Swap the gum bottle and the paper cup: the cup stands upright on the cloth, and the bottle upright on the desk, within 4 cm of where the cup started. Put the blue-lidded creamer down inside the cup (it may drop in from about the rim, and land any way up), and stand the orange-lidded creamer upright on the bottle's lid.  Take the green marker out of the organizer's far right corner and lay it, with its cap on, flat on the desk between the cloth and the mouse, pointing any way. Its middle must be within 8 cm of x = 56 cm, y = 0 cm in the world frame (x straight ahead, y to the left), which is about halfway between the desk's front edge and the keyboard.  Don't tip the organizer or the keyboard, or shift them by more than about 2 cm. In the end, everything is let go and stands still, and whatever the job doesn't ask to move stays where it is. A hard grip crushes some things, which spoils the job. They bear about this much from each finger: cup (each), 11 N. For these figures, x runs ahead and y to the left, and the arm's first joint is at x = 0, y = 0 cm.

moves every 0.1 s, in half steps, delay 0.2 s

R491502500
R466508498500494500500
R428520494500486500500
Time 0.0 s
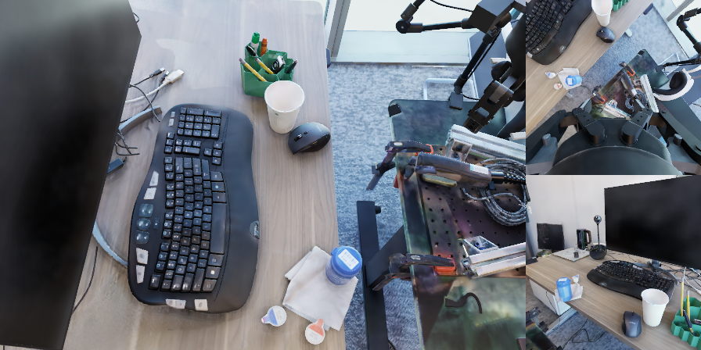C563 R580617336501600501572498570085

R382536485500476500500
R335560468500466500500
R294588446498458499500
R262622414498452499500
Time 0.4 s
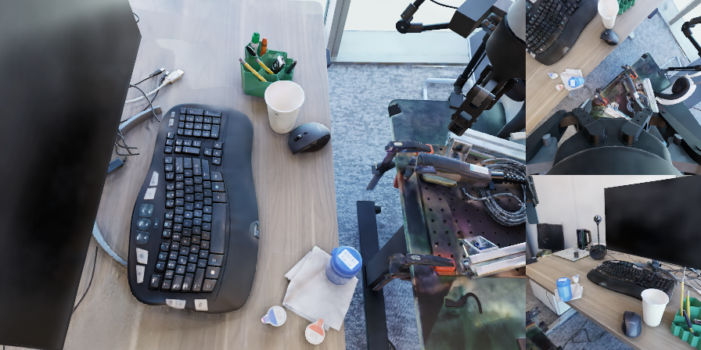C563 R570619335501600502567498574085

R310606425498462499500
R302634395497458501500
R301666366499454502500
R345640386500464500500
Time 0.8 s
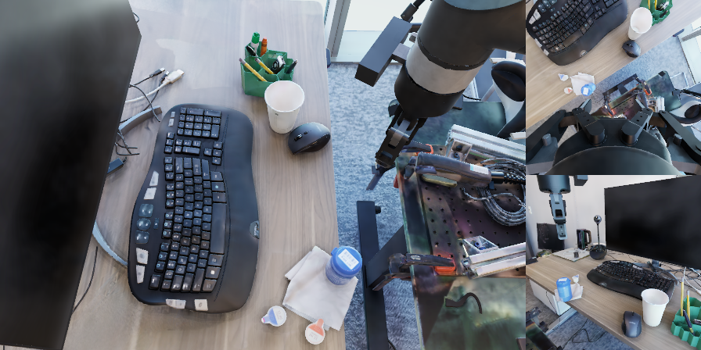C563 R545631327501600501553499585085

R341672355500458500500
R390632388500470500500
R386664358498466499500
R392692334498462499500
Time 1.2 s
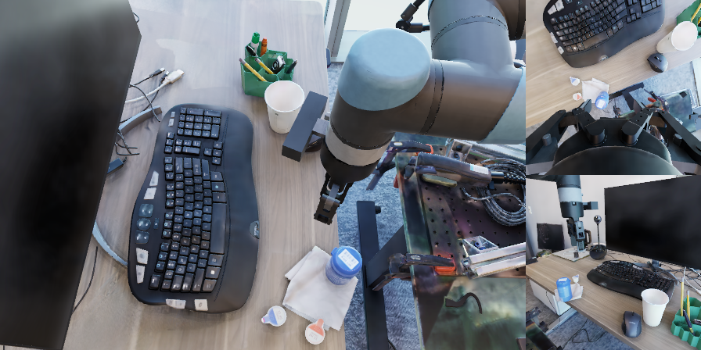C563 R524649312500600501538499593085

R417660362498470499500
R426678347498468499500
R443678348500468500500
R457670356500470500500
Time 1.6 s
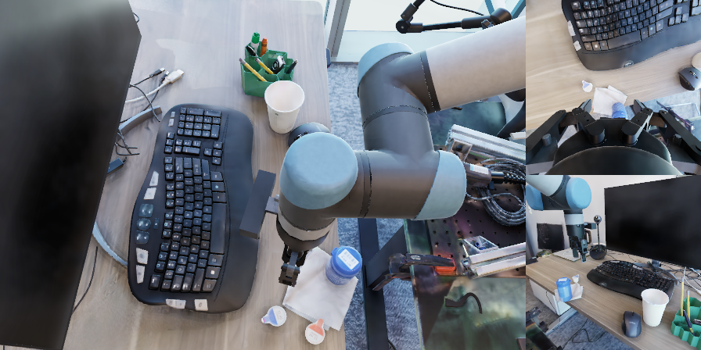C563 R512669295500600500525500597085

R471642382500476500500
R485600419500484500500
R493562451500490500500
R499534473
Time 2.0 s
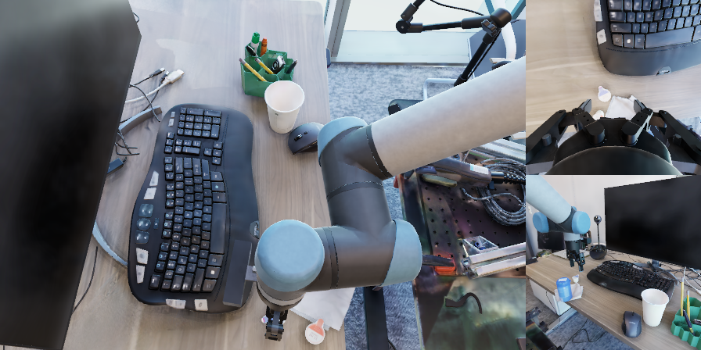C563 R507688278499600500513500599085

R501518487
R501510494
R502508496
R501506498
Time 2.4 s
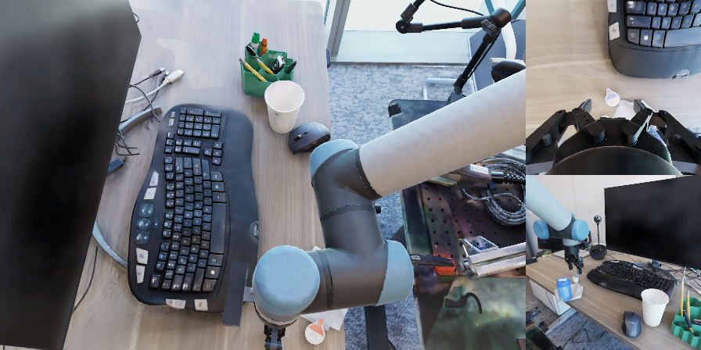C563 R506691276499600500512500599085

R503504499
hold
hold
hold
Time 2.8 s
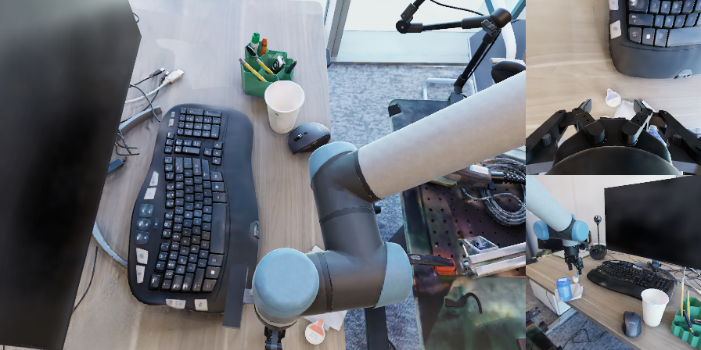C563 R506692276500600500511500599085

R504510502501502498462
R505520502501502498462
R507530503501502498462
R505536502
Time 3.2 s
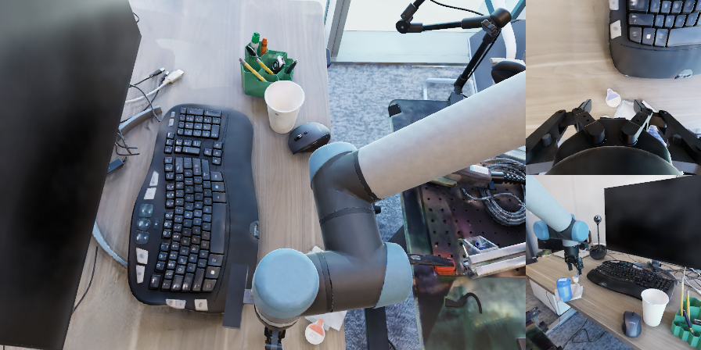C563 R507692276500600500512500599085

R505540502500500500472
R504544502500500500486
R504544502
R501544503
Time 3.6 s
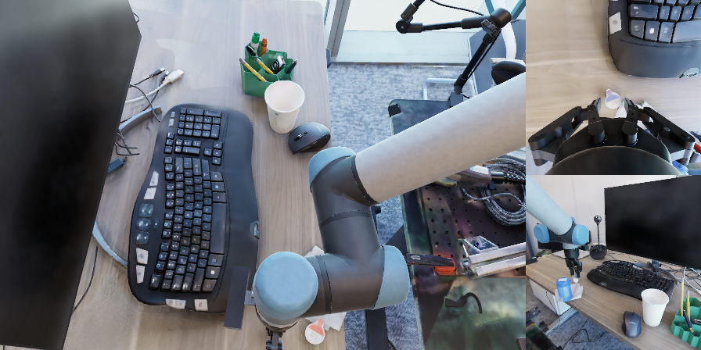C563 R507697276500600500512500599047

R501534503500500500484
R501524503500500500484
R501514503500500500484
R501508503
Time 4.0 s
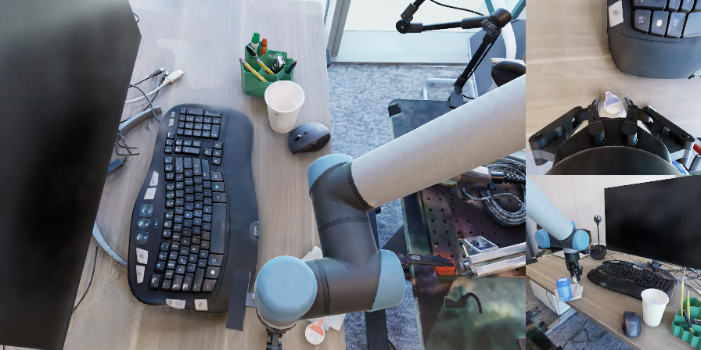C563 R507701276500600500512500599047

R501504503500500500494
R502504501
hold
hold
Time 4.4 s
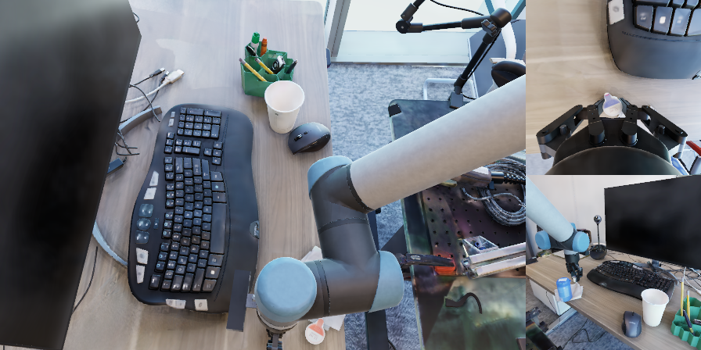C563 R507702276500600500512500599031

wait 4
R499466502
R501434503
R502402536500514500500
R499378565500528500500
R499368600500544500500
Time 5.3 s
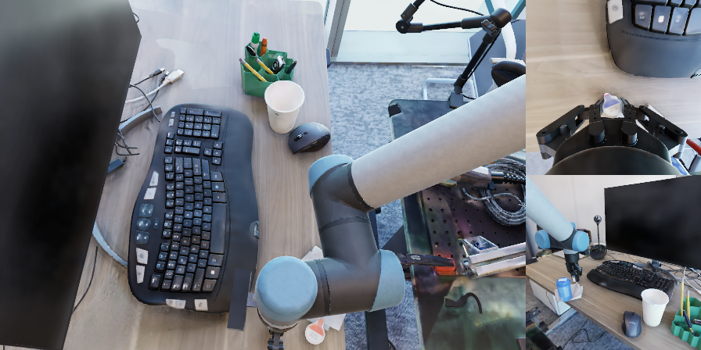C563 R508699276501600500512499599031

R501368625499554502500
R502396604499544502500
R503400611499546502500
R504398615499548502500
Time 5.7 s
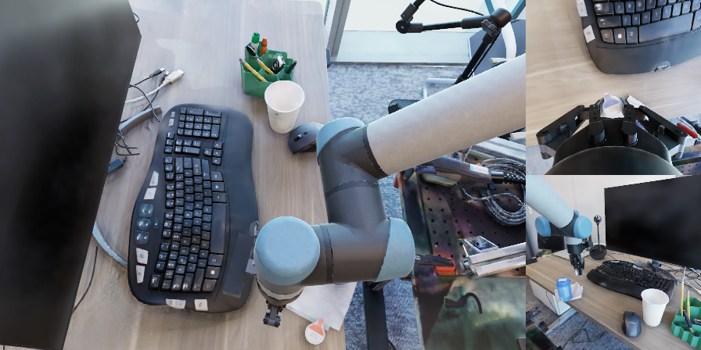C563 R508685288501600500530499596031

R503418591499538502500
R501438566499528502500
R501460538499516502500
R500474520501508503500
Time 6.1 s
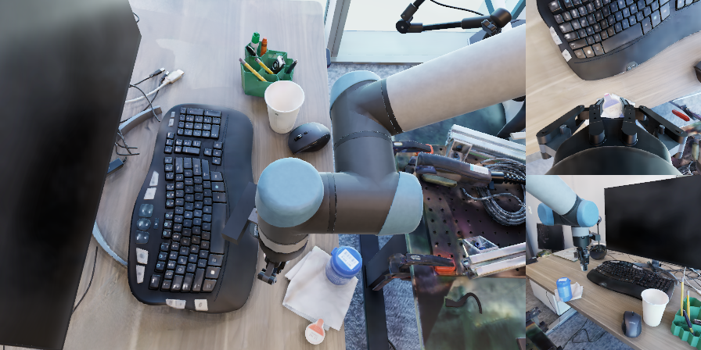C563 R508675301501600500546500589031

R499482508
R498486504
R499488502
R500492500
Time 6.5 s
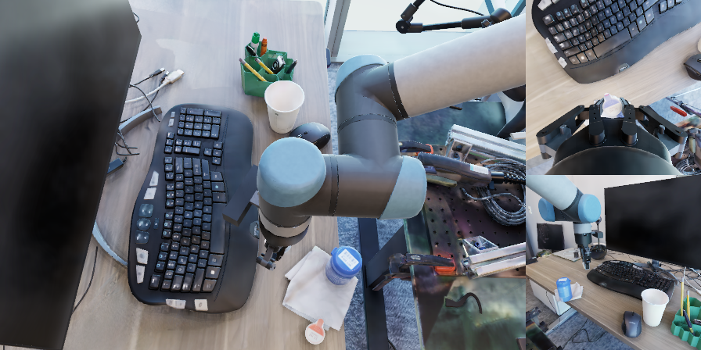C563 R508673303500600500549500587031

R500496500
hold
hold
hold
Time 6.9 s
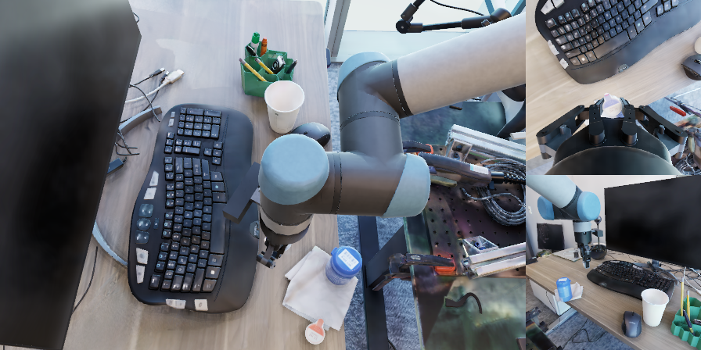C563 R508672303500600500549500587031

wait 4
R495502522498502499500
R482500584498506499500
R471498675498510499500
R467496776500516500500
R473496744500514500500
R488496803500516500500
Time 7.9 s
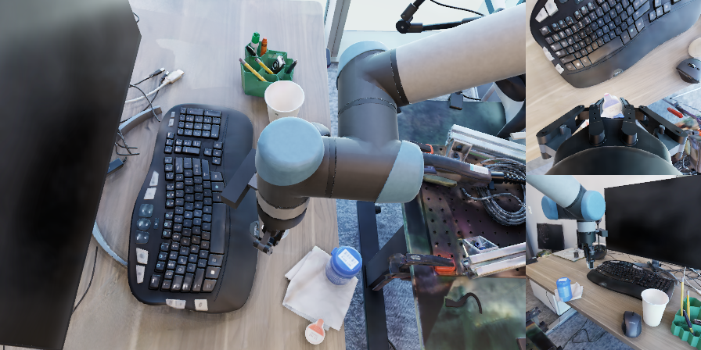C563 R506672316500600500551500586031

R499498729501512498500
R517496779501514498500
R518498711501512498500
R537498748500514500500
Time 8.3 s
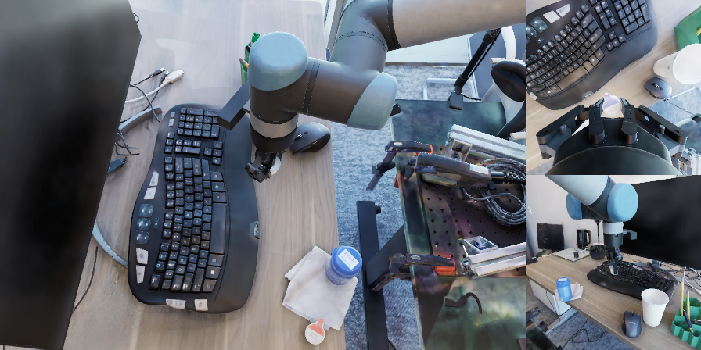C563 R504671348500600500556500583031

R551498750500514500500
R543498699500512500500
R542498663498510499500
R528500604498506499500
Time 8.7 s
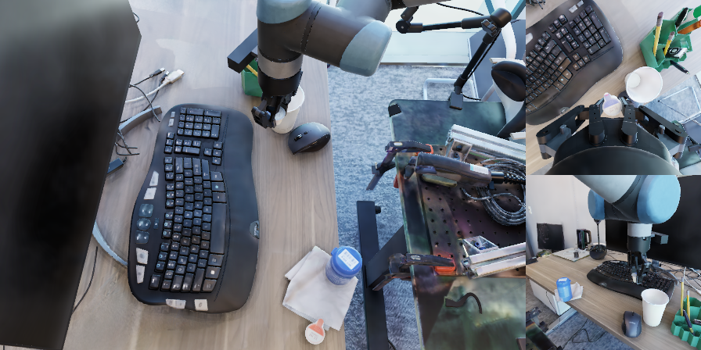C563 R509670377500600501560500580031

R518502563
R509502535
R505502518
R502502510
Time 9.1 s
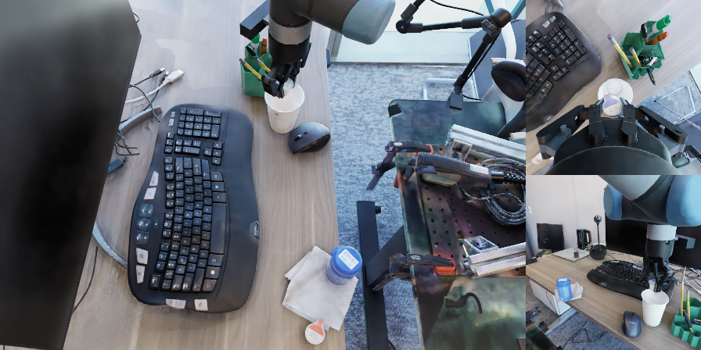C563 R512670389500600500562500578031

R500502504
R498502504
hold
hold
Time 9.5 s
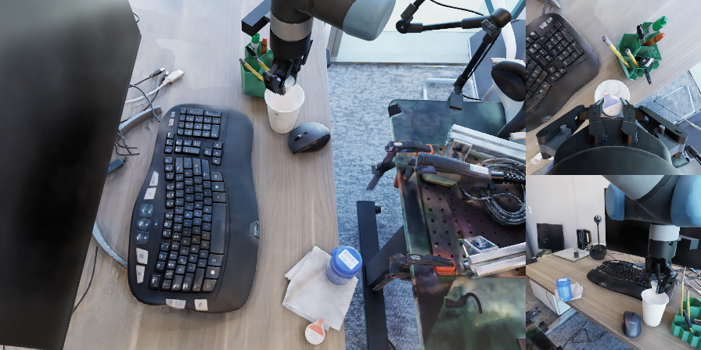C563 R512670390500600500562500578031

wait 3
R501508498
R502516496
R502524496
R502532495
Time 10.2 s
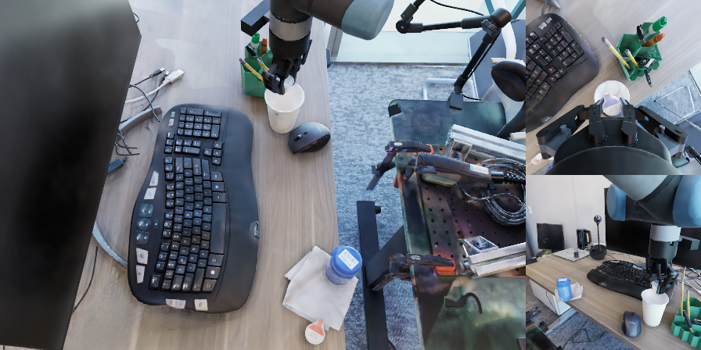C563 R512670390500600500563500578031

R501534494
R500536496
R500528496500500500510
R500520496500500500510
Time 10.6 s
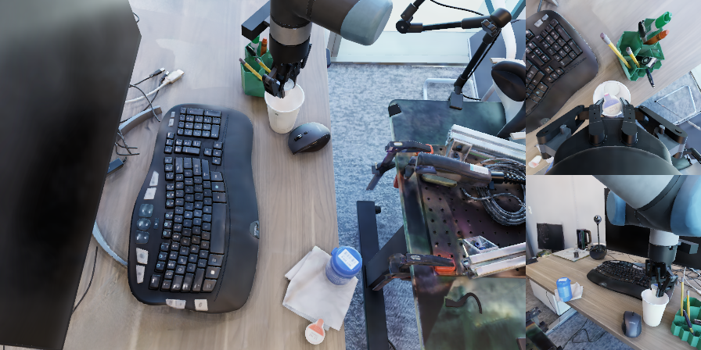C563 R512674390500600500563500578031

R500512496500500500510
R500508496500500500510
R502504496
R502502496
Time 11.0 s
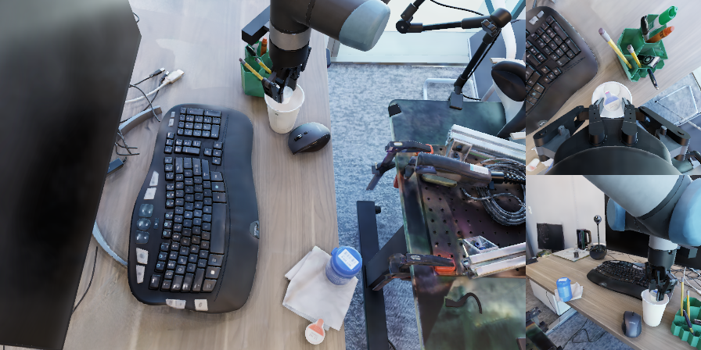C563 R512676390500600500563500578041

hold
hold
hold
hold
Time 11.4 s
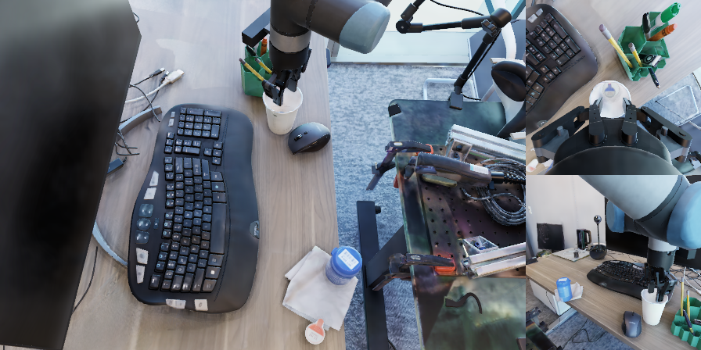C563 R512677389500600500563500578041

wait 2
R487484485510500493485
R474472471516500488485
R459458454526500481485
R448448440533500475490
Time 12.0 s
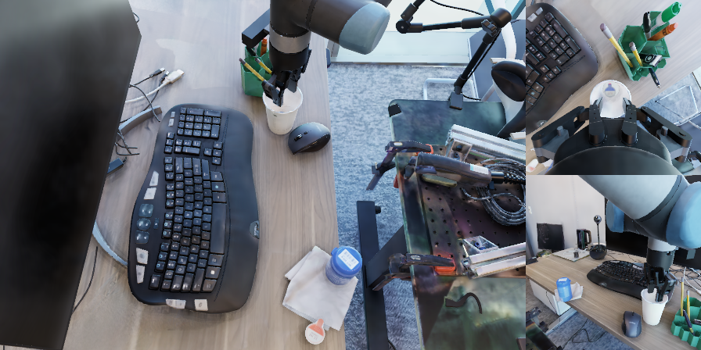C563 R512676389501600501563498578041

R456458450527500479494
R468470464520500485500
R480484480513500490500
R489494491507500494500
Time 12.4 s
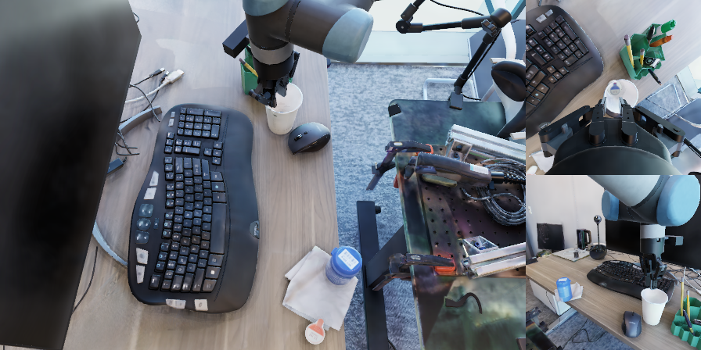C563 R506670382510599513562484577026

R495498496
hold
hold
hold
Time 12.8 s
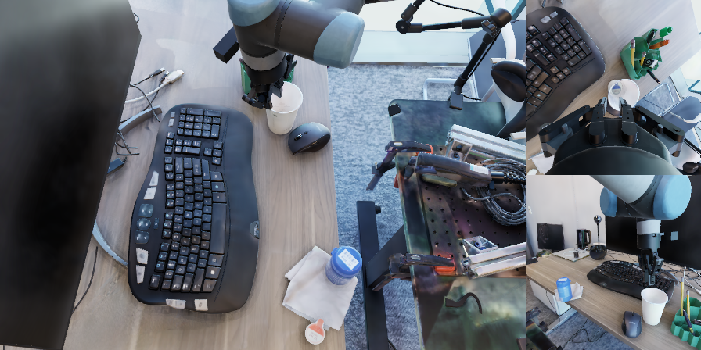C563 R505669381512598516562480576026

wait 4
R500512500
R498522499
R496532498
R496540498
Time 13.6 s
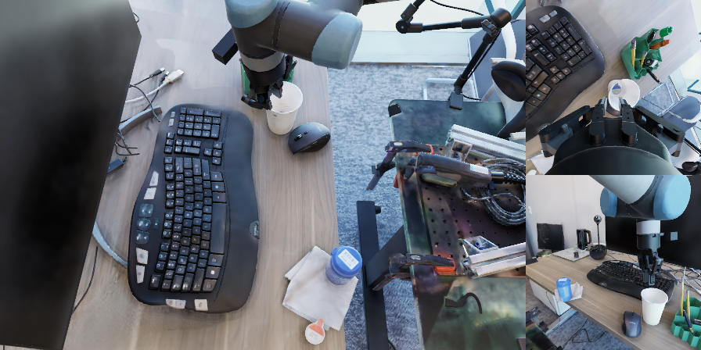C563 R505670381513598516561480576026

R498544499
R499546497
R501546498
R503548499
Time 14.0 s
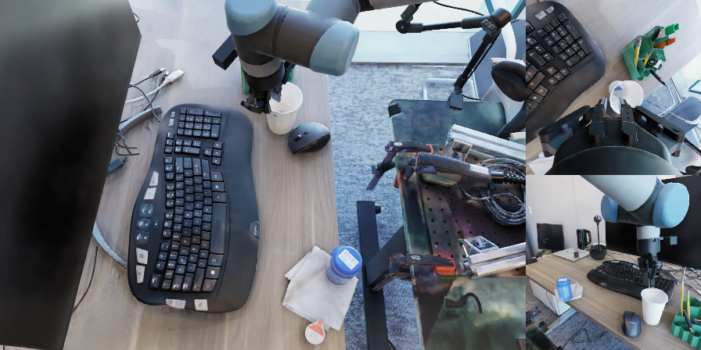C563 R504674381513598516561480576026

R502548501
R504548502
R502536501500500500480
R502524501500500500480
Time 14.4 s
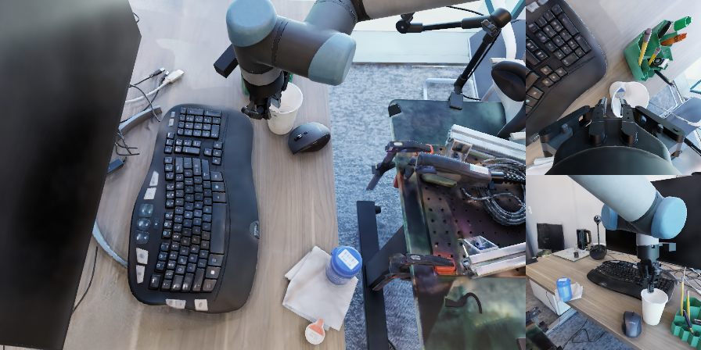C563 R505680381513598516561480576026

R502514501500500500480
R502508501
R502506501500500500490
R502504501
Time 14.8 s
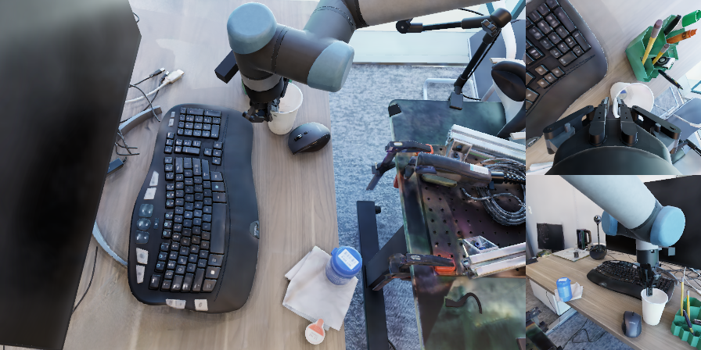C563 R505683381513598516561480576006

hold
hold
hold
hold
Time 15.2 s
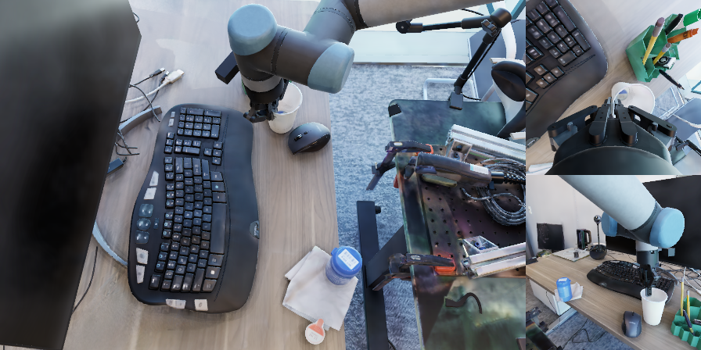C563 R505683381513598516561480576006

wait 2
R505492504
R509486510
R507456510
R506426507
R505392485
R504366462
R501386463
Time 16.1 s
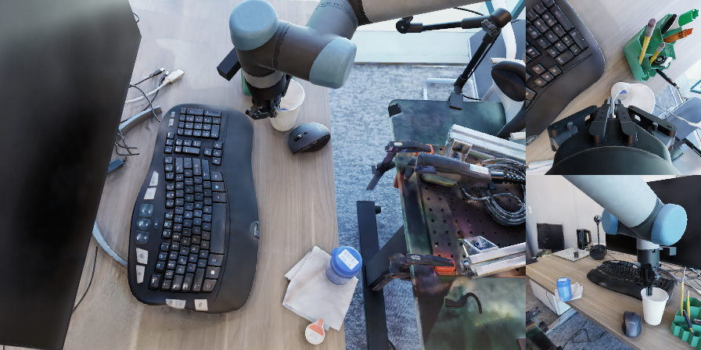C563 R506679382513598516561479576006

R499414469
R498444479
R497464488
R494476493
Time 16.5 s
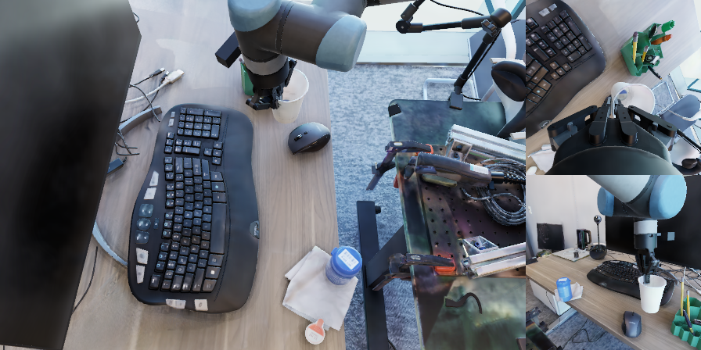C563 R507668378514598515561479576006

R495482496
R496490498
R498496499
hold
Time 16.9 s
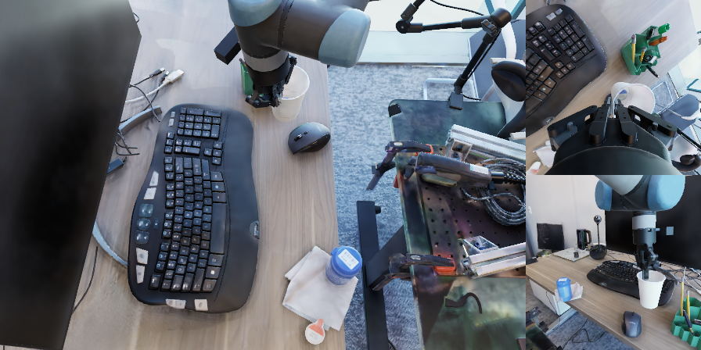C563 R506665377513598516561480576006

hold
R499504502
R499504502
R499504502
R499504502
R501504503
R502504501
R502506501
R502504501
R502504501
R502504501
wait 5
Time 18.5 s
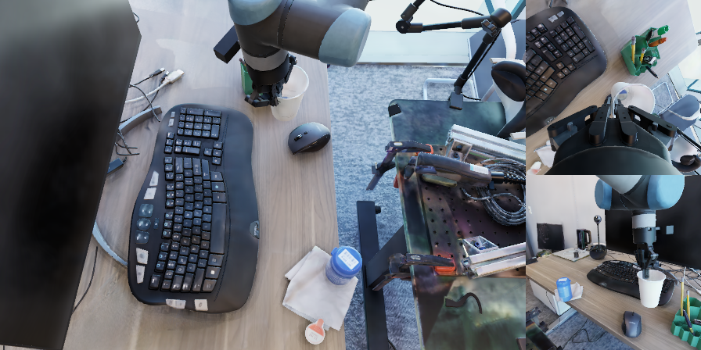C563 R506665377513598516561480576006

R497502477500494500500
R487508416498482499500
R480518327497462501500
R482528230497440501500
R488522261499446502500
R506526201499432502500
R510516275499448502500
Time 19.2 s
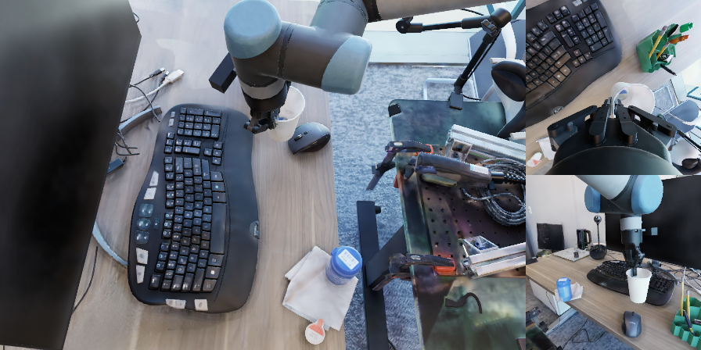C563 R504668356511598517548480586006

R533520222499436502500
R530512288499450502500
R557518243498438504500
R547510304498452504500
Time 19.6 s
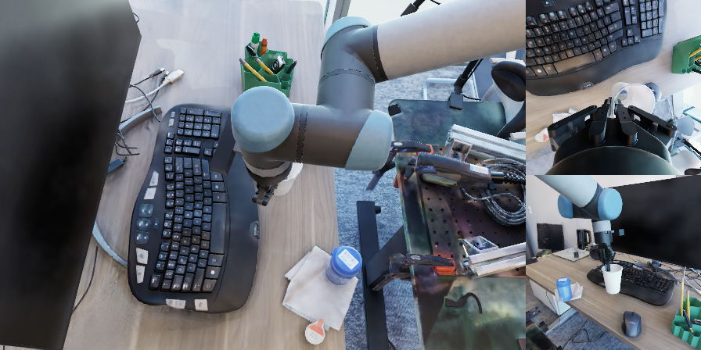C563 R506672325506598518526481595006

R568514277498446504500
R580514280499446502500
R576510308499452502500
R558504359499464502500
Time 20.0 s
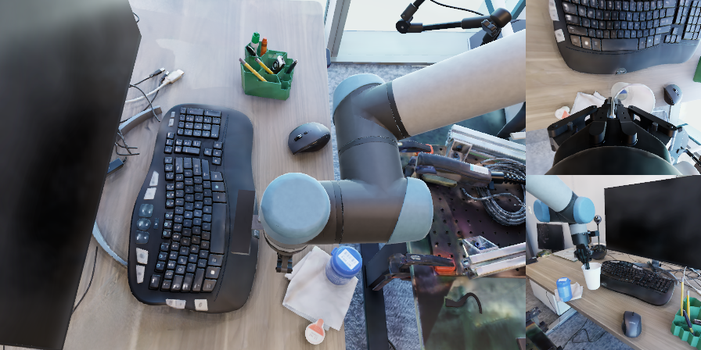C563 R513675300502598519505481598006

R537498411499478502500
R519494452499488502500
R509492475499494502500
R504492486
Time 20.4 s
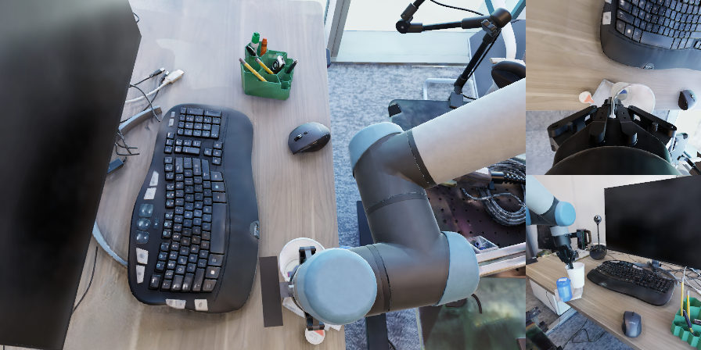C563 R520677284499598518491482598006

R501490492
R501490494
R499492497
R498496499
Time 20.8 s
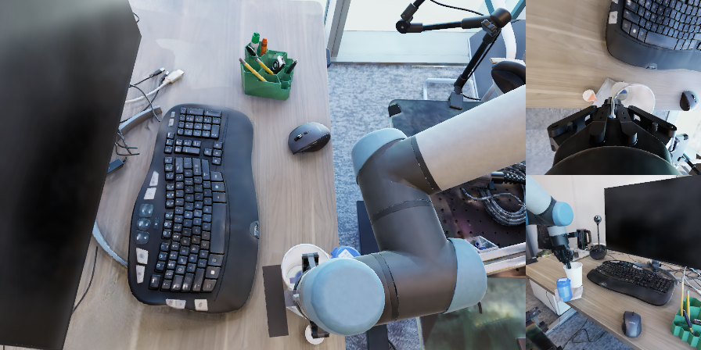C563 R520676282499598518489482598006

hold
hold
hold
hold
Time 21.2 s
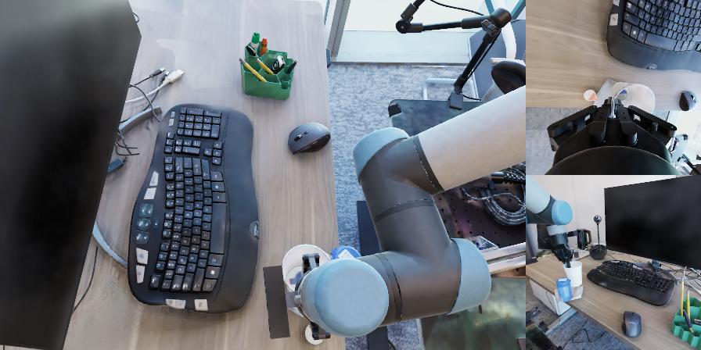C563 R520675282498598518489482598006

R499510502
R499518502
R499526502
R501534503
R501540503
R504542502
R504534502501500498520
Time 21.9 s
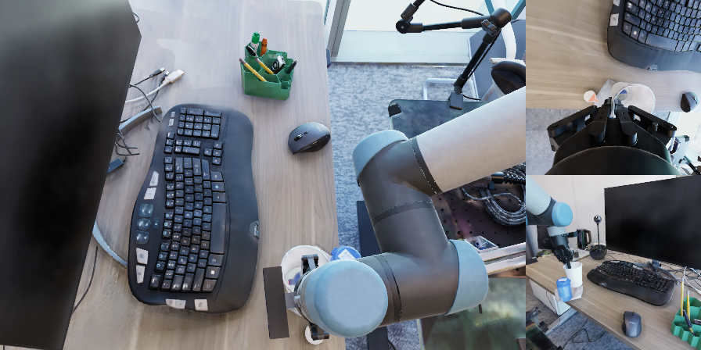C563 R520677282497598518490482598006

R504526502501500498520
R504520502501500498520
R503514503501500498520
R503512503501500498510
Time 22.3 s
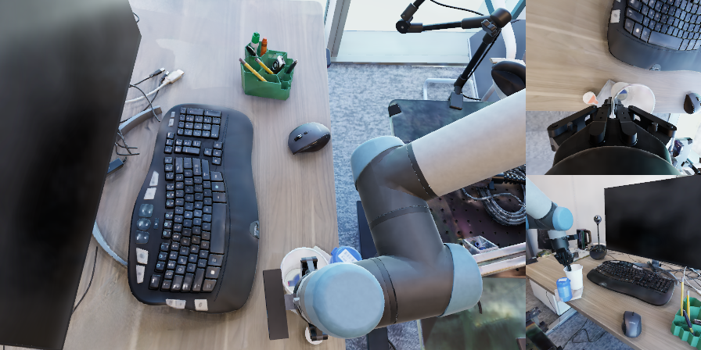C563 R520680282497598518490482598016

R503510503
R502508501
R502504501
hold
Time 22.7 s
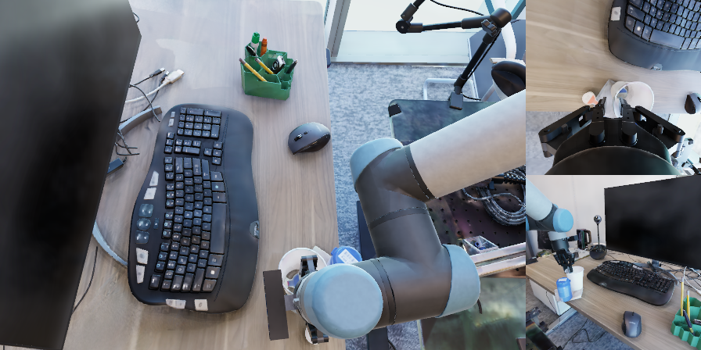C563 R520682282498598518489482598026

hold
hold
hold
R499472497500500500540
R500448496500500500540
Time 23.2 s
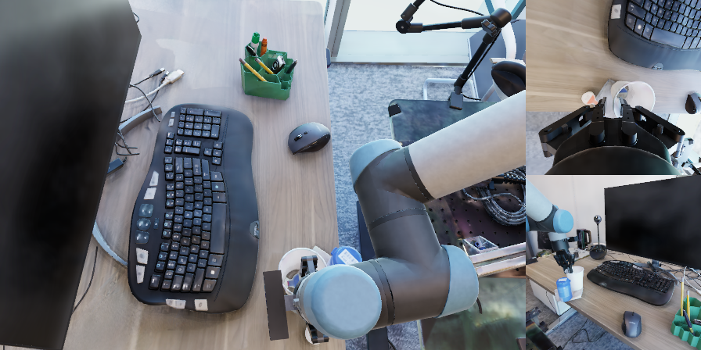C563 R520682282498598518489482598026

R515418506491500500540
R529396519483500499540
R527410518483500499539
R521434516487500501526
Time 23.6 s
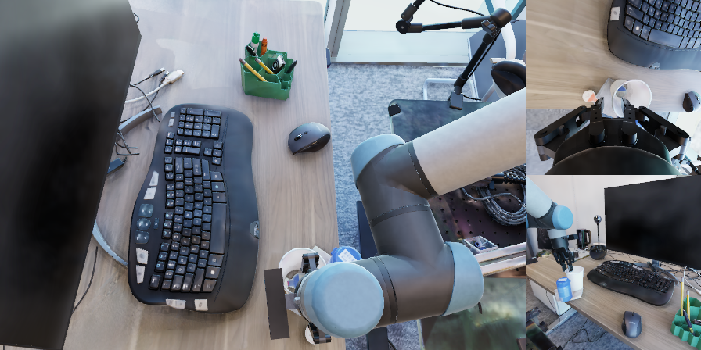C563 R522675283499599516489484598057

R513458510491500500511
R507476505496500500509
R504484502
R502490501
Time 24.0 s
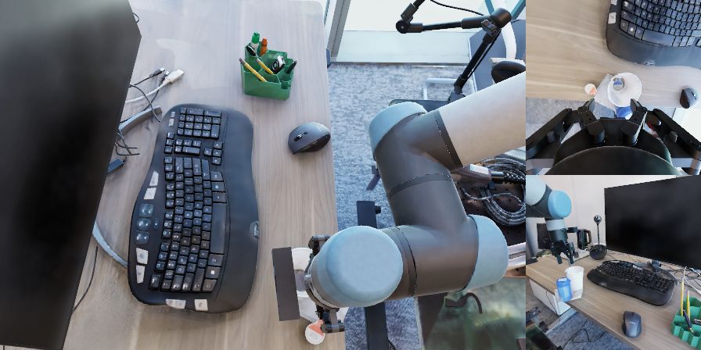C563 R524669284499599512489488599075

R500492500
R500494500
hold
hold
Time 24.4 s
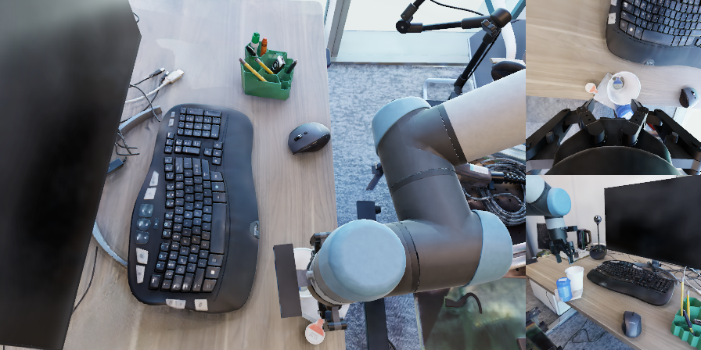C563 R524668284499599511489489599075

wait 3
R515510520496500500500
R557528560487500499500
R600544595479500497500
R613548600477500498500
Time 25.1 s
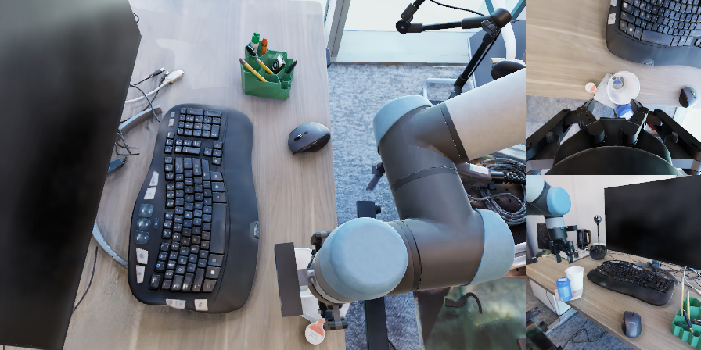C563 R525669286499599510489490599075

R592538578481500498500
R563526550487500501500
R537514525493500501500
R518506513
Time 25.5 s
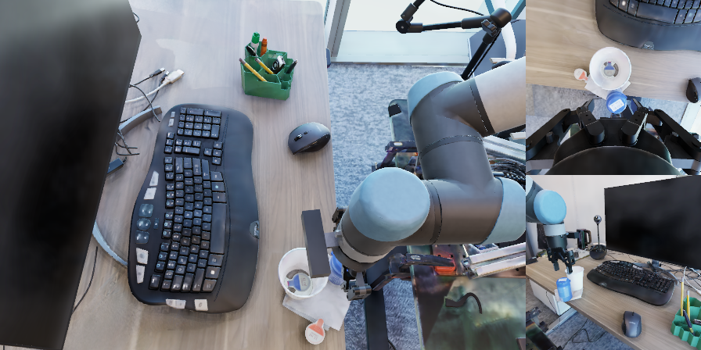C563 R537674297500600502489499599075

R509504504
R504502502
hold
hold
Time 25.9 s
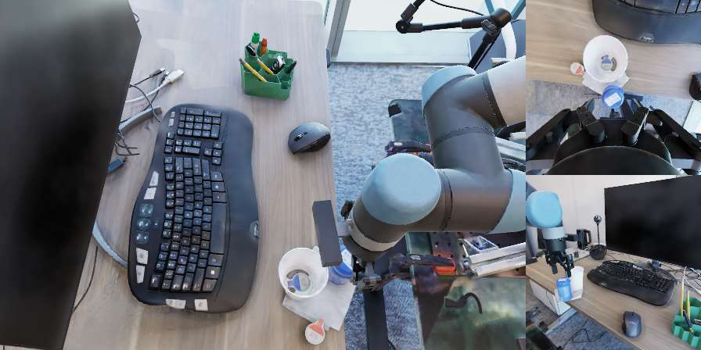C563 R539674298500600500489500599075

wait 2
R500510500
R500522500
R500534500
R500544500
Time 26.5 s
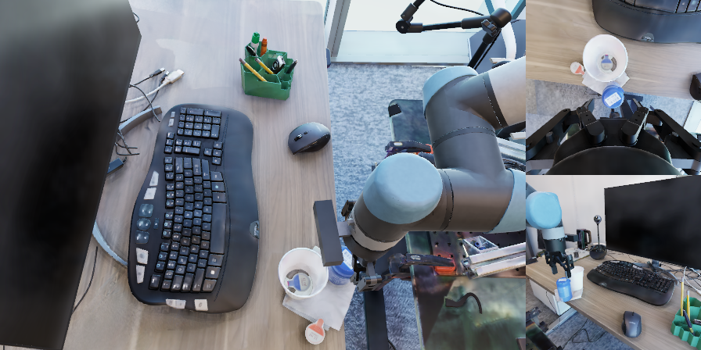C563 R539675298499600500489500599075

R500550500
R502552501
R502554501
R502554501
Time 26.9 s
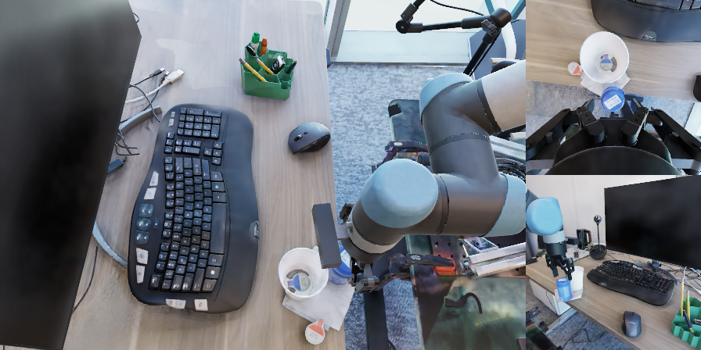C563 R539680298499600500489500599075

R502544501501500498460
R502532501501500498460
R502522501501500498460
R503514499
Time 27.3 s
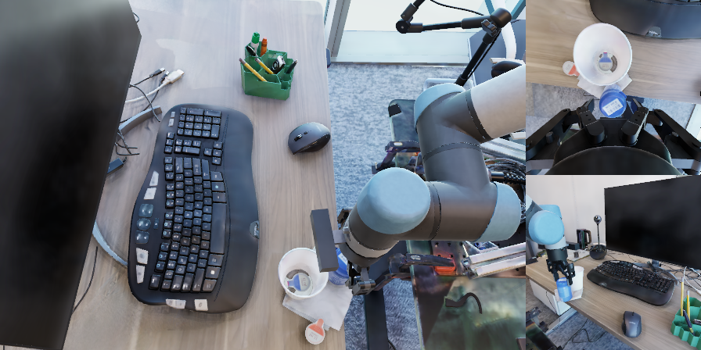C563 R539684298499600500489500599075

R503510499501500498460
R503508499501500498460
R504506500501500498460
R504506500501500498460
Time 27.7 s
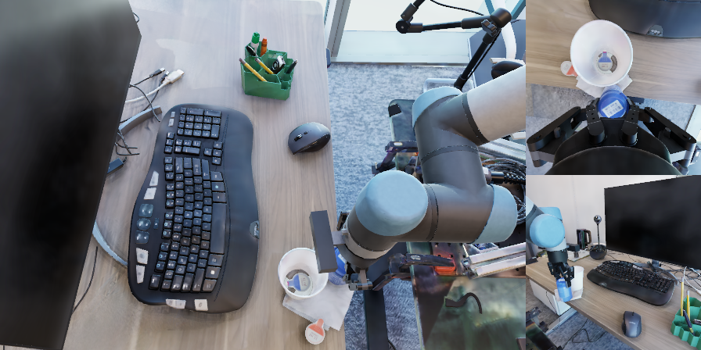C563 R539685298499600500489500599051

R504504500
R504504500
R504504500
R504504500
R508480501
R514454502
R510426522501508498490
R503402543501516498490
R497416540500516500490
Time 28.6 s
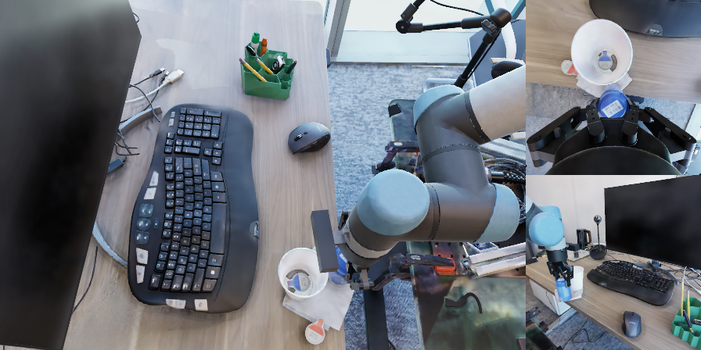C563 R540681299500600500490500600051

R496438533500514500490
R497460521500508500490
R498478510
R498486505
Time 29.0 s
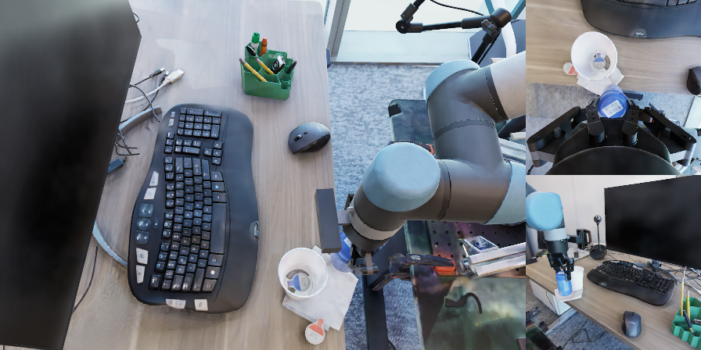C563 R540674303500600500496500600051

R497490501
R497492501
R498496499
hold
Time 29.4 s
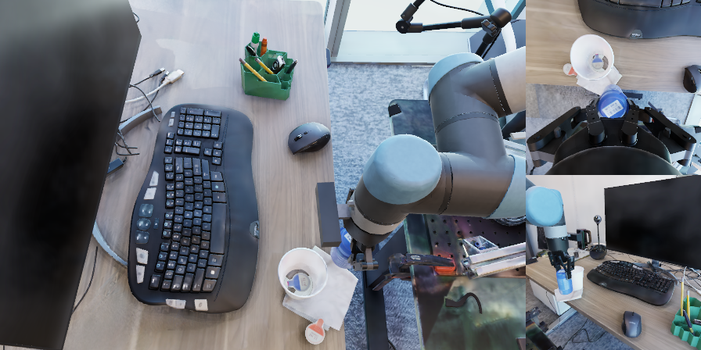C563 R540672304500600500496500600051

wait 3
R486500518500504500490
R447498571500514500490
R399494650500526500490
R358494746500542500490
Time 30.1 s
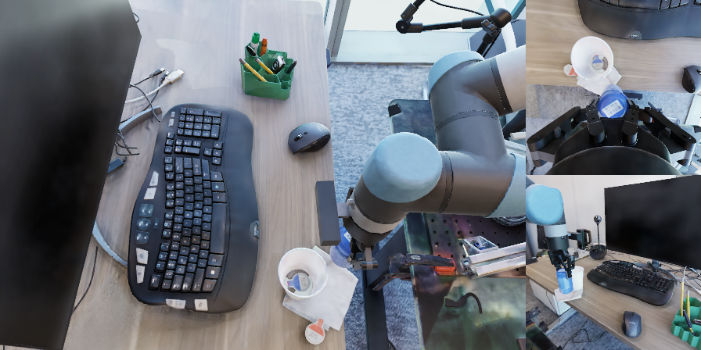C563 R539672305500600500497500600051

R380496718500536500490
R374498785498544499490
R414502720499532497490
R416504780499540497490
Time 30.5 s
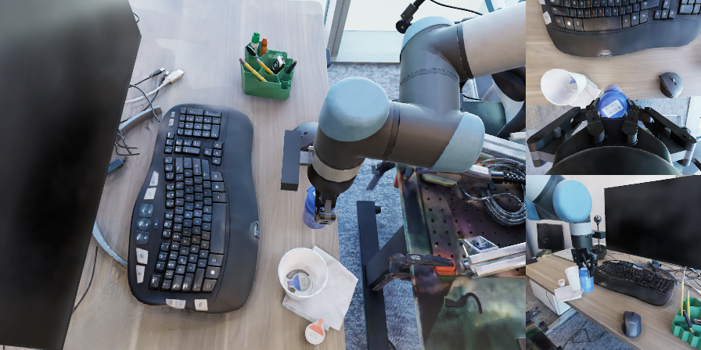C563 R523670330499600500512500599051

R442506715499530497490
R450510762499536497490
R469510698498528499490
R481512717500530500490
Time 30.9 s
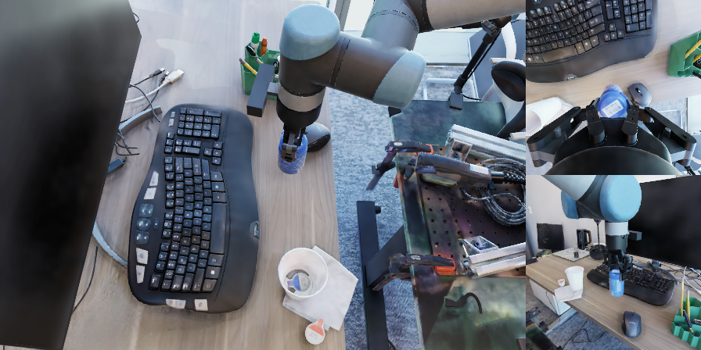C563 R513670363500600500529500596051

R490512686500524500490
R496512638500518500490
R499512591499512497490
R502510549499506497490
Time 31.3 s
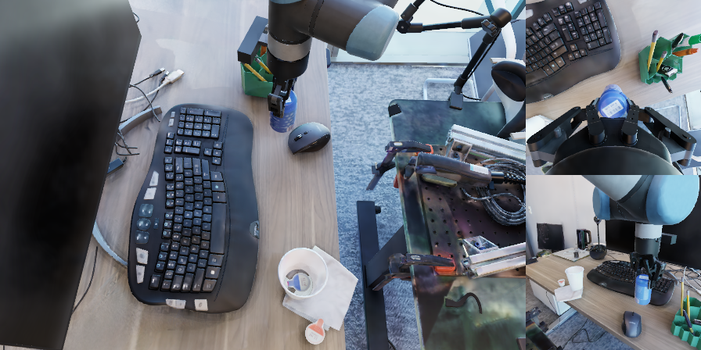C563 R511670384499600501538500593051

R502510525
R501510512
R502510505
R503508503
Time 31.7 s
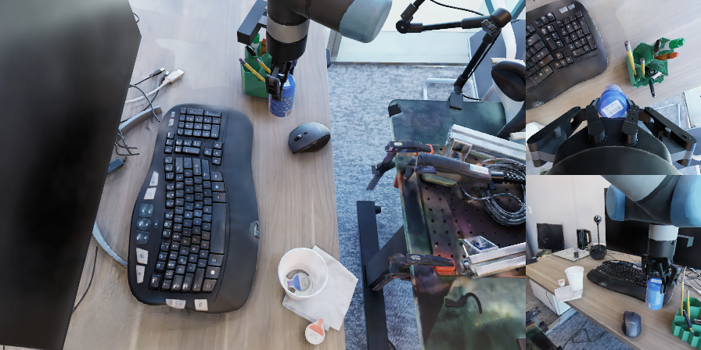C563 R510670389500600500540500592051

R502506501
R503504499
hold
hold
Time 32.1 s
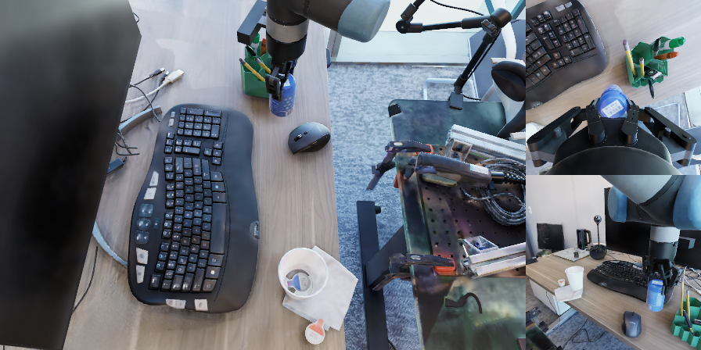C563 R511671390500600500540500591051

hold
R499512497
R499522497
R499522497
R498530499
R499536497
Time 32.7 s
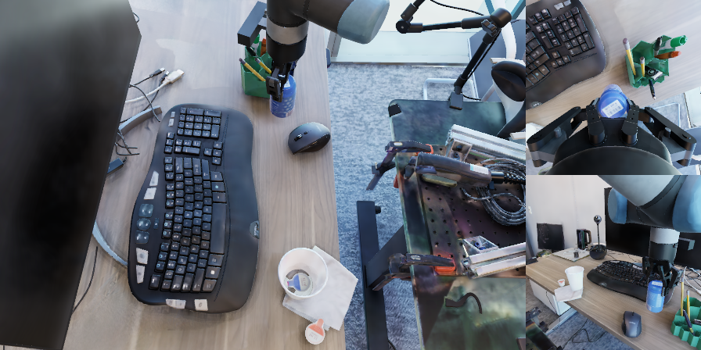C563 R511673390500600500540500592051

R499530497
R499534497
R499538497
R499530497
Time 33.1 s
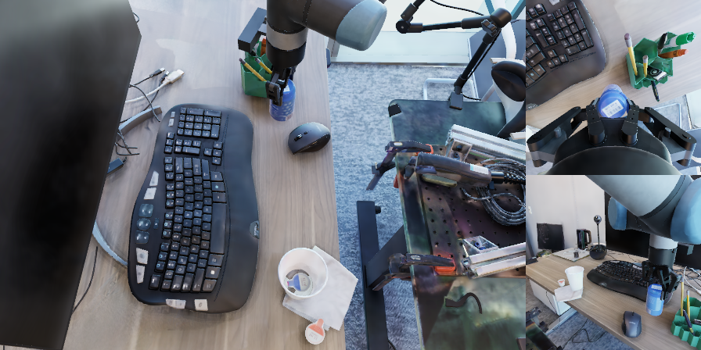C563 R511676390500600500540500592051

R499534497
R499538497
R499542497
R498546499
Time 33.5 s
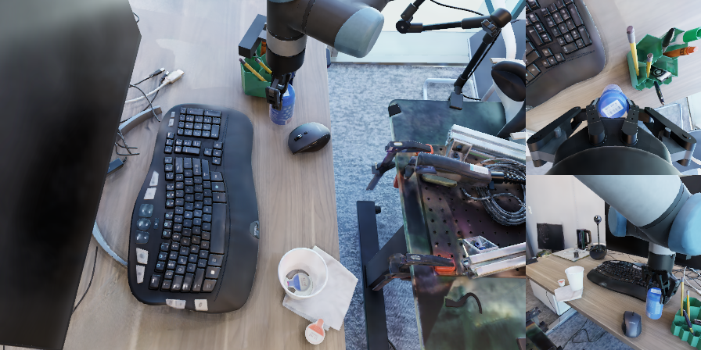C563 R511680390500600500540500592051

R498536499500500500521
R498526499500500500521
R499516497500500500521
R499508497500500500521
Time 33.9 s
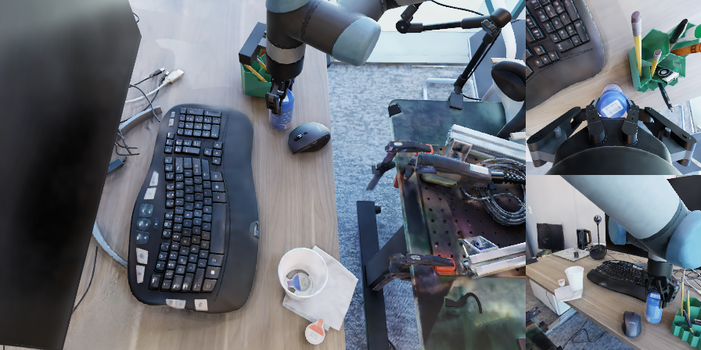C563 R511685390500600500540500592051

R499504497500500500521
R499502497500500500506
hold
hold
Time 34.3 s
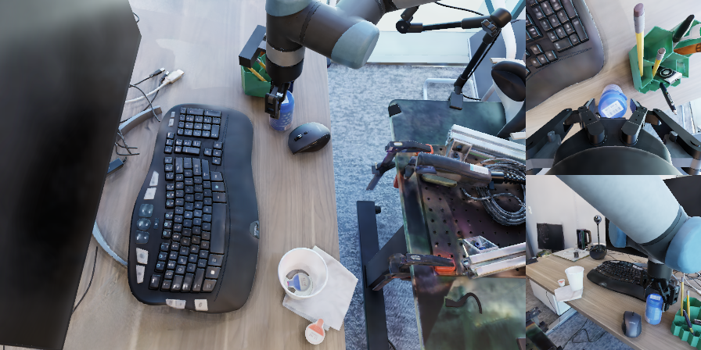C563 R511686390500600500540500591072

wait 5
R502470501
R502442501
R495404515503504508500
R488372532505508513500
R478358560511516525460
R470352583515522535460
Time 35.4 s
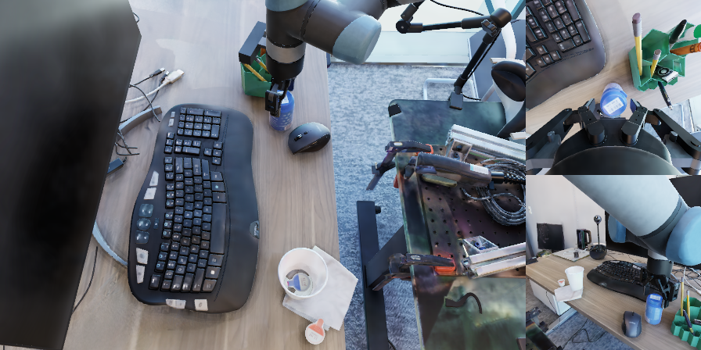C563 R510678391499600501541500591072

R467354599517526540460
R473386582513520534490
R470386587515522535470
R478416565512516527484
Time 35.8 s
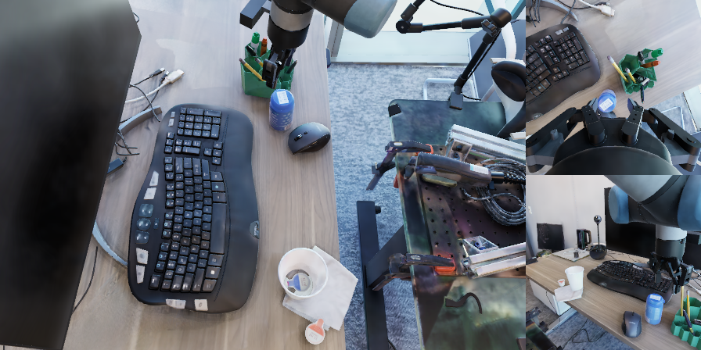C563 R507664399487599506549501587048

R483438547509512519500
R491458531506508511500
R495472517503504508500
R497478512
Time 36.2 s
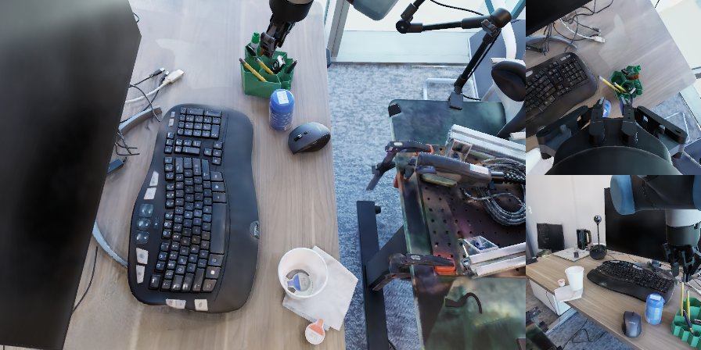C563 R505656406478597511554502584032

R499482508
R499486506
R500490504
R499494502
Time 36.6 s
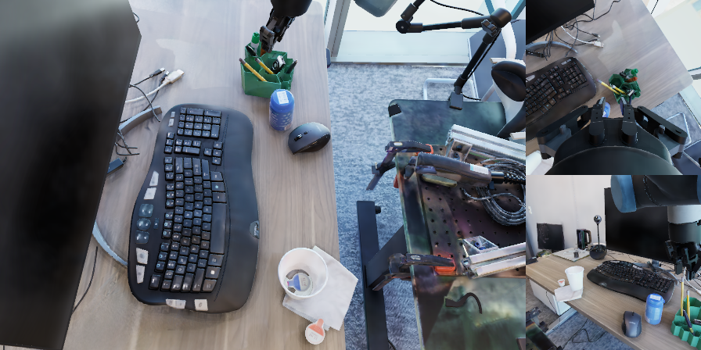C563 R505654407476596512554503584032

hold
hold
hold
R501504498
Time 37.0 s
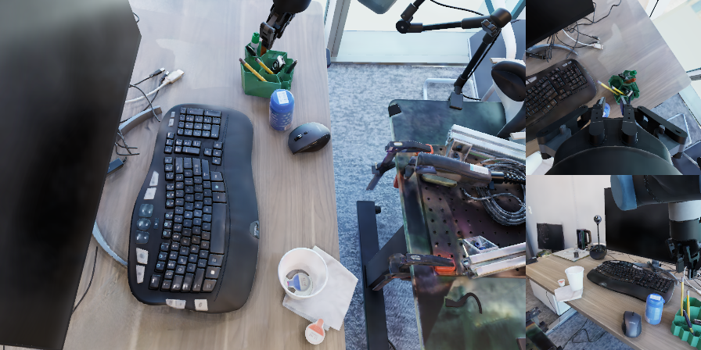C563 R505653407476596512555503584032

R501504498
R501504498
R501504498
R501504498
R501504498
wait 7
R498504504
R495510511503504503500
R488518523507508510500
R484528537510512517500
R478536549512518523500
R477544562515522531500
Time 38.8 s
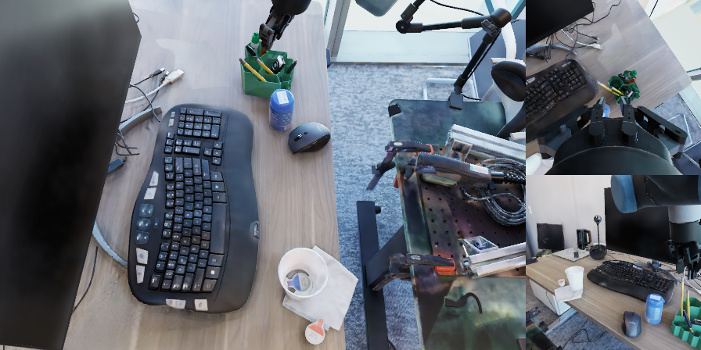C563 R504655408474596514556503583032

R478546569517526536500
R484548572518528539500
R488544571518530543500
R496540568518530543500
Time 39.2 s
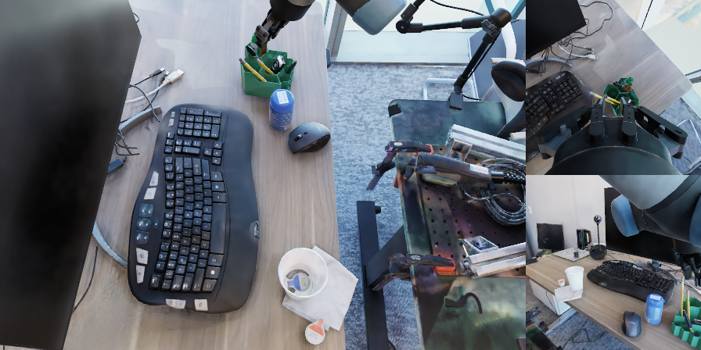C563 R501661415464591523563505578032

R503534563517528545500
R509528554518526543500
R514522548517524540500
R516516538514522537500
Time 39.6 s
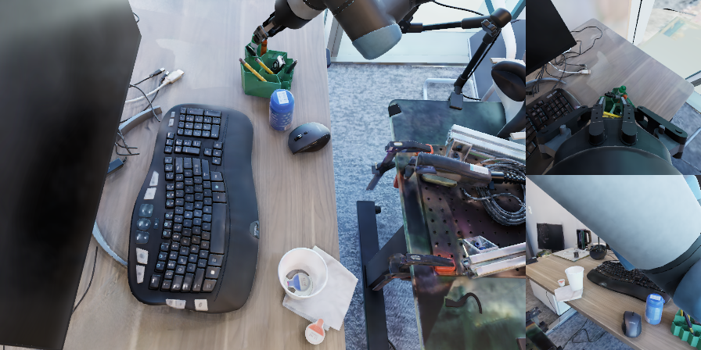C563 R500666423452581534570511571032

R518510530510518531500
R514506522507514523500
R511502516504508515500
R508500512503504508500
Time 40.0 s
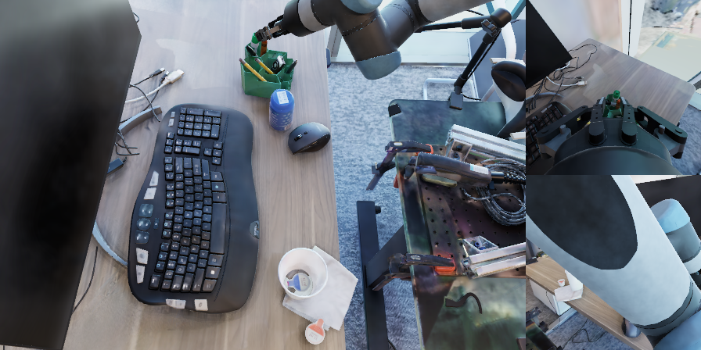C563 R502668427445571543574518565032

R505498509
R504498506
R502498505
R502498505
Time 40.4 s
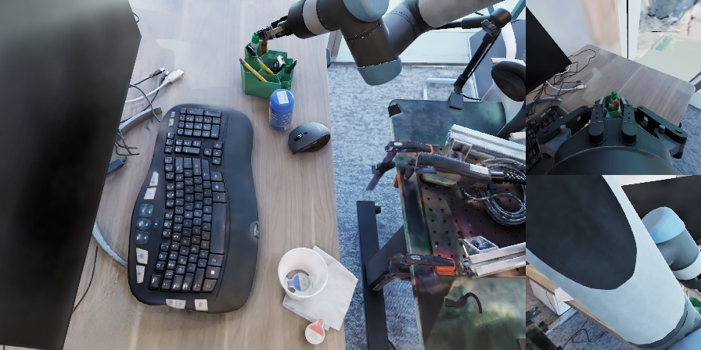C563 R503668428443569545574519564032

hold
hold
hold
hold
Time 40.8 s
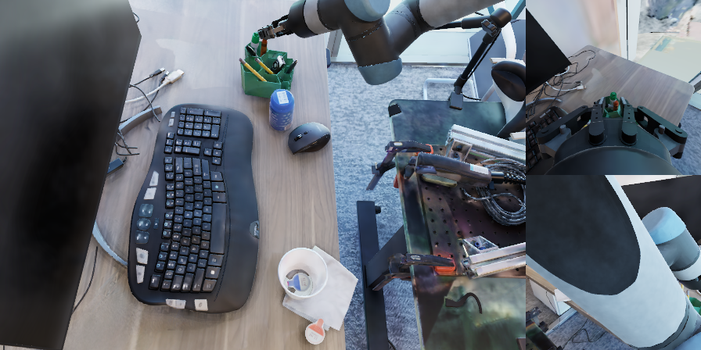C563 R503668428443569545574520564032

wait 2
R494506504500502500500
R487512510500504500500
R482518516
R477524518
R476526520
R474528519
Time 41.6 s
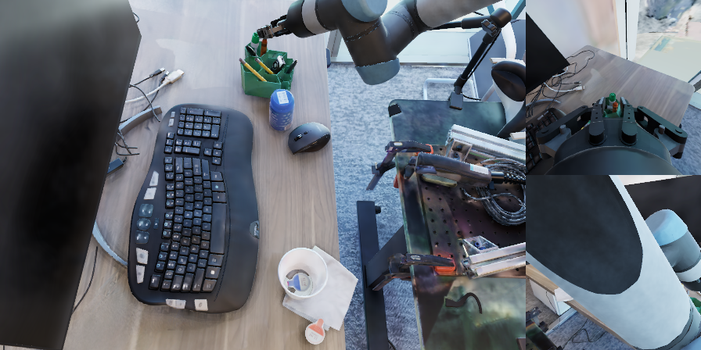C563 R502669430444569546575519563032

R474528519
R472528518
R473528516
R473528516
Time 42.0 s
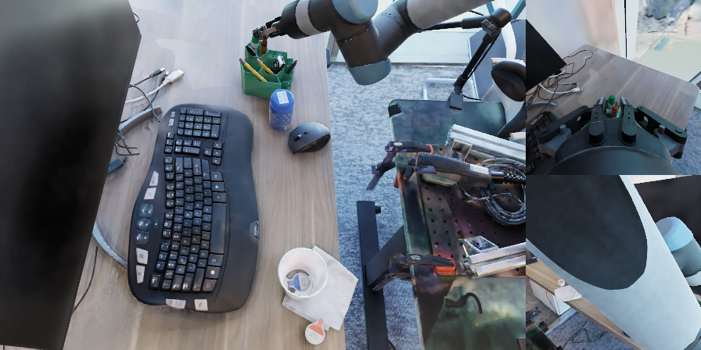C563 R499673433444569546575519563032

R479520513500502500468
R483514508500502500468
R489506504500502500468
R494504499
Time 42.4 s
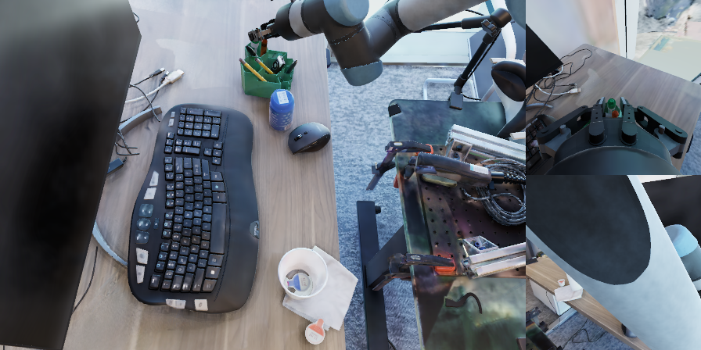C563 R496676435444569546576519562027

R495502498500500500478
R497502497500500500482
R497502497500500500482
R499502497500500500482
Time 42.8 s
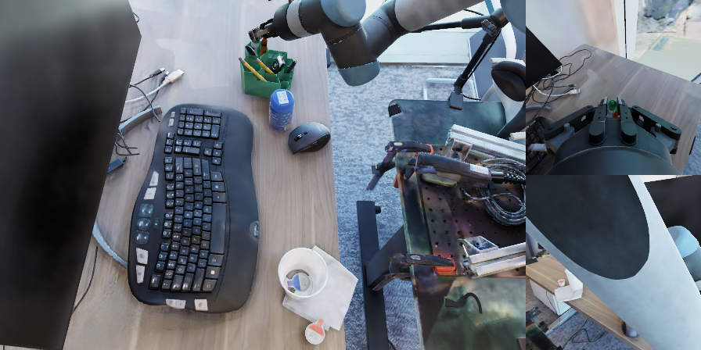C563 R496676435444569547576519562018

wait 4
R504472502
R508442508
R514400513
R520362520
R524336519
R525322518
R520356513
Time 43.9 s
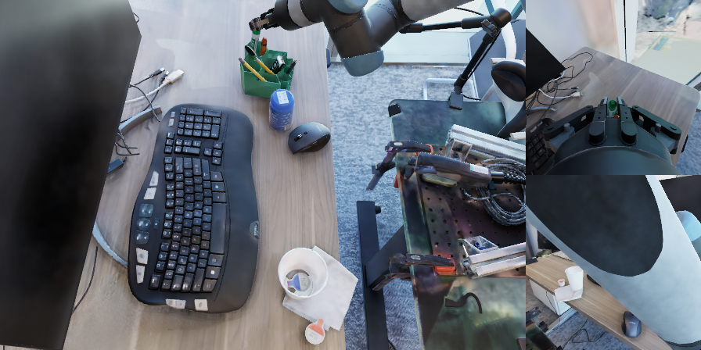C563 R497665436445569546576519562018

R519368476491496490490
R520380439481494479490
R523382403473492468490
R524380377467492461490
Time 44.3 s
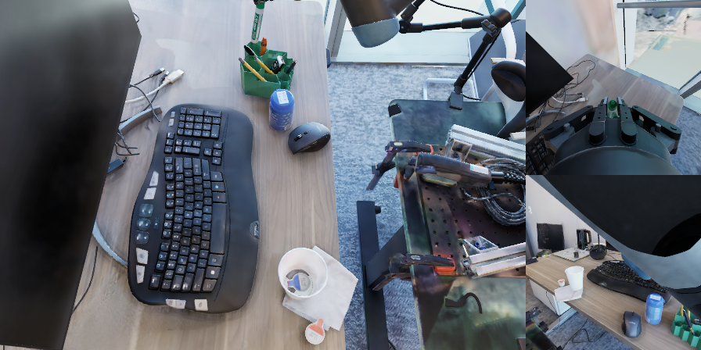C563 R499649436446572544576519562018

R519404397474494471490
R520404391473492468490
R520404386473492468490
R516422409478494475490
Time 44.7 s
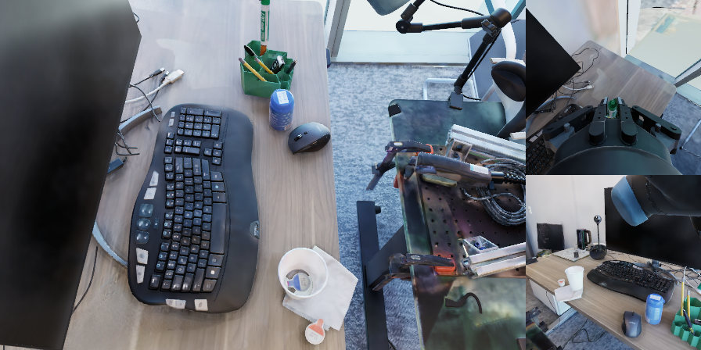C563 R501638423457584532577516562018

R514440434484496482490
R509458460491498490490
R506472481
R504480491
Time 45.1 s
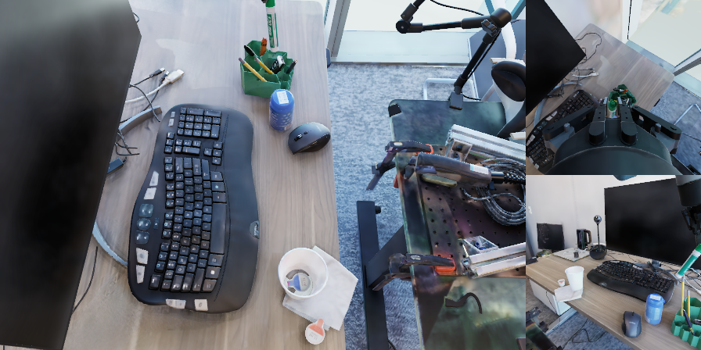C563 R503631413465591523577513563018

R502484496
R501486498
R500490500
R500494500
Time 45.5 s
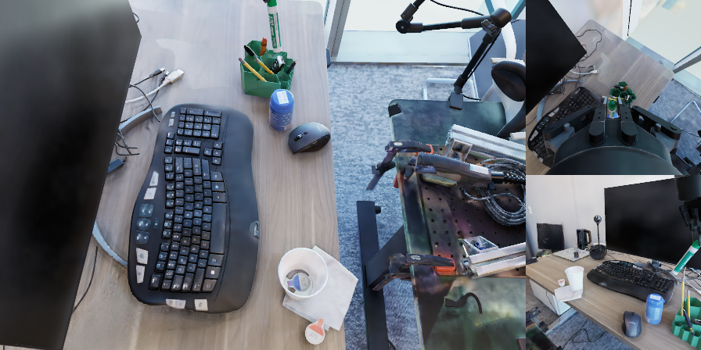C563 R503629412466591523577513563018

hold
hold
hold
hold
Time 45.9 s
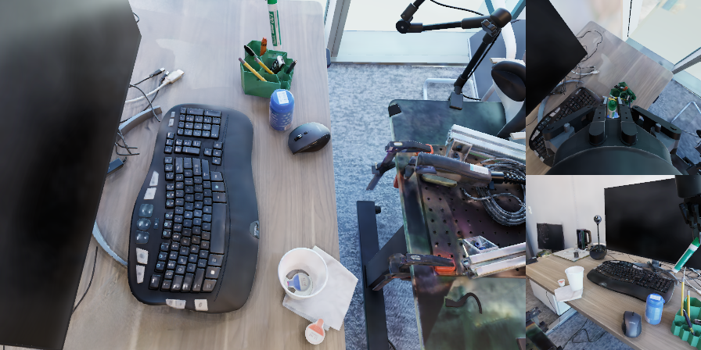C563 R503627412466591523577513563018

R500504500
R502504501
R502504501
R502504501
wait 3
R498514495497498497490
R492546474489496491490
R484596443476492476490
R478650403462486463490
R479698360447482448490
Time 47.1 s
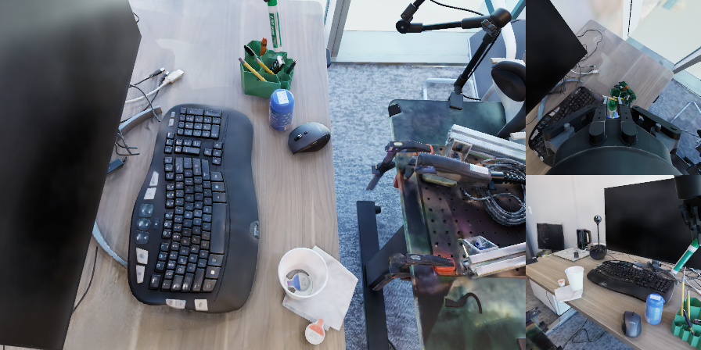C563 R503631410468592521576513563018

R484666379456484456490
R495686349447484446490
R512698326442482437490
R514658355454486447490
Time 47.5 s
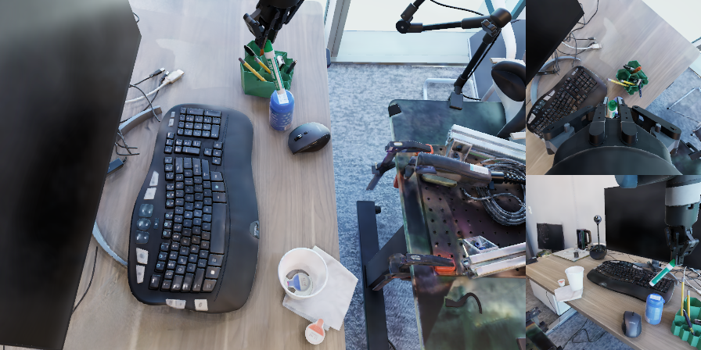C563 R501652396485599500574511566018

R529668331451486439490
R543664318449486433490
R555662306446486428490
R549624345457490444490
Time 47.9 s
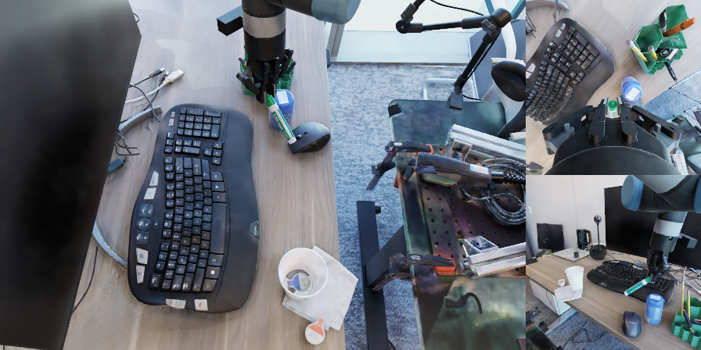C563 R503673377510597479572507569018

R551608354461490445490
R549586375466492452490
R540566400474494460490
R529546430482496472490
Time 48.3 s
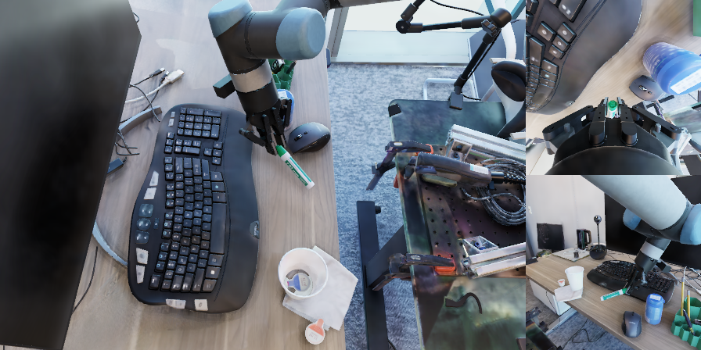C563 R509688357534586463570503571018

R517528457490498483490
R509516475495498491490
R504508486
R501506492
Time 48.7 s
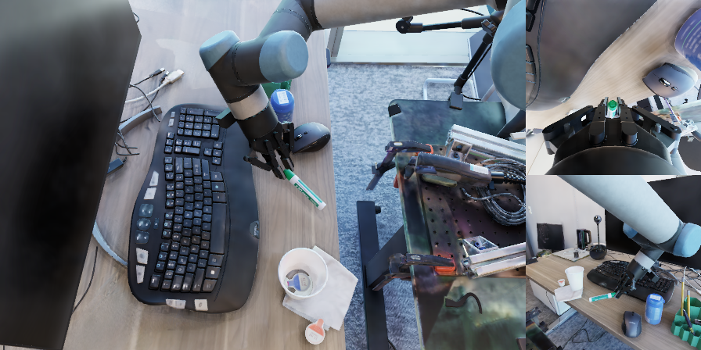C563 R513693349544579458569500572018

R500504496
R500502496
hold
hold
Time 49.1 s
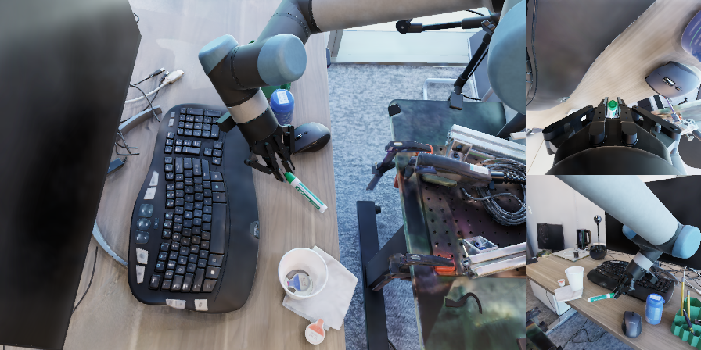C563 R513694349545579458569500573018

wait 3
R499508502
R499516502
R499524502
R499530502
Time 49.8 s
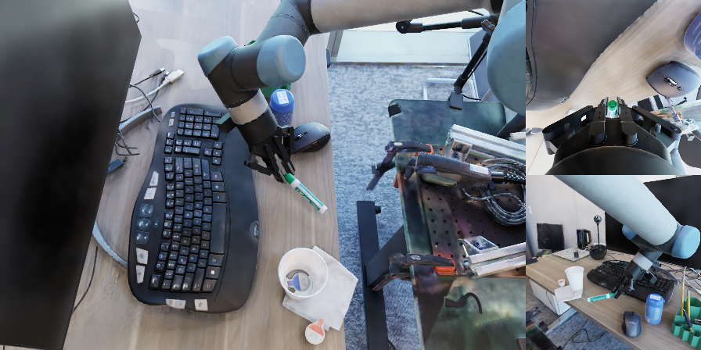C563 R513694348545578457569500573018

R502534501
R502536501
R502528501498502499522
R502520501499502497522
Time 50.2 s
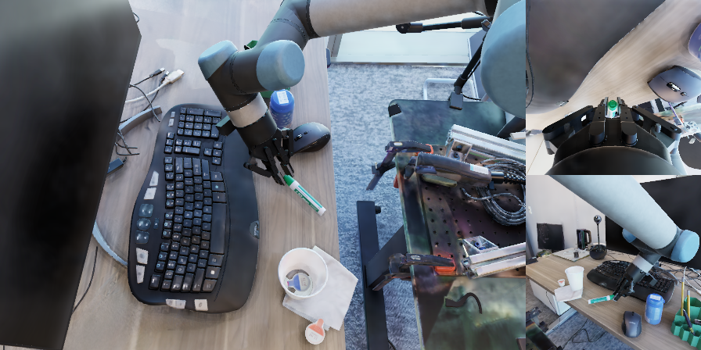C563 R513698348545579458569500573018

R502512501501502498522
R501508503500500500522
R501504503500500500519
R501504503
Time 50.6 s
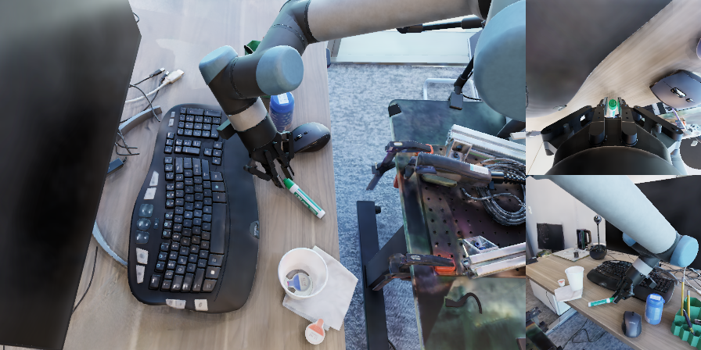C563 R513700348545578457569500572036

hold
hold
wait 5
R497468503
R493438506
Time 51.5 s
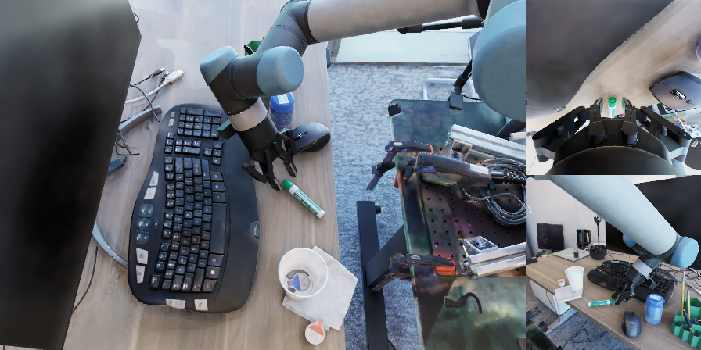C563 R513700348545578457569500572040

R495402487500490504500
R497372468500480509500
R503356440498468514507
R509348416497458521507
R507380429497464516507
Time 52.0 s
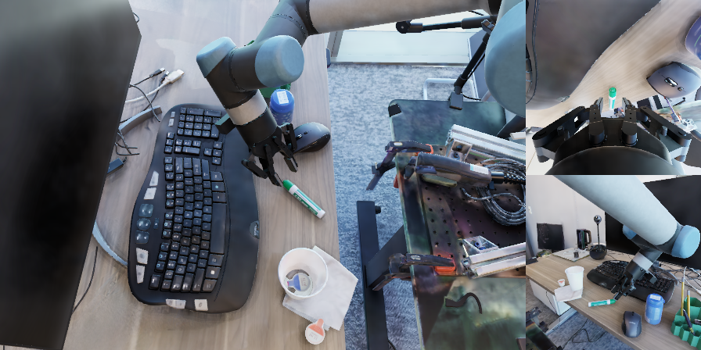C563 R513690347546578459566501576040

R510380419498460519507
R513380412497458521500
R515370402497452523500
R517360392496448524500
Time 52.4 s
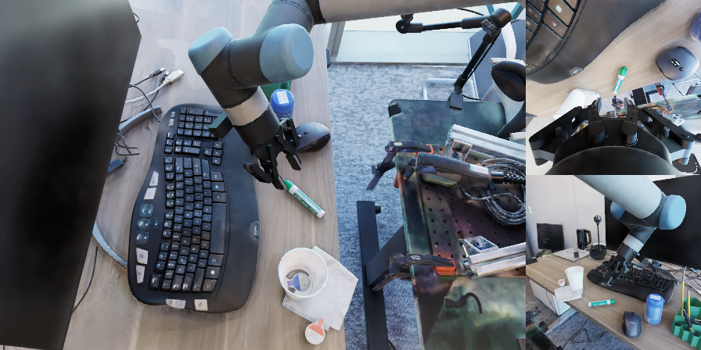C563 R514675337547581465552506585047

R514388414498458519500
R515386411498458519500
R516382409498456519500
R513406427497466516500
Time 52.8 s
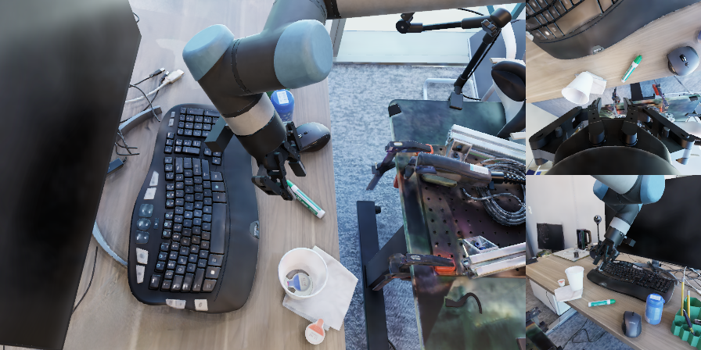C563 R516661326545585473534511593047

R508428447499476513500
R506452468499486508500
R504470482500492504500
R500478489
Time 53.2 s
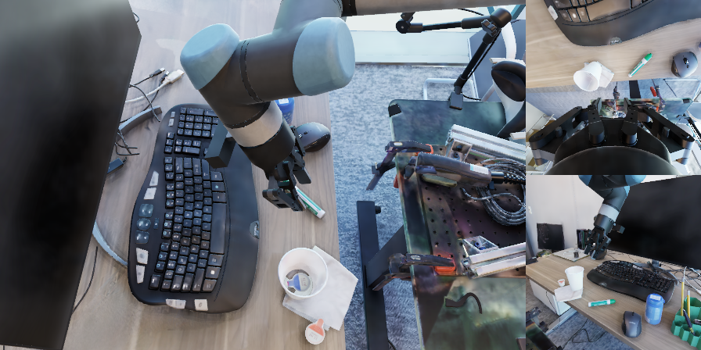C563 R517652318544587478521514597047

R501484494
R500486496
R499490497
R498496499
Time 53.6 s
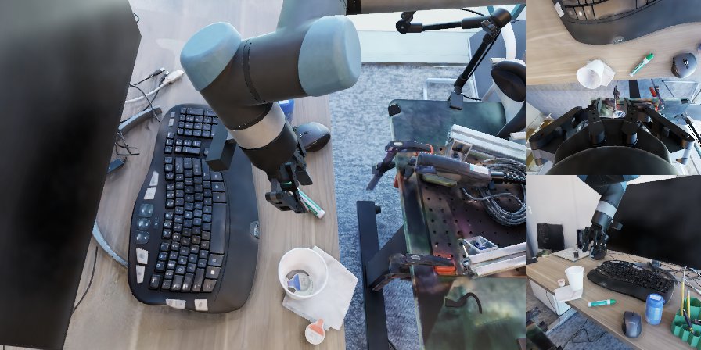C563 R517650317543588479519514597047

R500500500
hold
hold
hold
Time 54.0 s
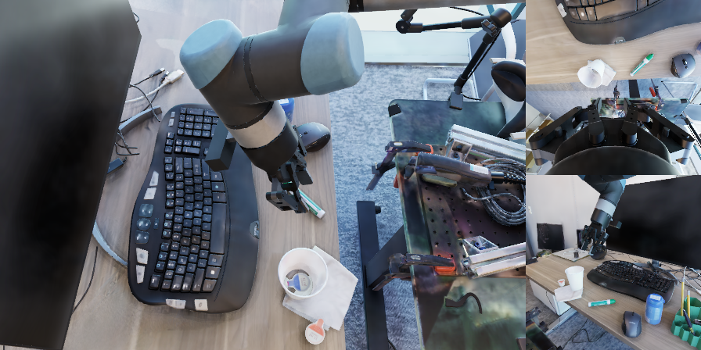C563 R517650317543588479519514597047

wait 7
R498504495499496502500
R495516476498484510500
R494534449496464520500
R493552416493440530500
R495568382491418540500
R500578356490400548500
R510582334490386552500
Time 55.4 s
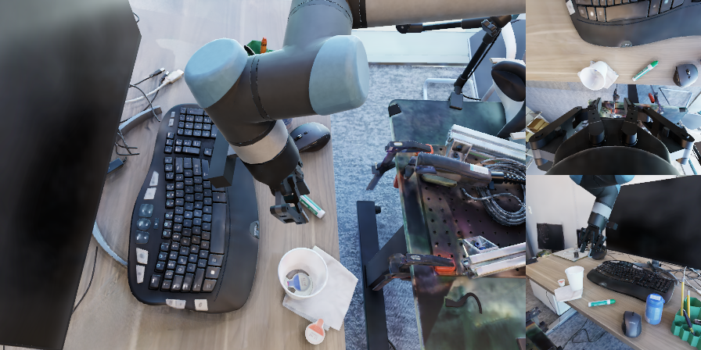C563 R517656308537592485496517598047

R521580323491376555500
R532574319493374556500
R542562326494378552500
R545550343497388547500
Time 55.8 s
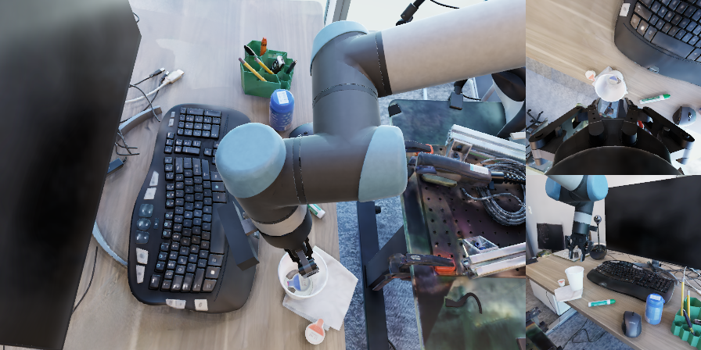C563 R518665291523597495452516586047

R546538367500406539500
R537524401500430529500
R527514435500454520500
R517504462501472512500
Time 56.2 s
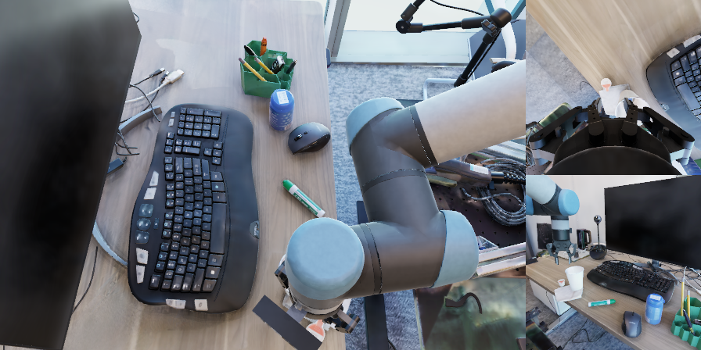C563 R523672273505600499418505557047

R509500480499486506500
R505498489500492504500
R503496493
R502496495
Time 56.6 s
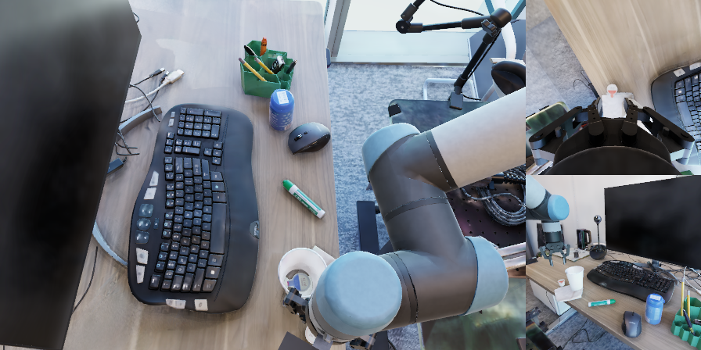C563 R525673269501600500412501548047

R502496496
R501496498
hold
hold
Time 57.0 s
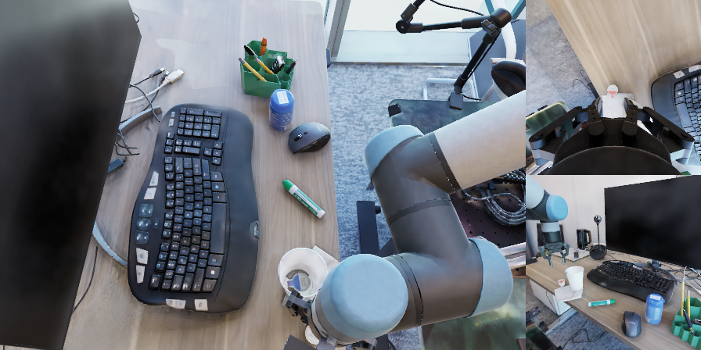C563 R525672268500600500411500546047

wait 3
R500512500
R500522500
R500534500
R500544500
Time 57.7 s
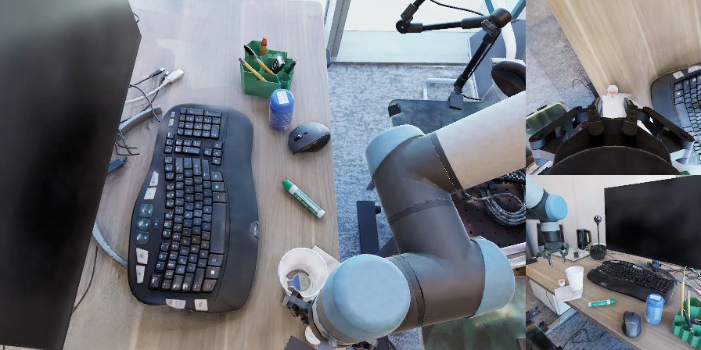C563 R525672268499600500411500546047

R500548500
R500552500
R500552500
R500554500
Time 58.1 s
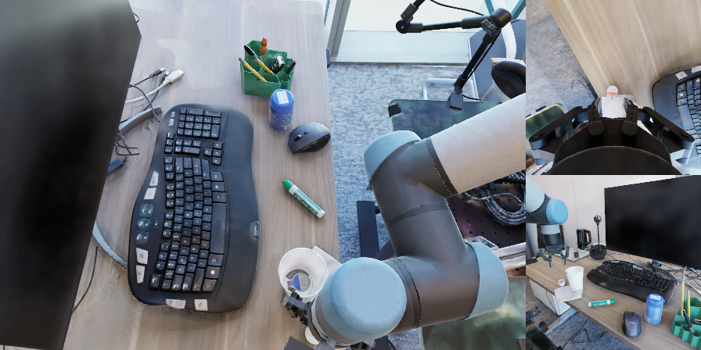C563 R525676268499600500411499546047

R502554501
R502554501
R502556501
R502556501
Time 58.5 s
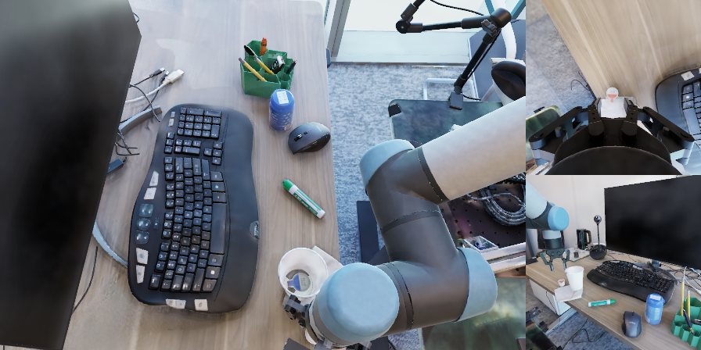C563 R525682268499600500411499546047

R502556501
R502554501
R502554501
R502554501
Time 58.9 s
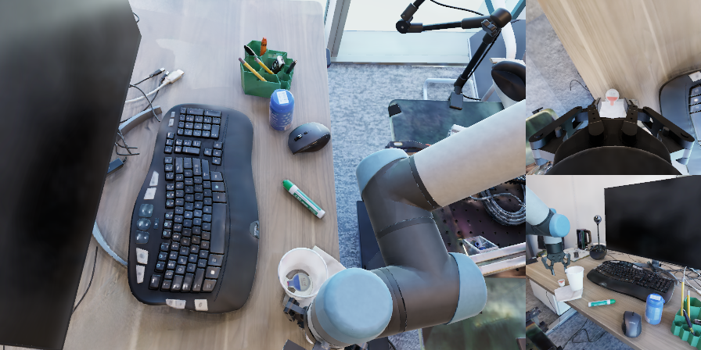C563 R525687268499600500411499546047

R502554501
R502556501
R502556501
R502556501
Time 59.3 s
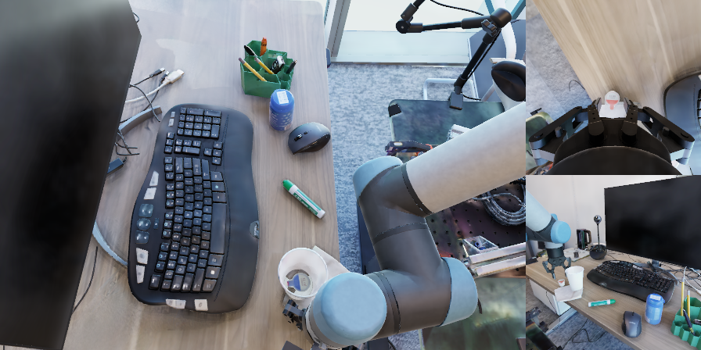C563 R525692268499600500411499546047

R502556501
R504554502
R504544502501500498485
R504532502501500498485
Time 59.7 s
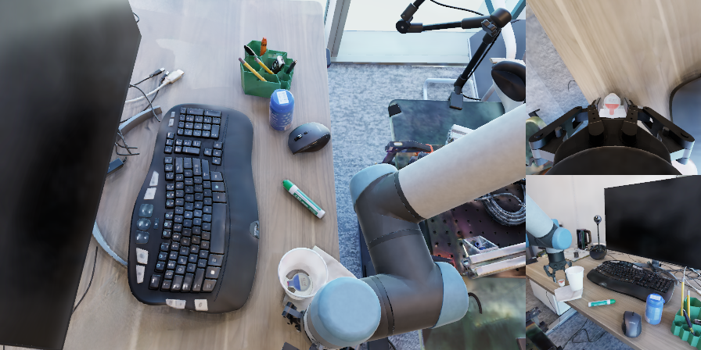C563 R525698268499600500411499546047

R504522502501500498485
R504516502
R502512501499500497494
R504512502
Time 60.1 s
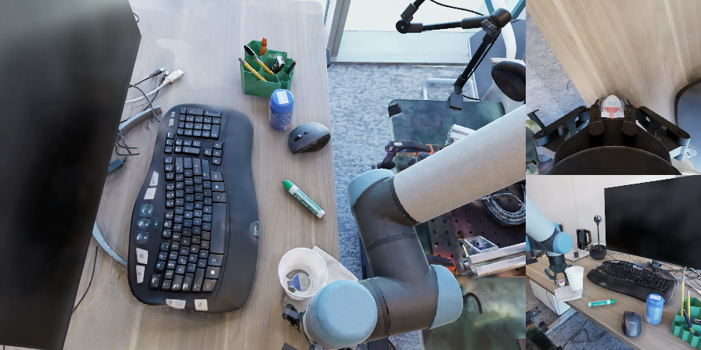C563 R525701268499600500411499546033

R504512502
R502510501
R502508501
R502504501
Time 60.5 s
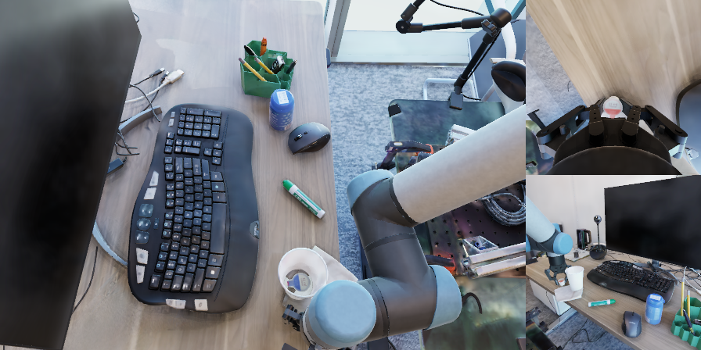C563 R525702268500600500411500546032

hold
hold
hold
R499472502
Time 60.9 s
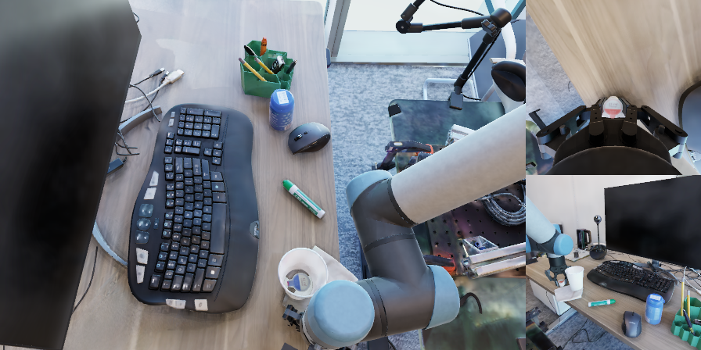C563 R526702268501600499411501546031

R499446502
R497406501502510501500
R496372500501518503500
R496350498501530503500
R496334498501540503500
R496328498501548503500
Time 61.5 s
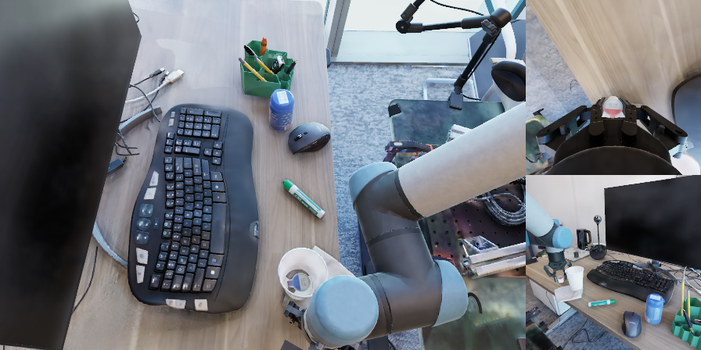C563 R526692269501600500414501551031

R496326498501552503500
R497364497499540502500
R497404497499528502500
R499440497499516502500
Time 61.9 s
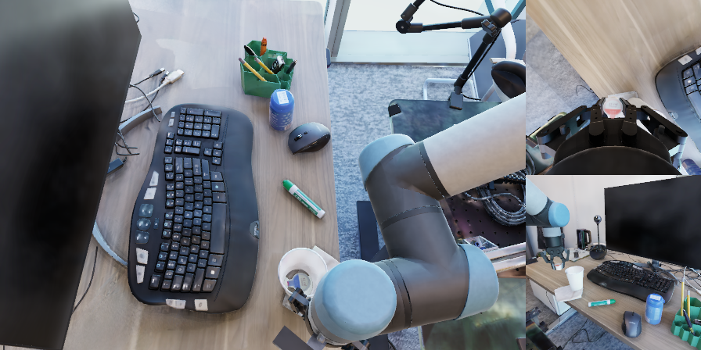C563 R525673269501600500425501566031

R499464497499508502500
R498476499
R496482498
R496486498
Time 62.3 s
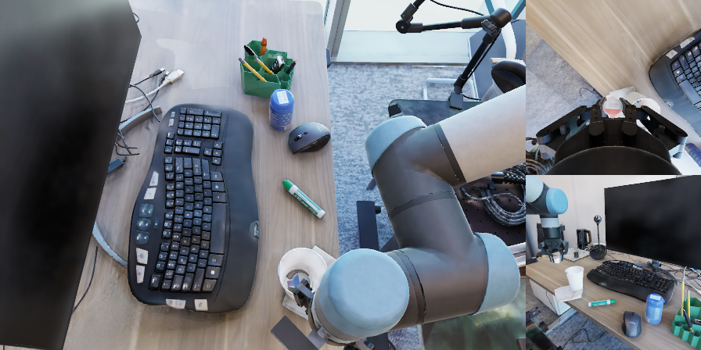C563 R525668268502600500430501571031

R496490498
R498496499
hold
hold
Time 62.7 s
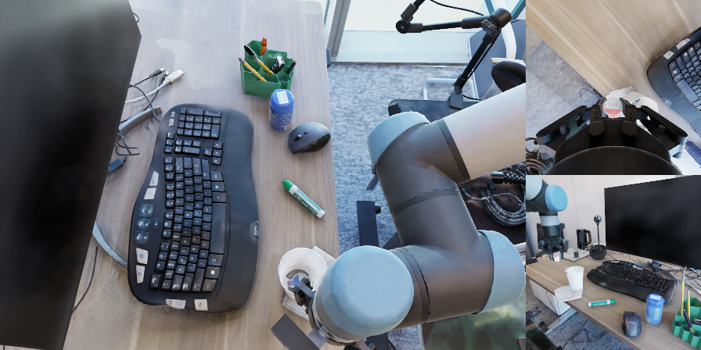C563 R525666268501600500430501572031

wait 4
R502504501
R502504501
hold
hold
hold
R491502516500502500500
R465502563500510500500
R434502635500520500500
R401502723500532500500
R414500698500530500500
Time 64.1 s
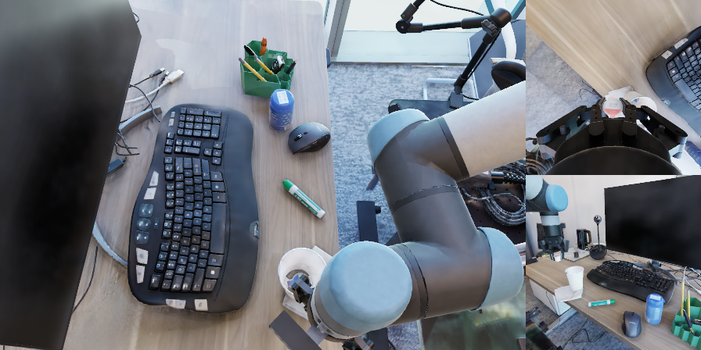C563 R523666272501600500432501573031

R406502767500538500500
R433500706500530500500
R432502776502538501500
R453500715500530500500
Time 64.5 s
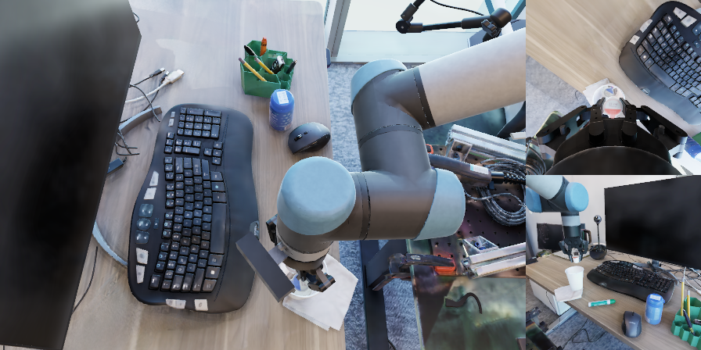C563 R512666299500600500442501582031

R458502788500538500500
R473500724500530500500
R487502787500538500500
R496500721500530500500
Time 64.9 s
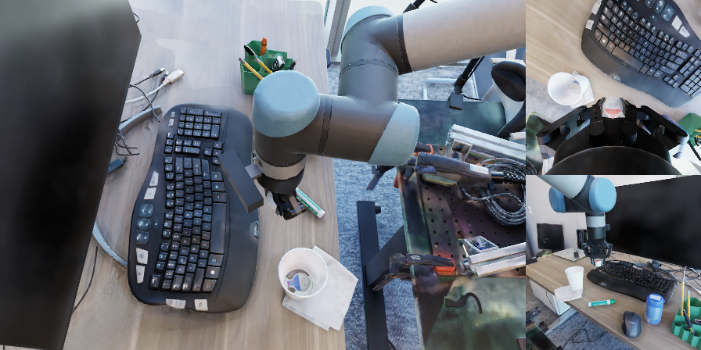C563 R505666329500600500454500589031

R512502770500536500500
R514502705500526500500
R530502734500530500500
R539502727500530500500
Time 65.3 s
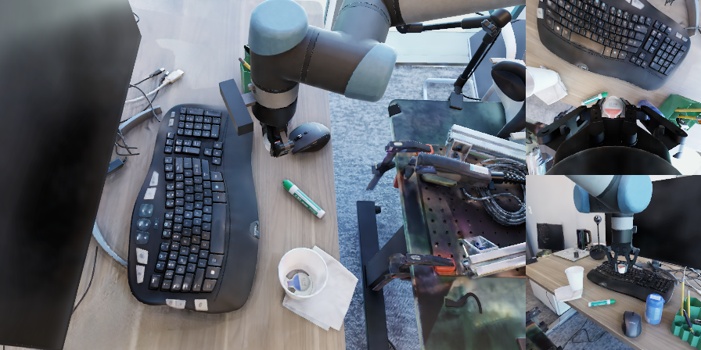C563 R505667359500600500467500594031

R541502700500526500500
R532500645500520500500
R521500590500512500500
R511500549500506500500
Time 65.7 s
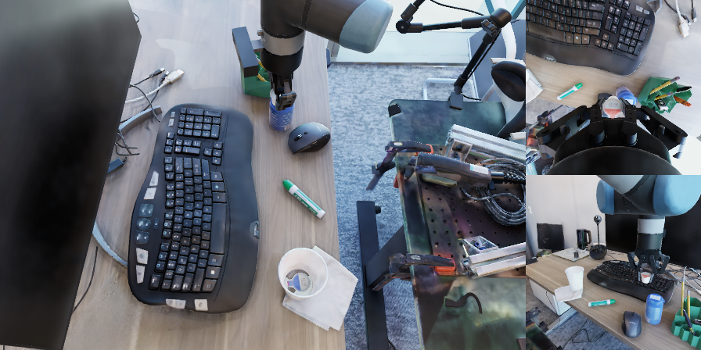C563 R510667385500600500478500598031

R507500525
R503500512
R501498507
R500498504
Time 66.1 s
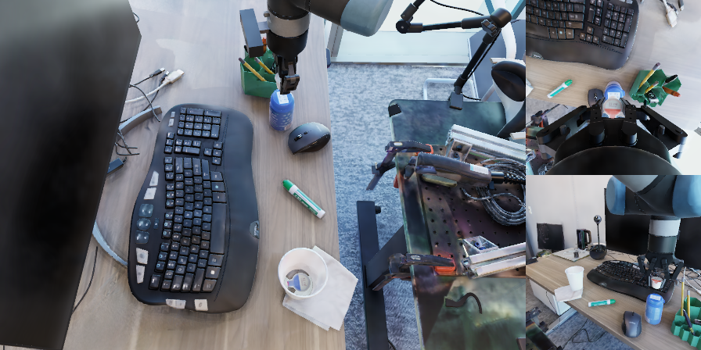C563 R511667389500600500480500598031

hold
hold
hold
hold
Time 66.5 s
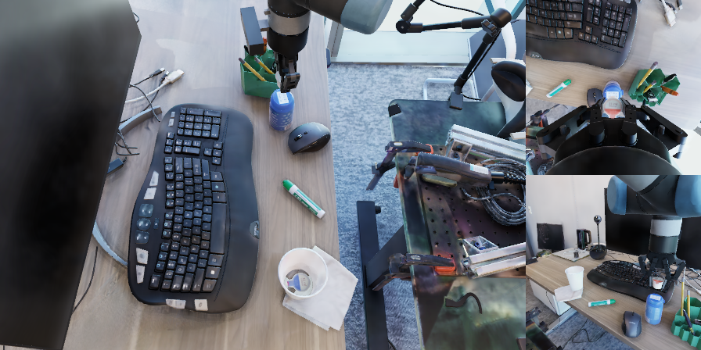C563 R511667390500600500480500598031

hold
R497510497
R495520498
R493530497
R491536496
R492540494
R493542495
R495544496
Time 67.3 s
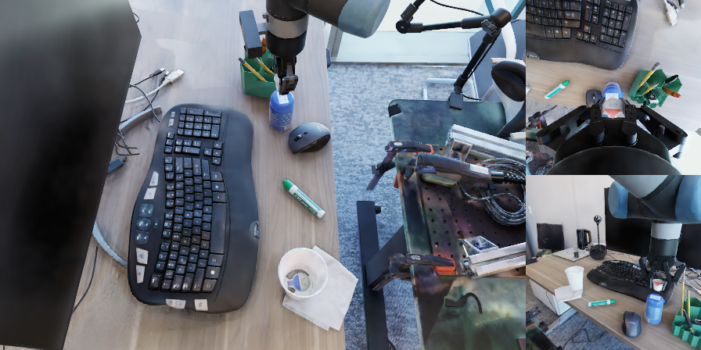C563 R510670390500600500480500598031

R498544495
R498536495500500500519
R500526496500500500519
R500516496500500500519
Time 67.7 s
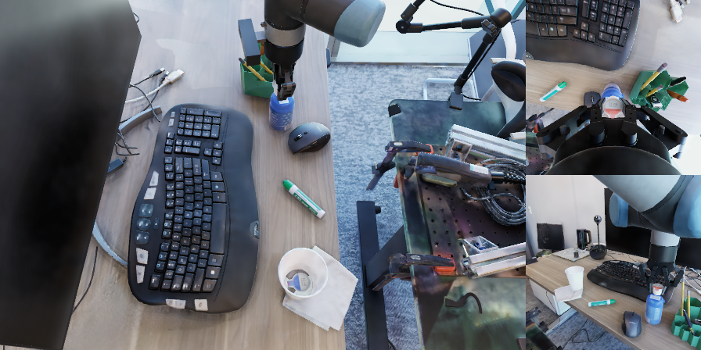C563 R510675390500600500480500598031

R500508496500500500519
R500506496500500500509
R500504496
hold
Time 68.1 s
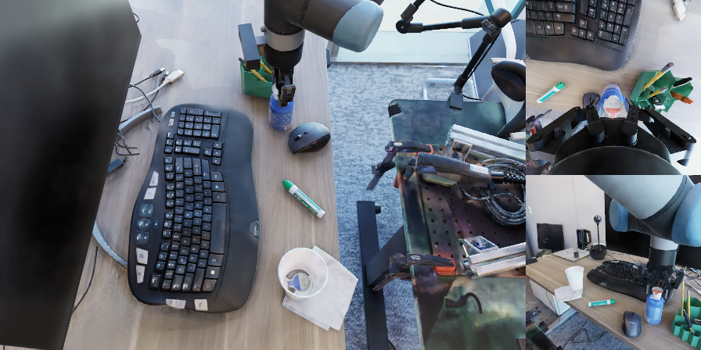C563 R509677390500600500481500598050

hold
hold
hold
hold
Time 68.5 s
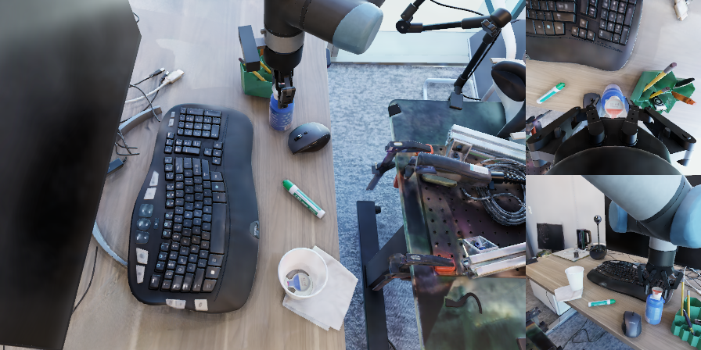C563 R509677389500600500481500598050

hold
R502468501500500500534
R503438499500500500534
R518400488500500500534
R531368479500500500534
R542356470502500501525
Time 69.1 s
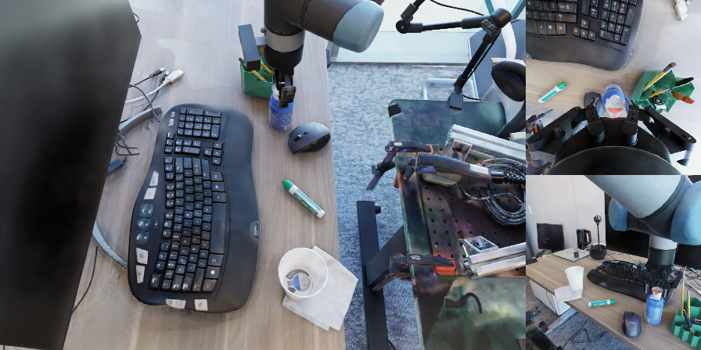C563 R510674389500600499481501598060

R547352464502500501511
R537386470
R527420479
R516452488
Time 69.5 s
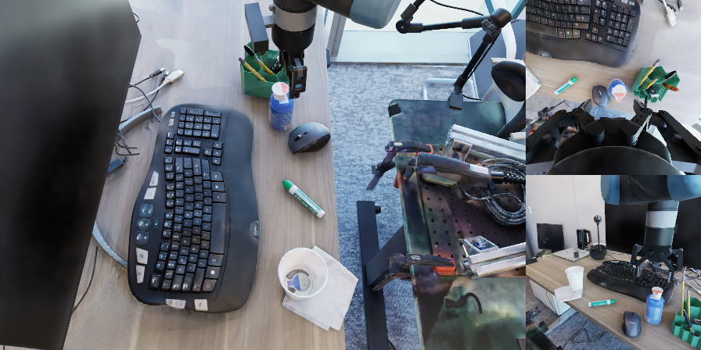C563 R515658385500600500481500598085

R509472495
R505482498
R503488499
R500494500
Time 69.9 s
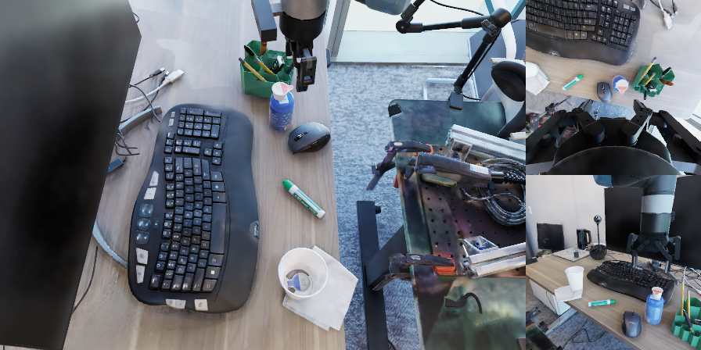C563 R516653384500600500481500598085

hold
hold
R497504501
R497504501
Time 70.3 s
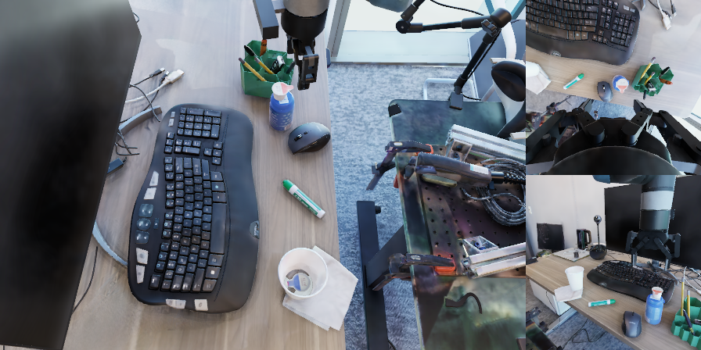C563 R517652384500600500481500598085

hold
hold
hold
hold
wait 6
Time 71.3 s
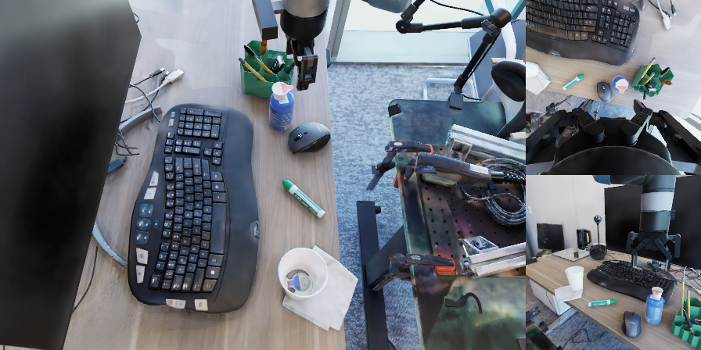C563 R516652384500600500481500598085

hold
hold
hold
hold
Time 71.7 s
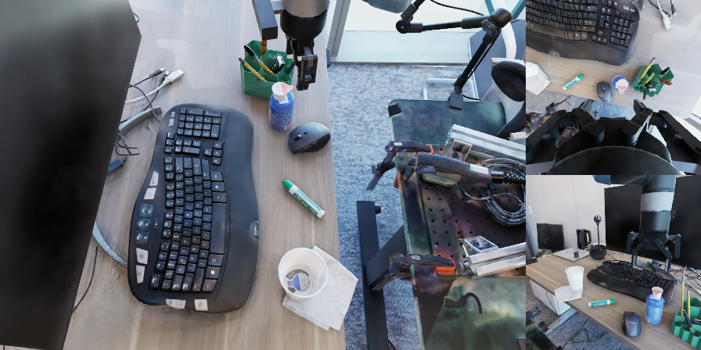C563 R516652384500600500481500598085

hold
hold
hold
hold
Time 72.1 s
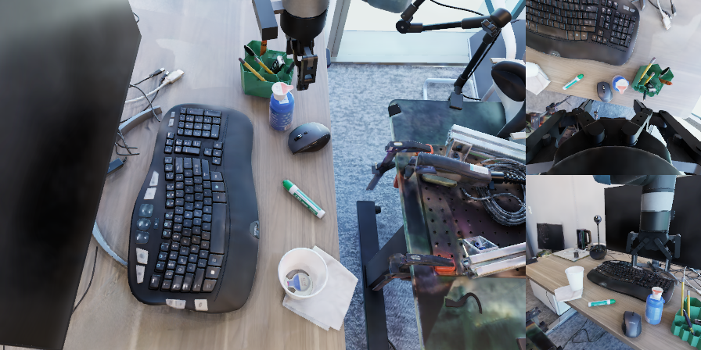C563 R516652384500600500481500598085

hold
hold
hold
hold
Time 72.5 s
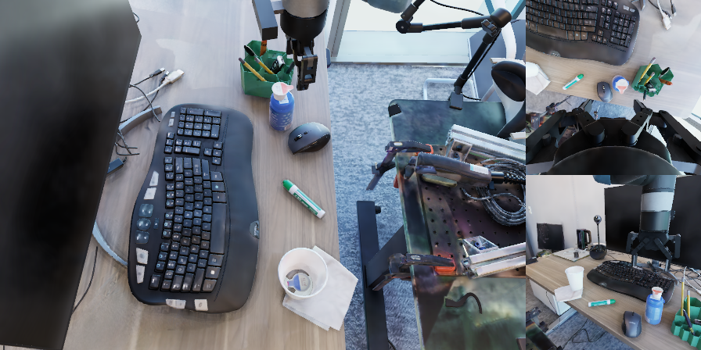C563 R516652384500600500481500598085

done
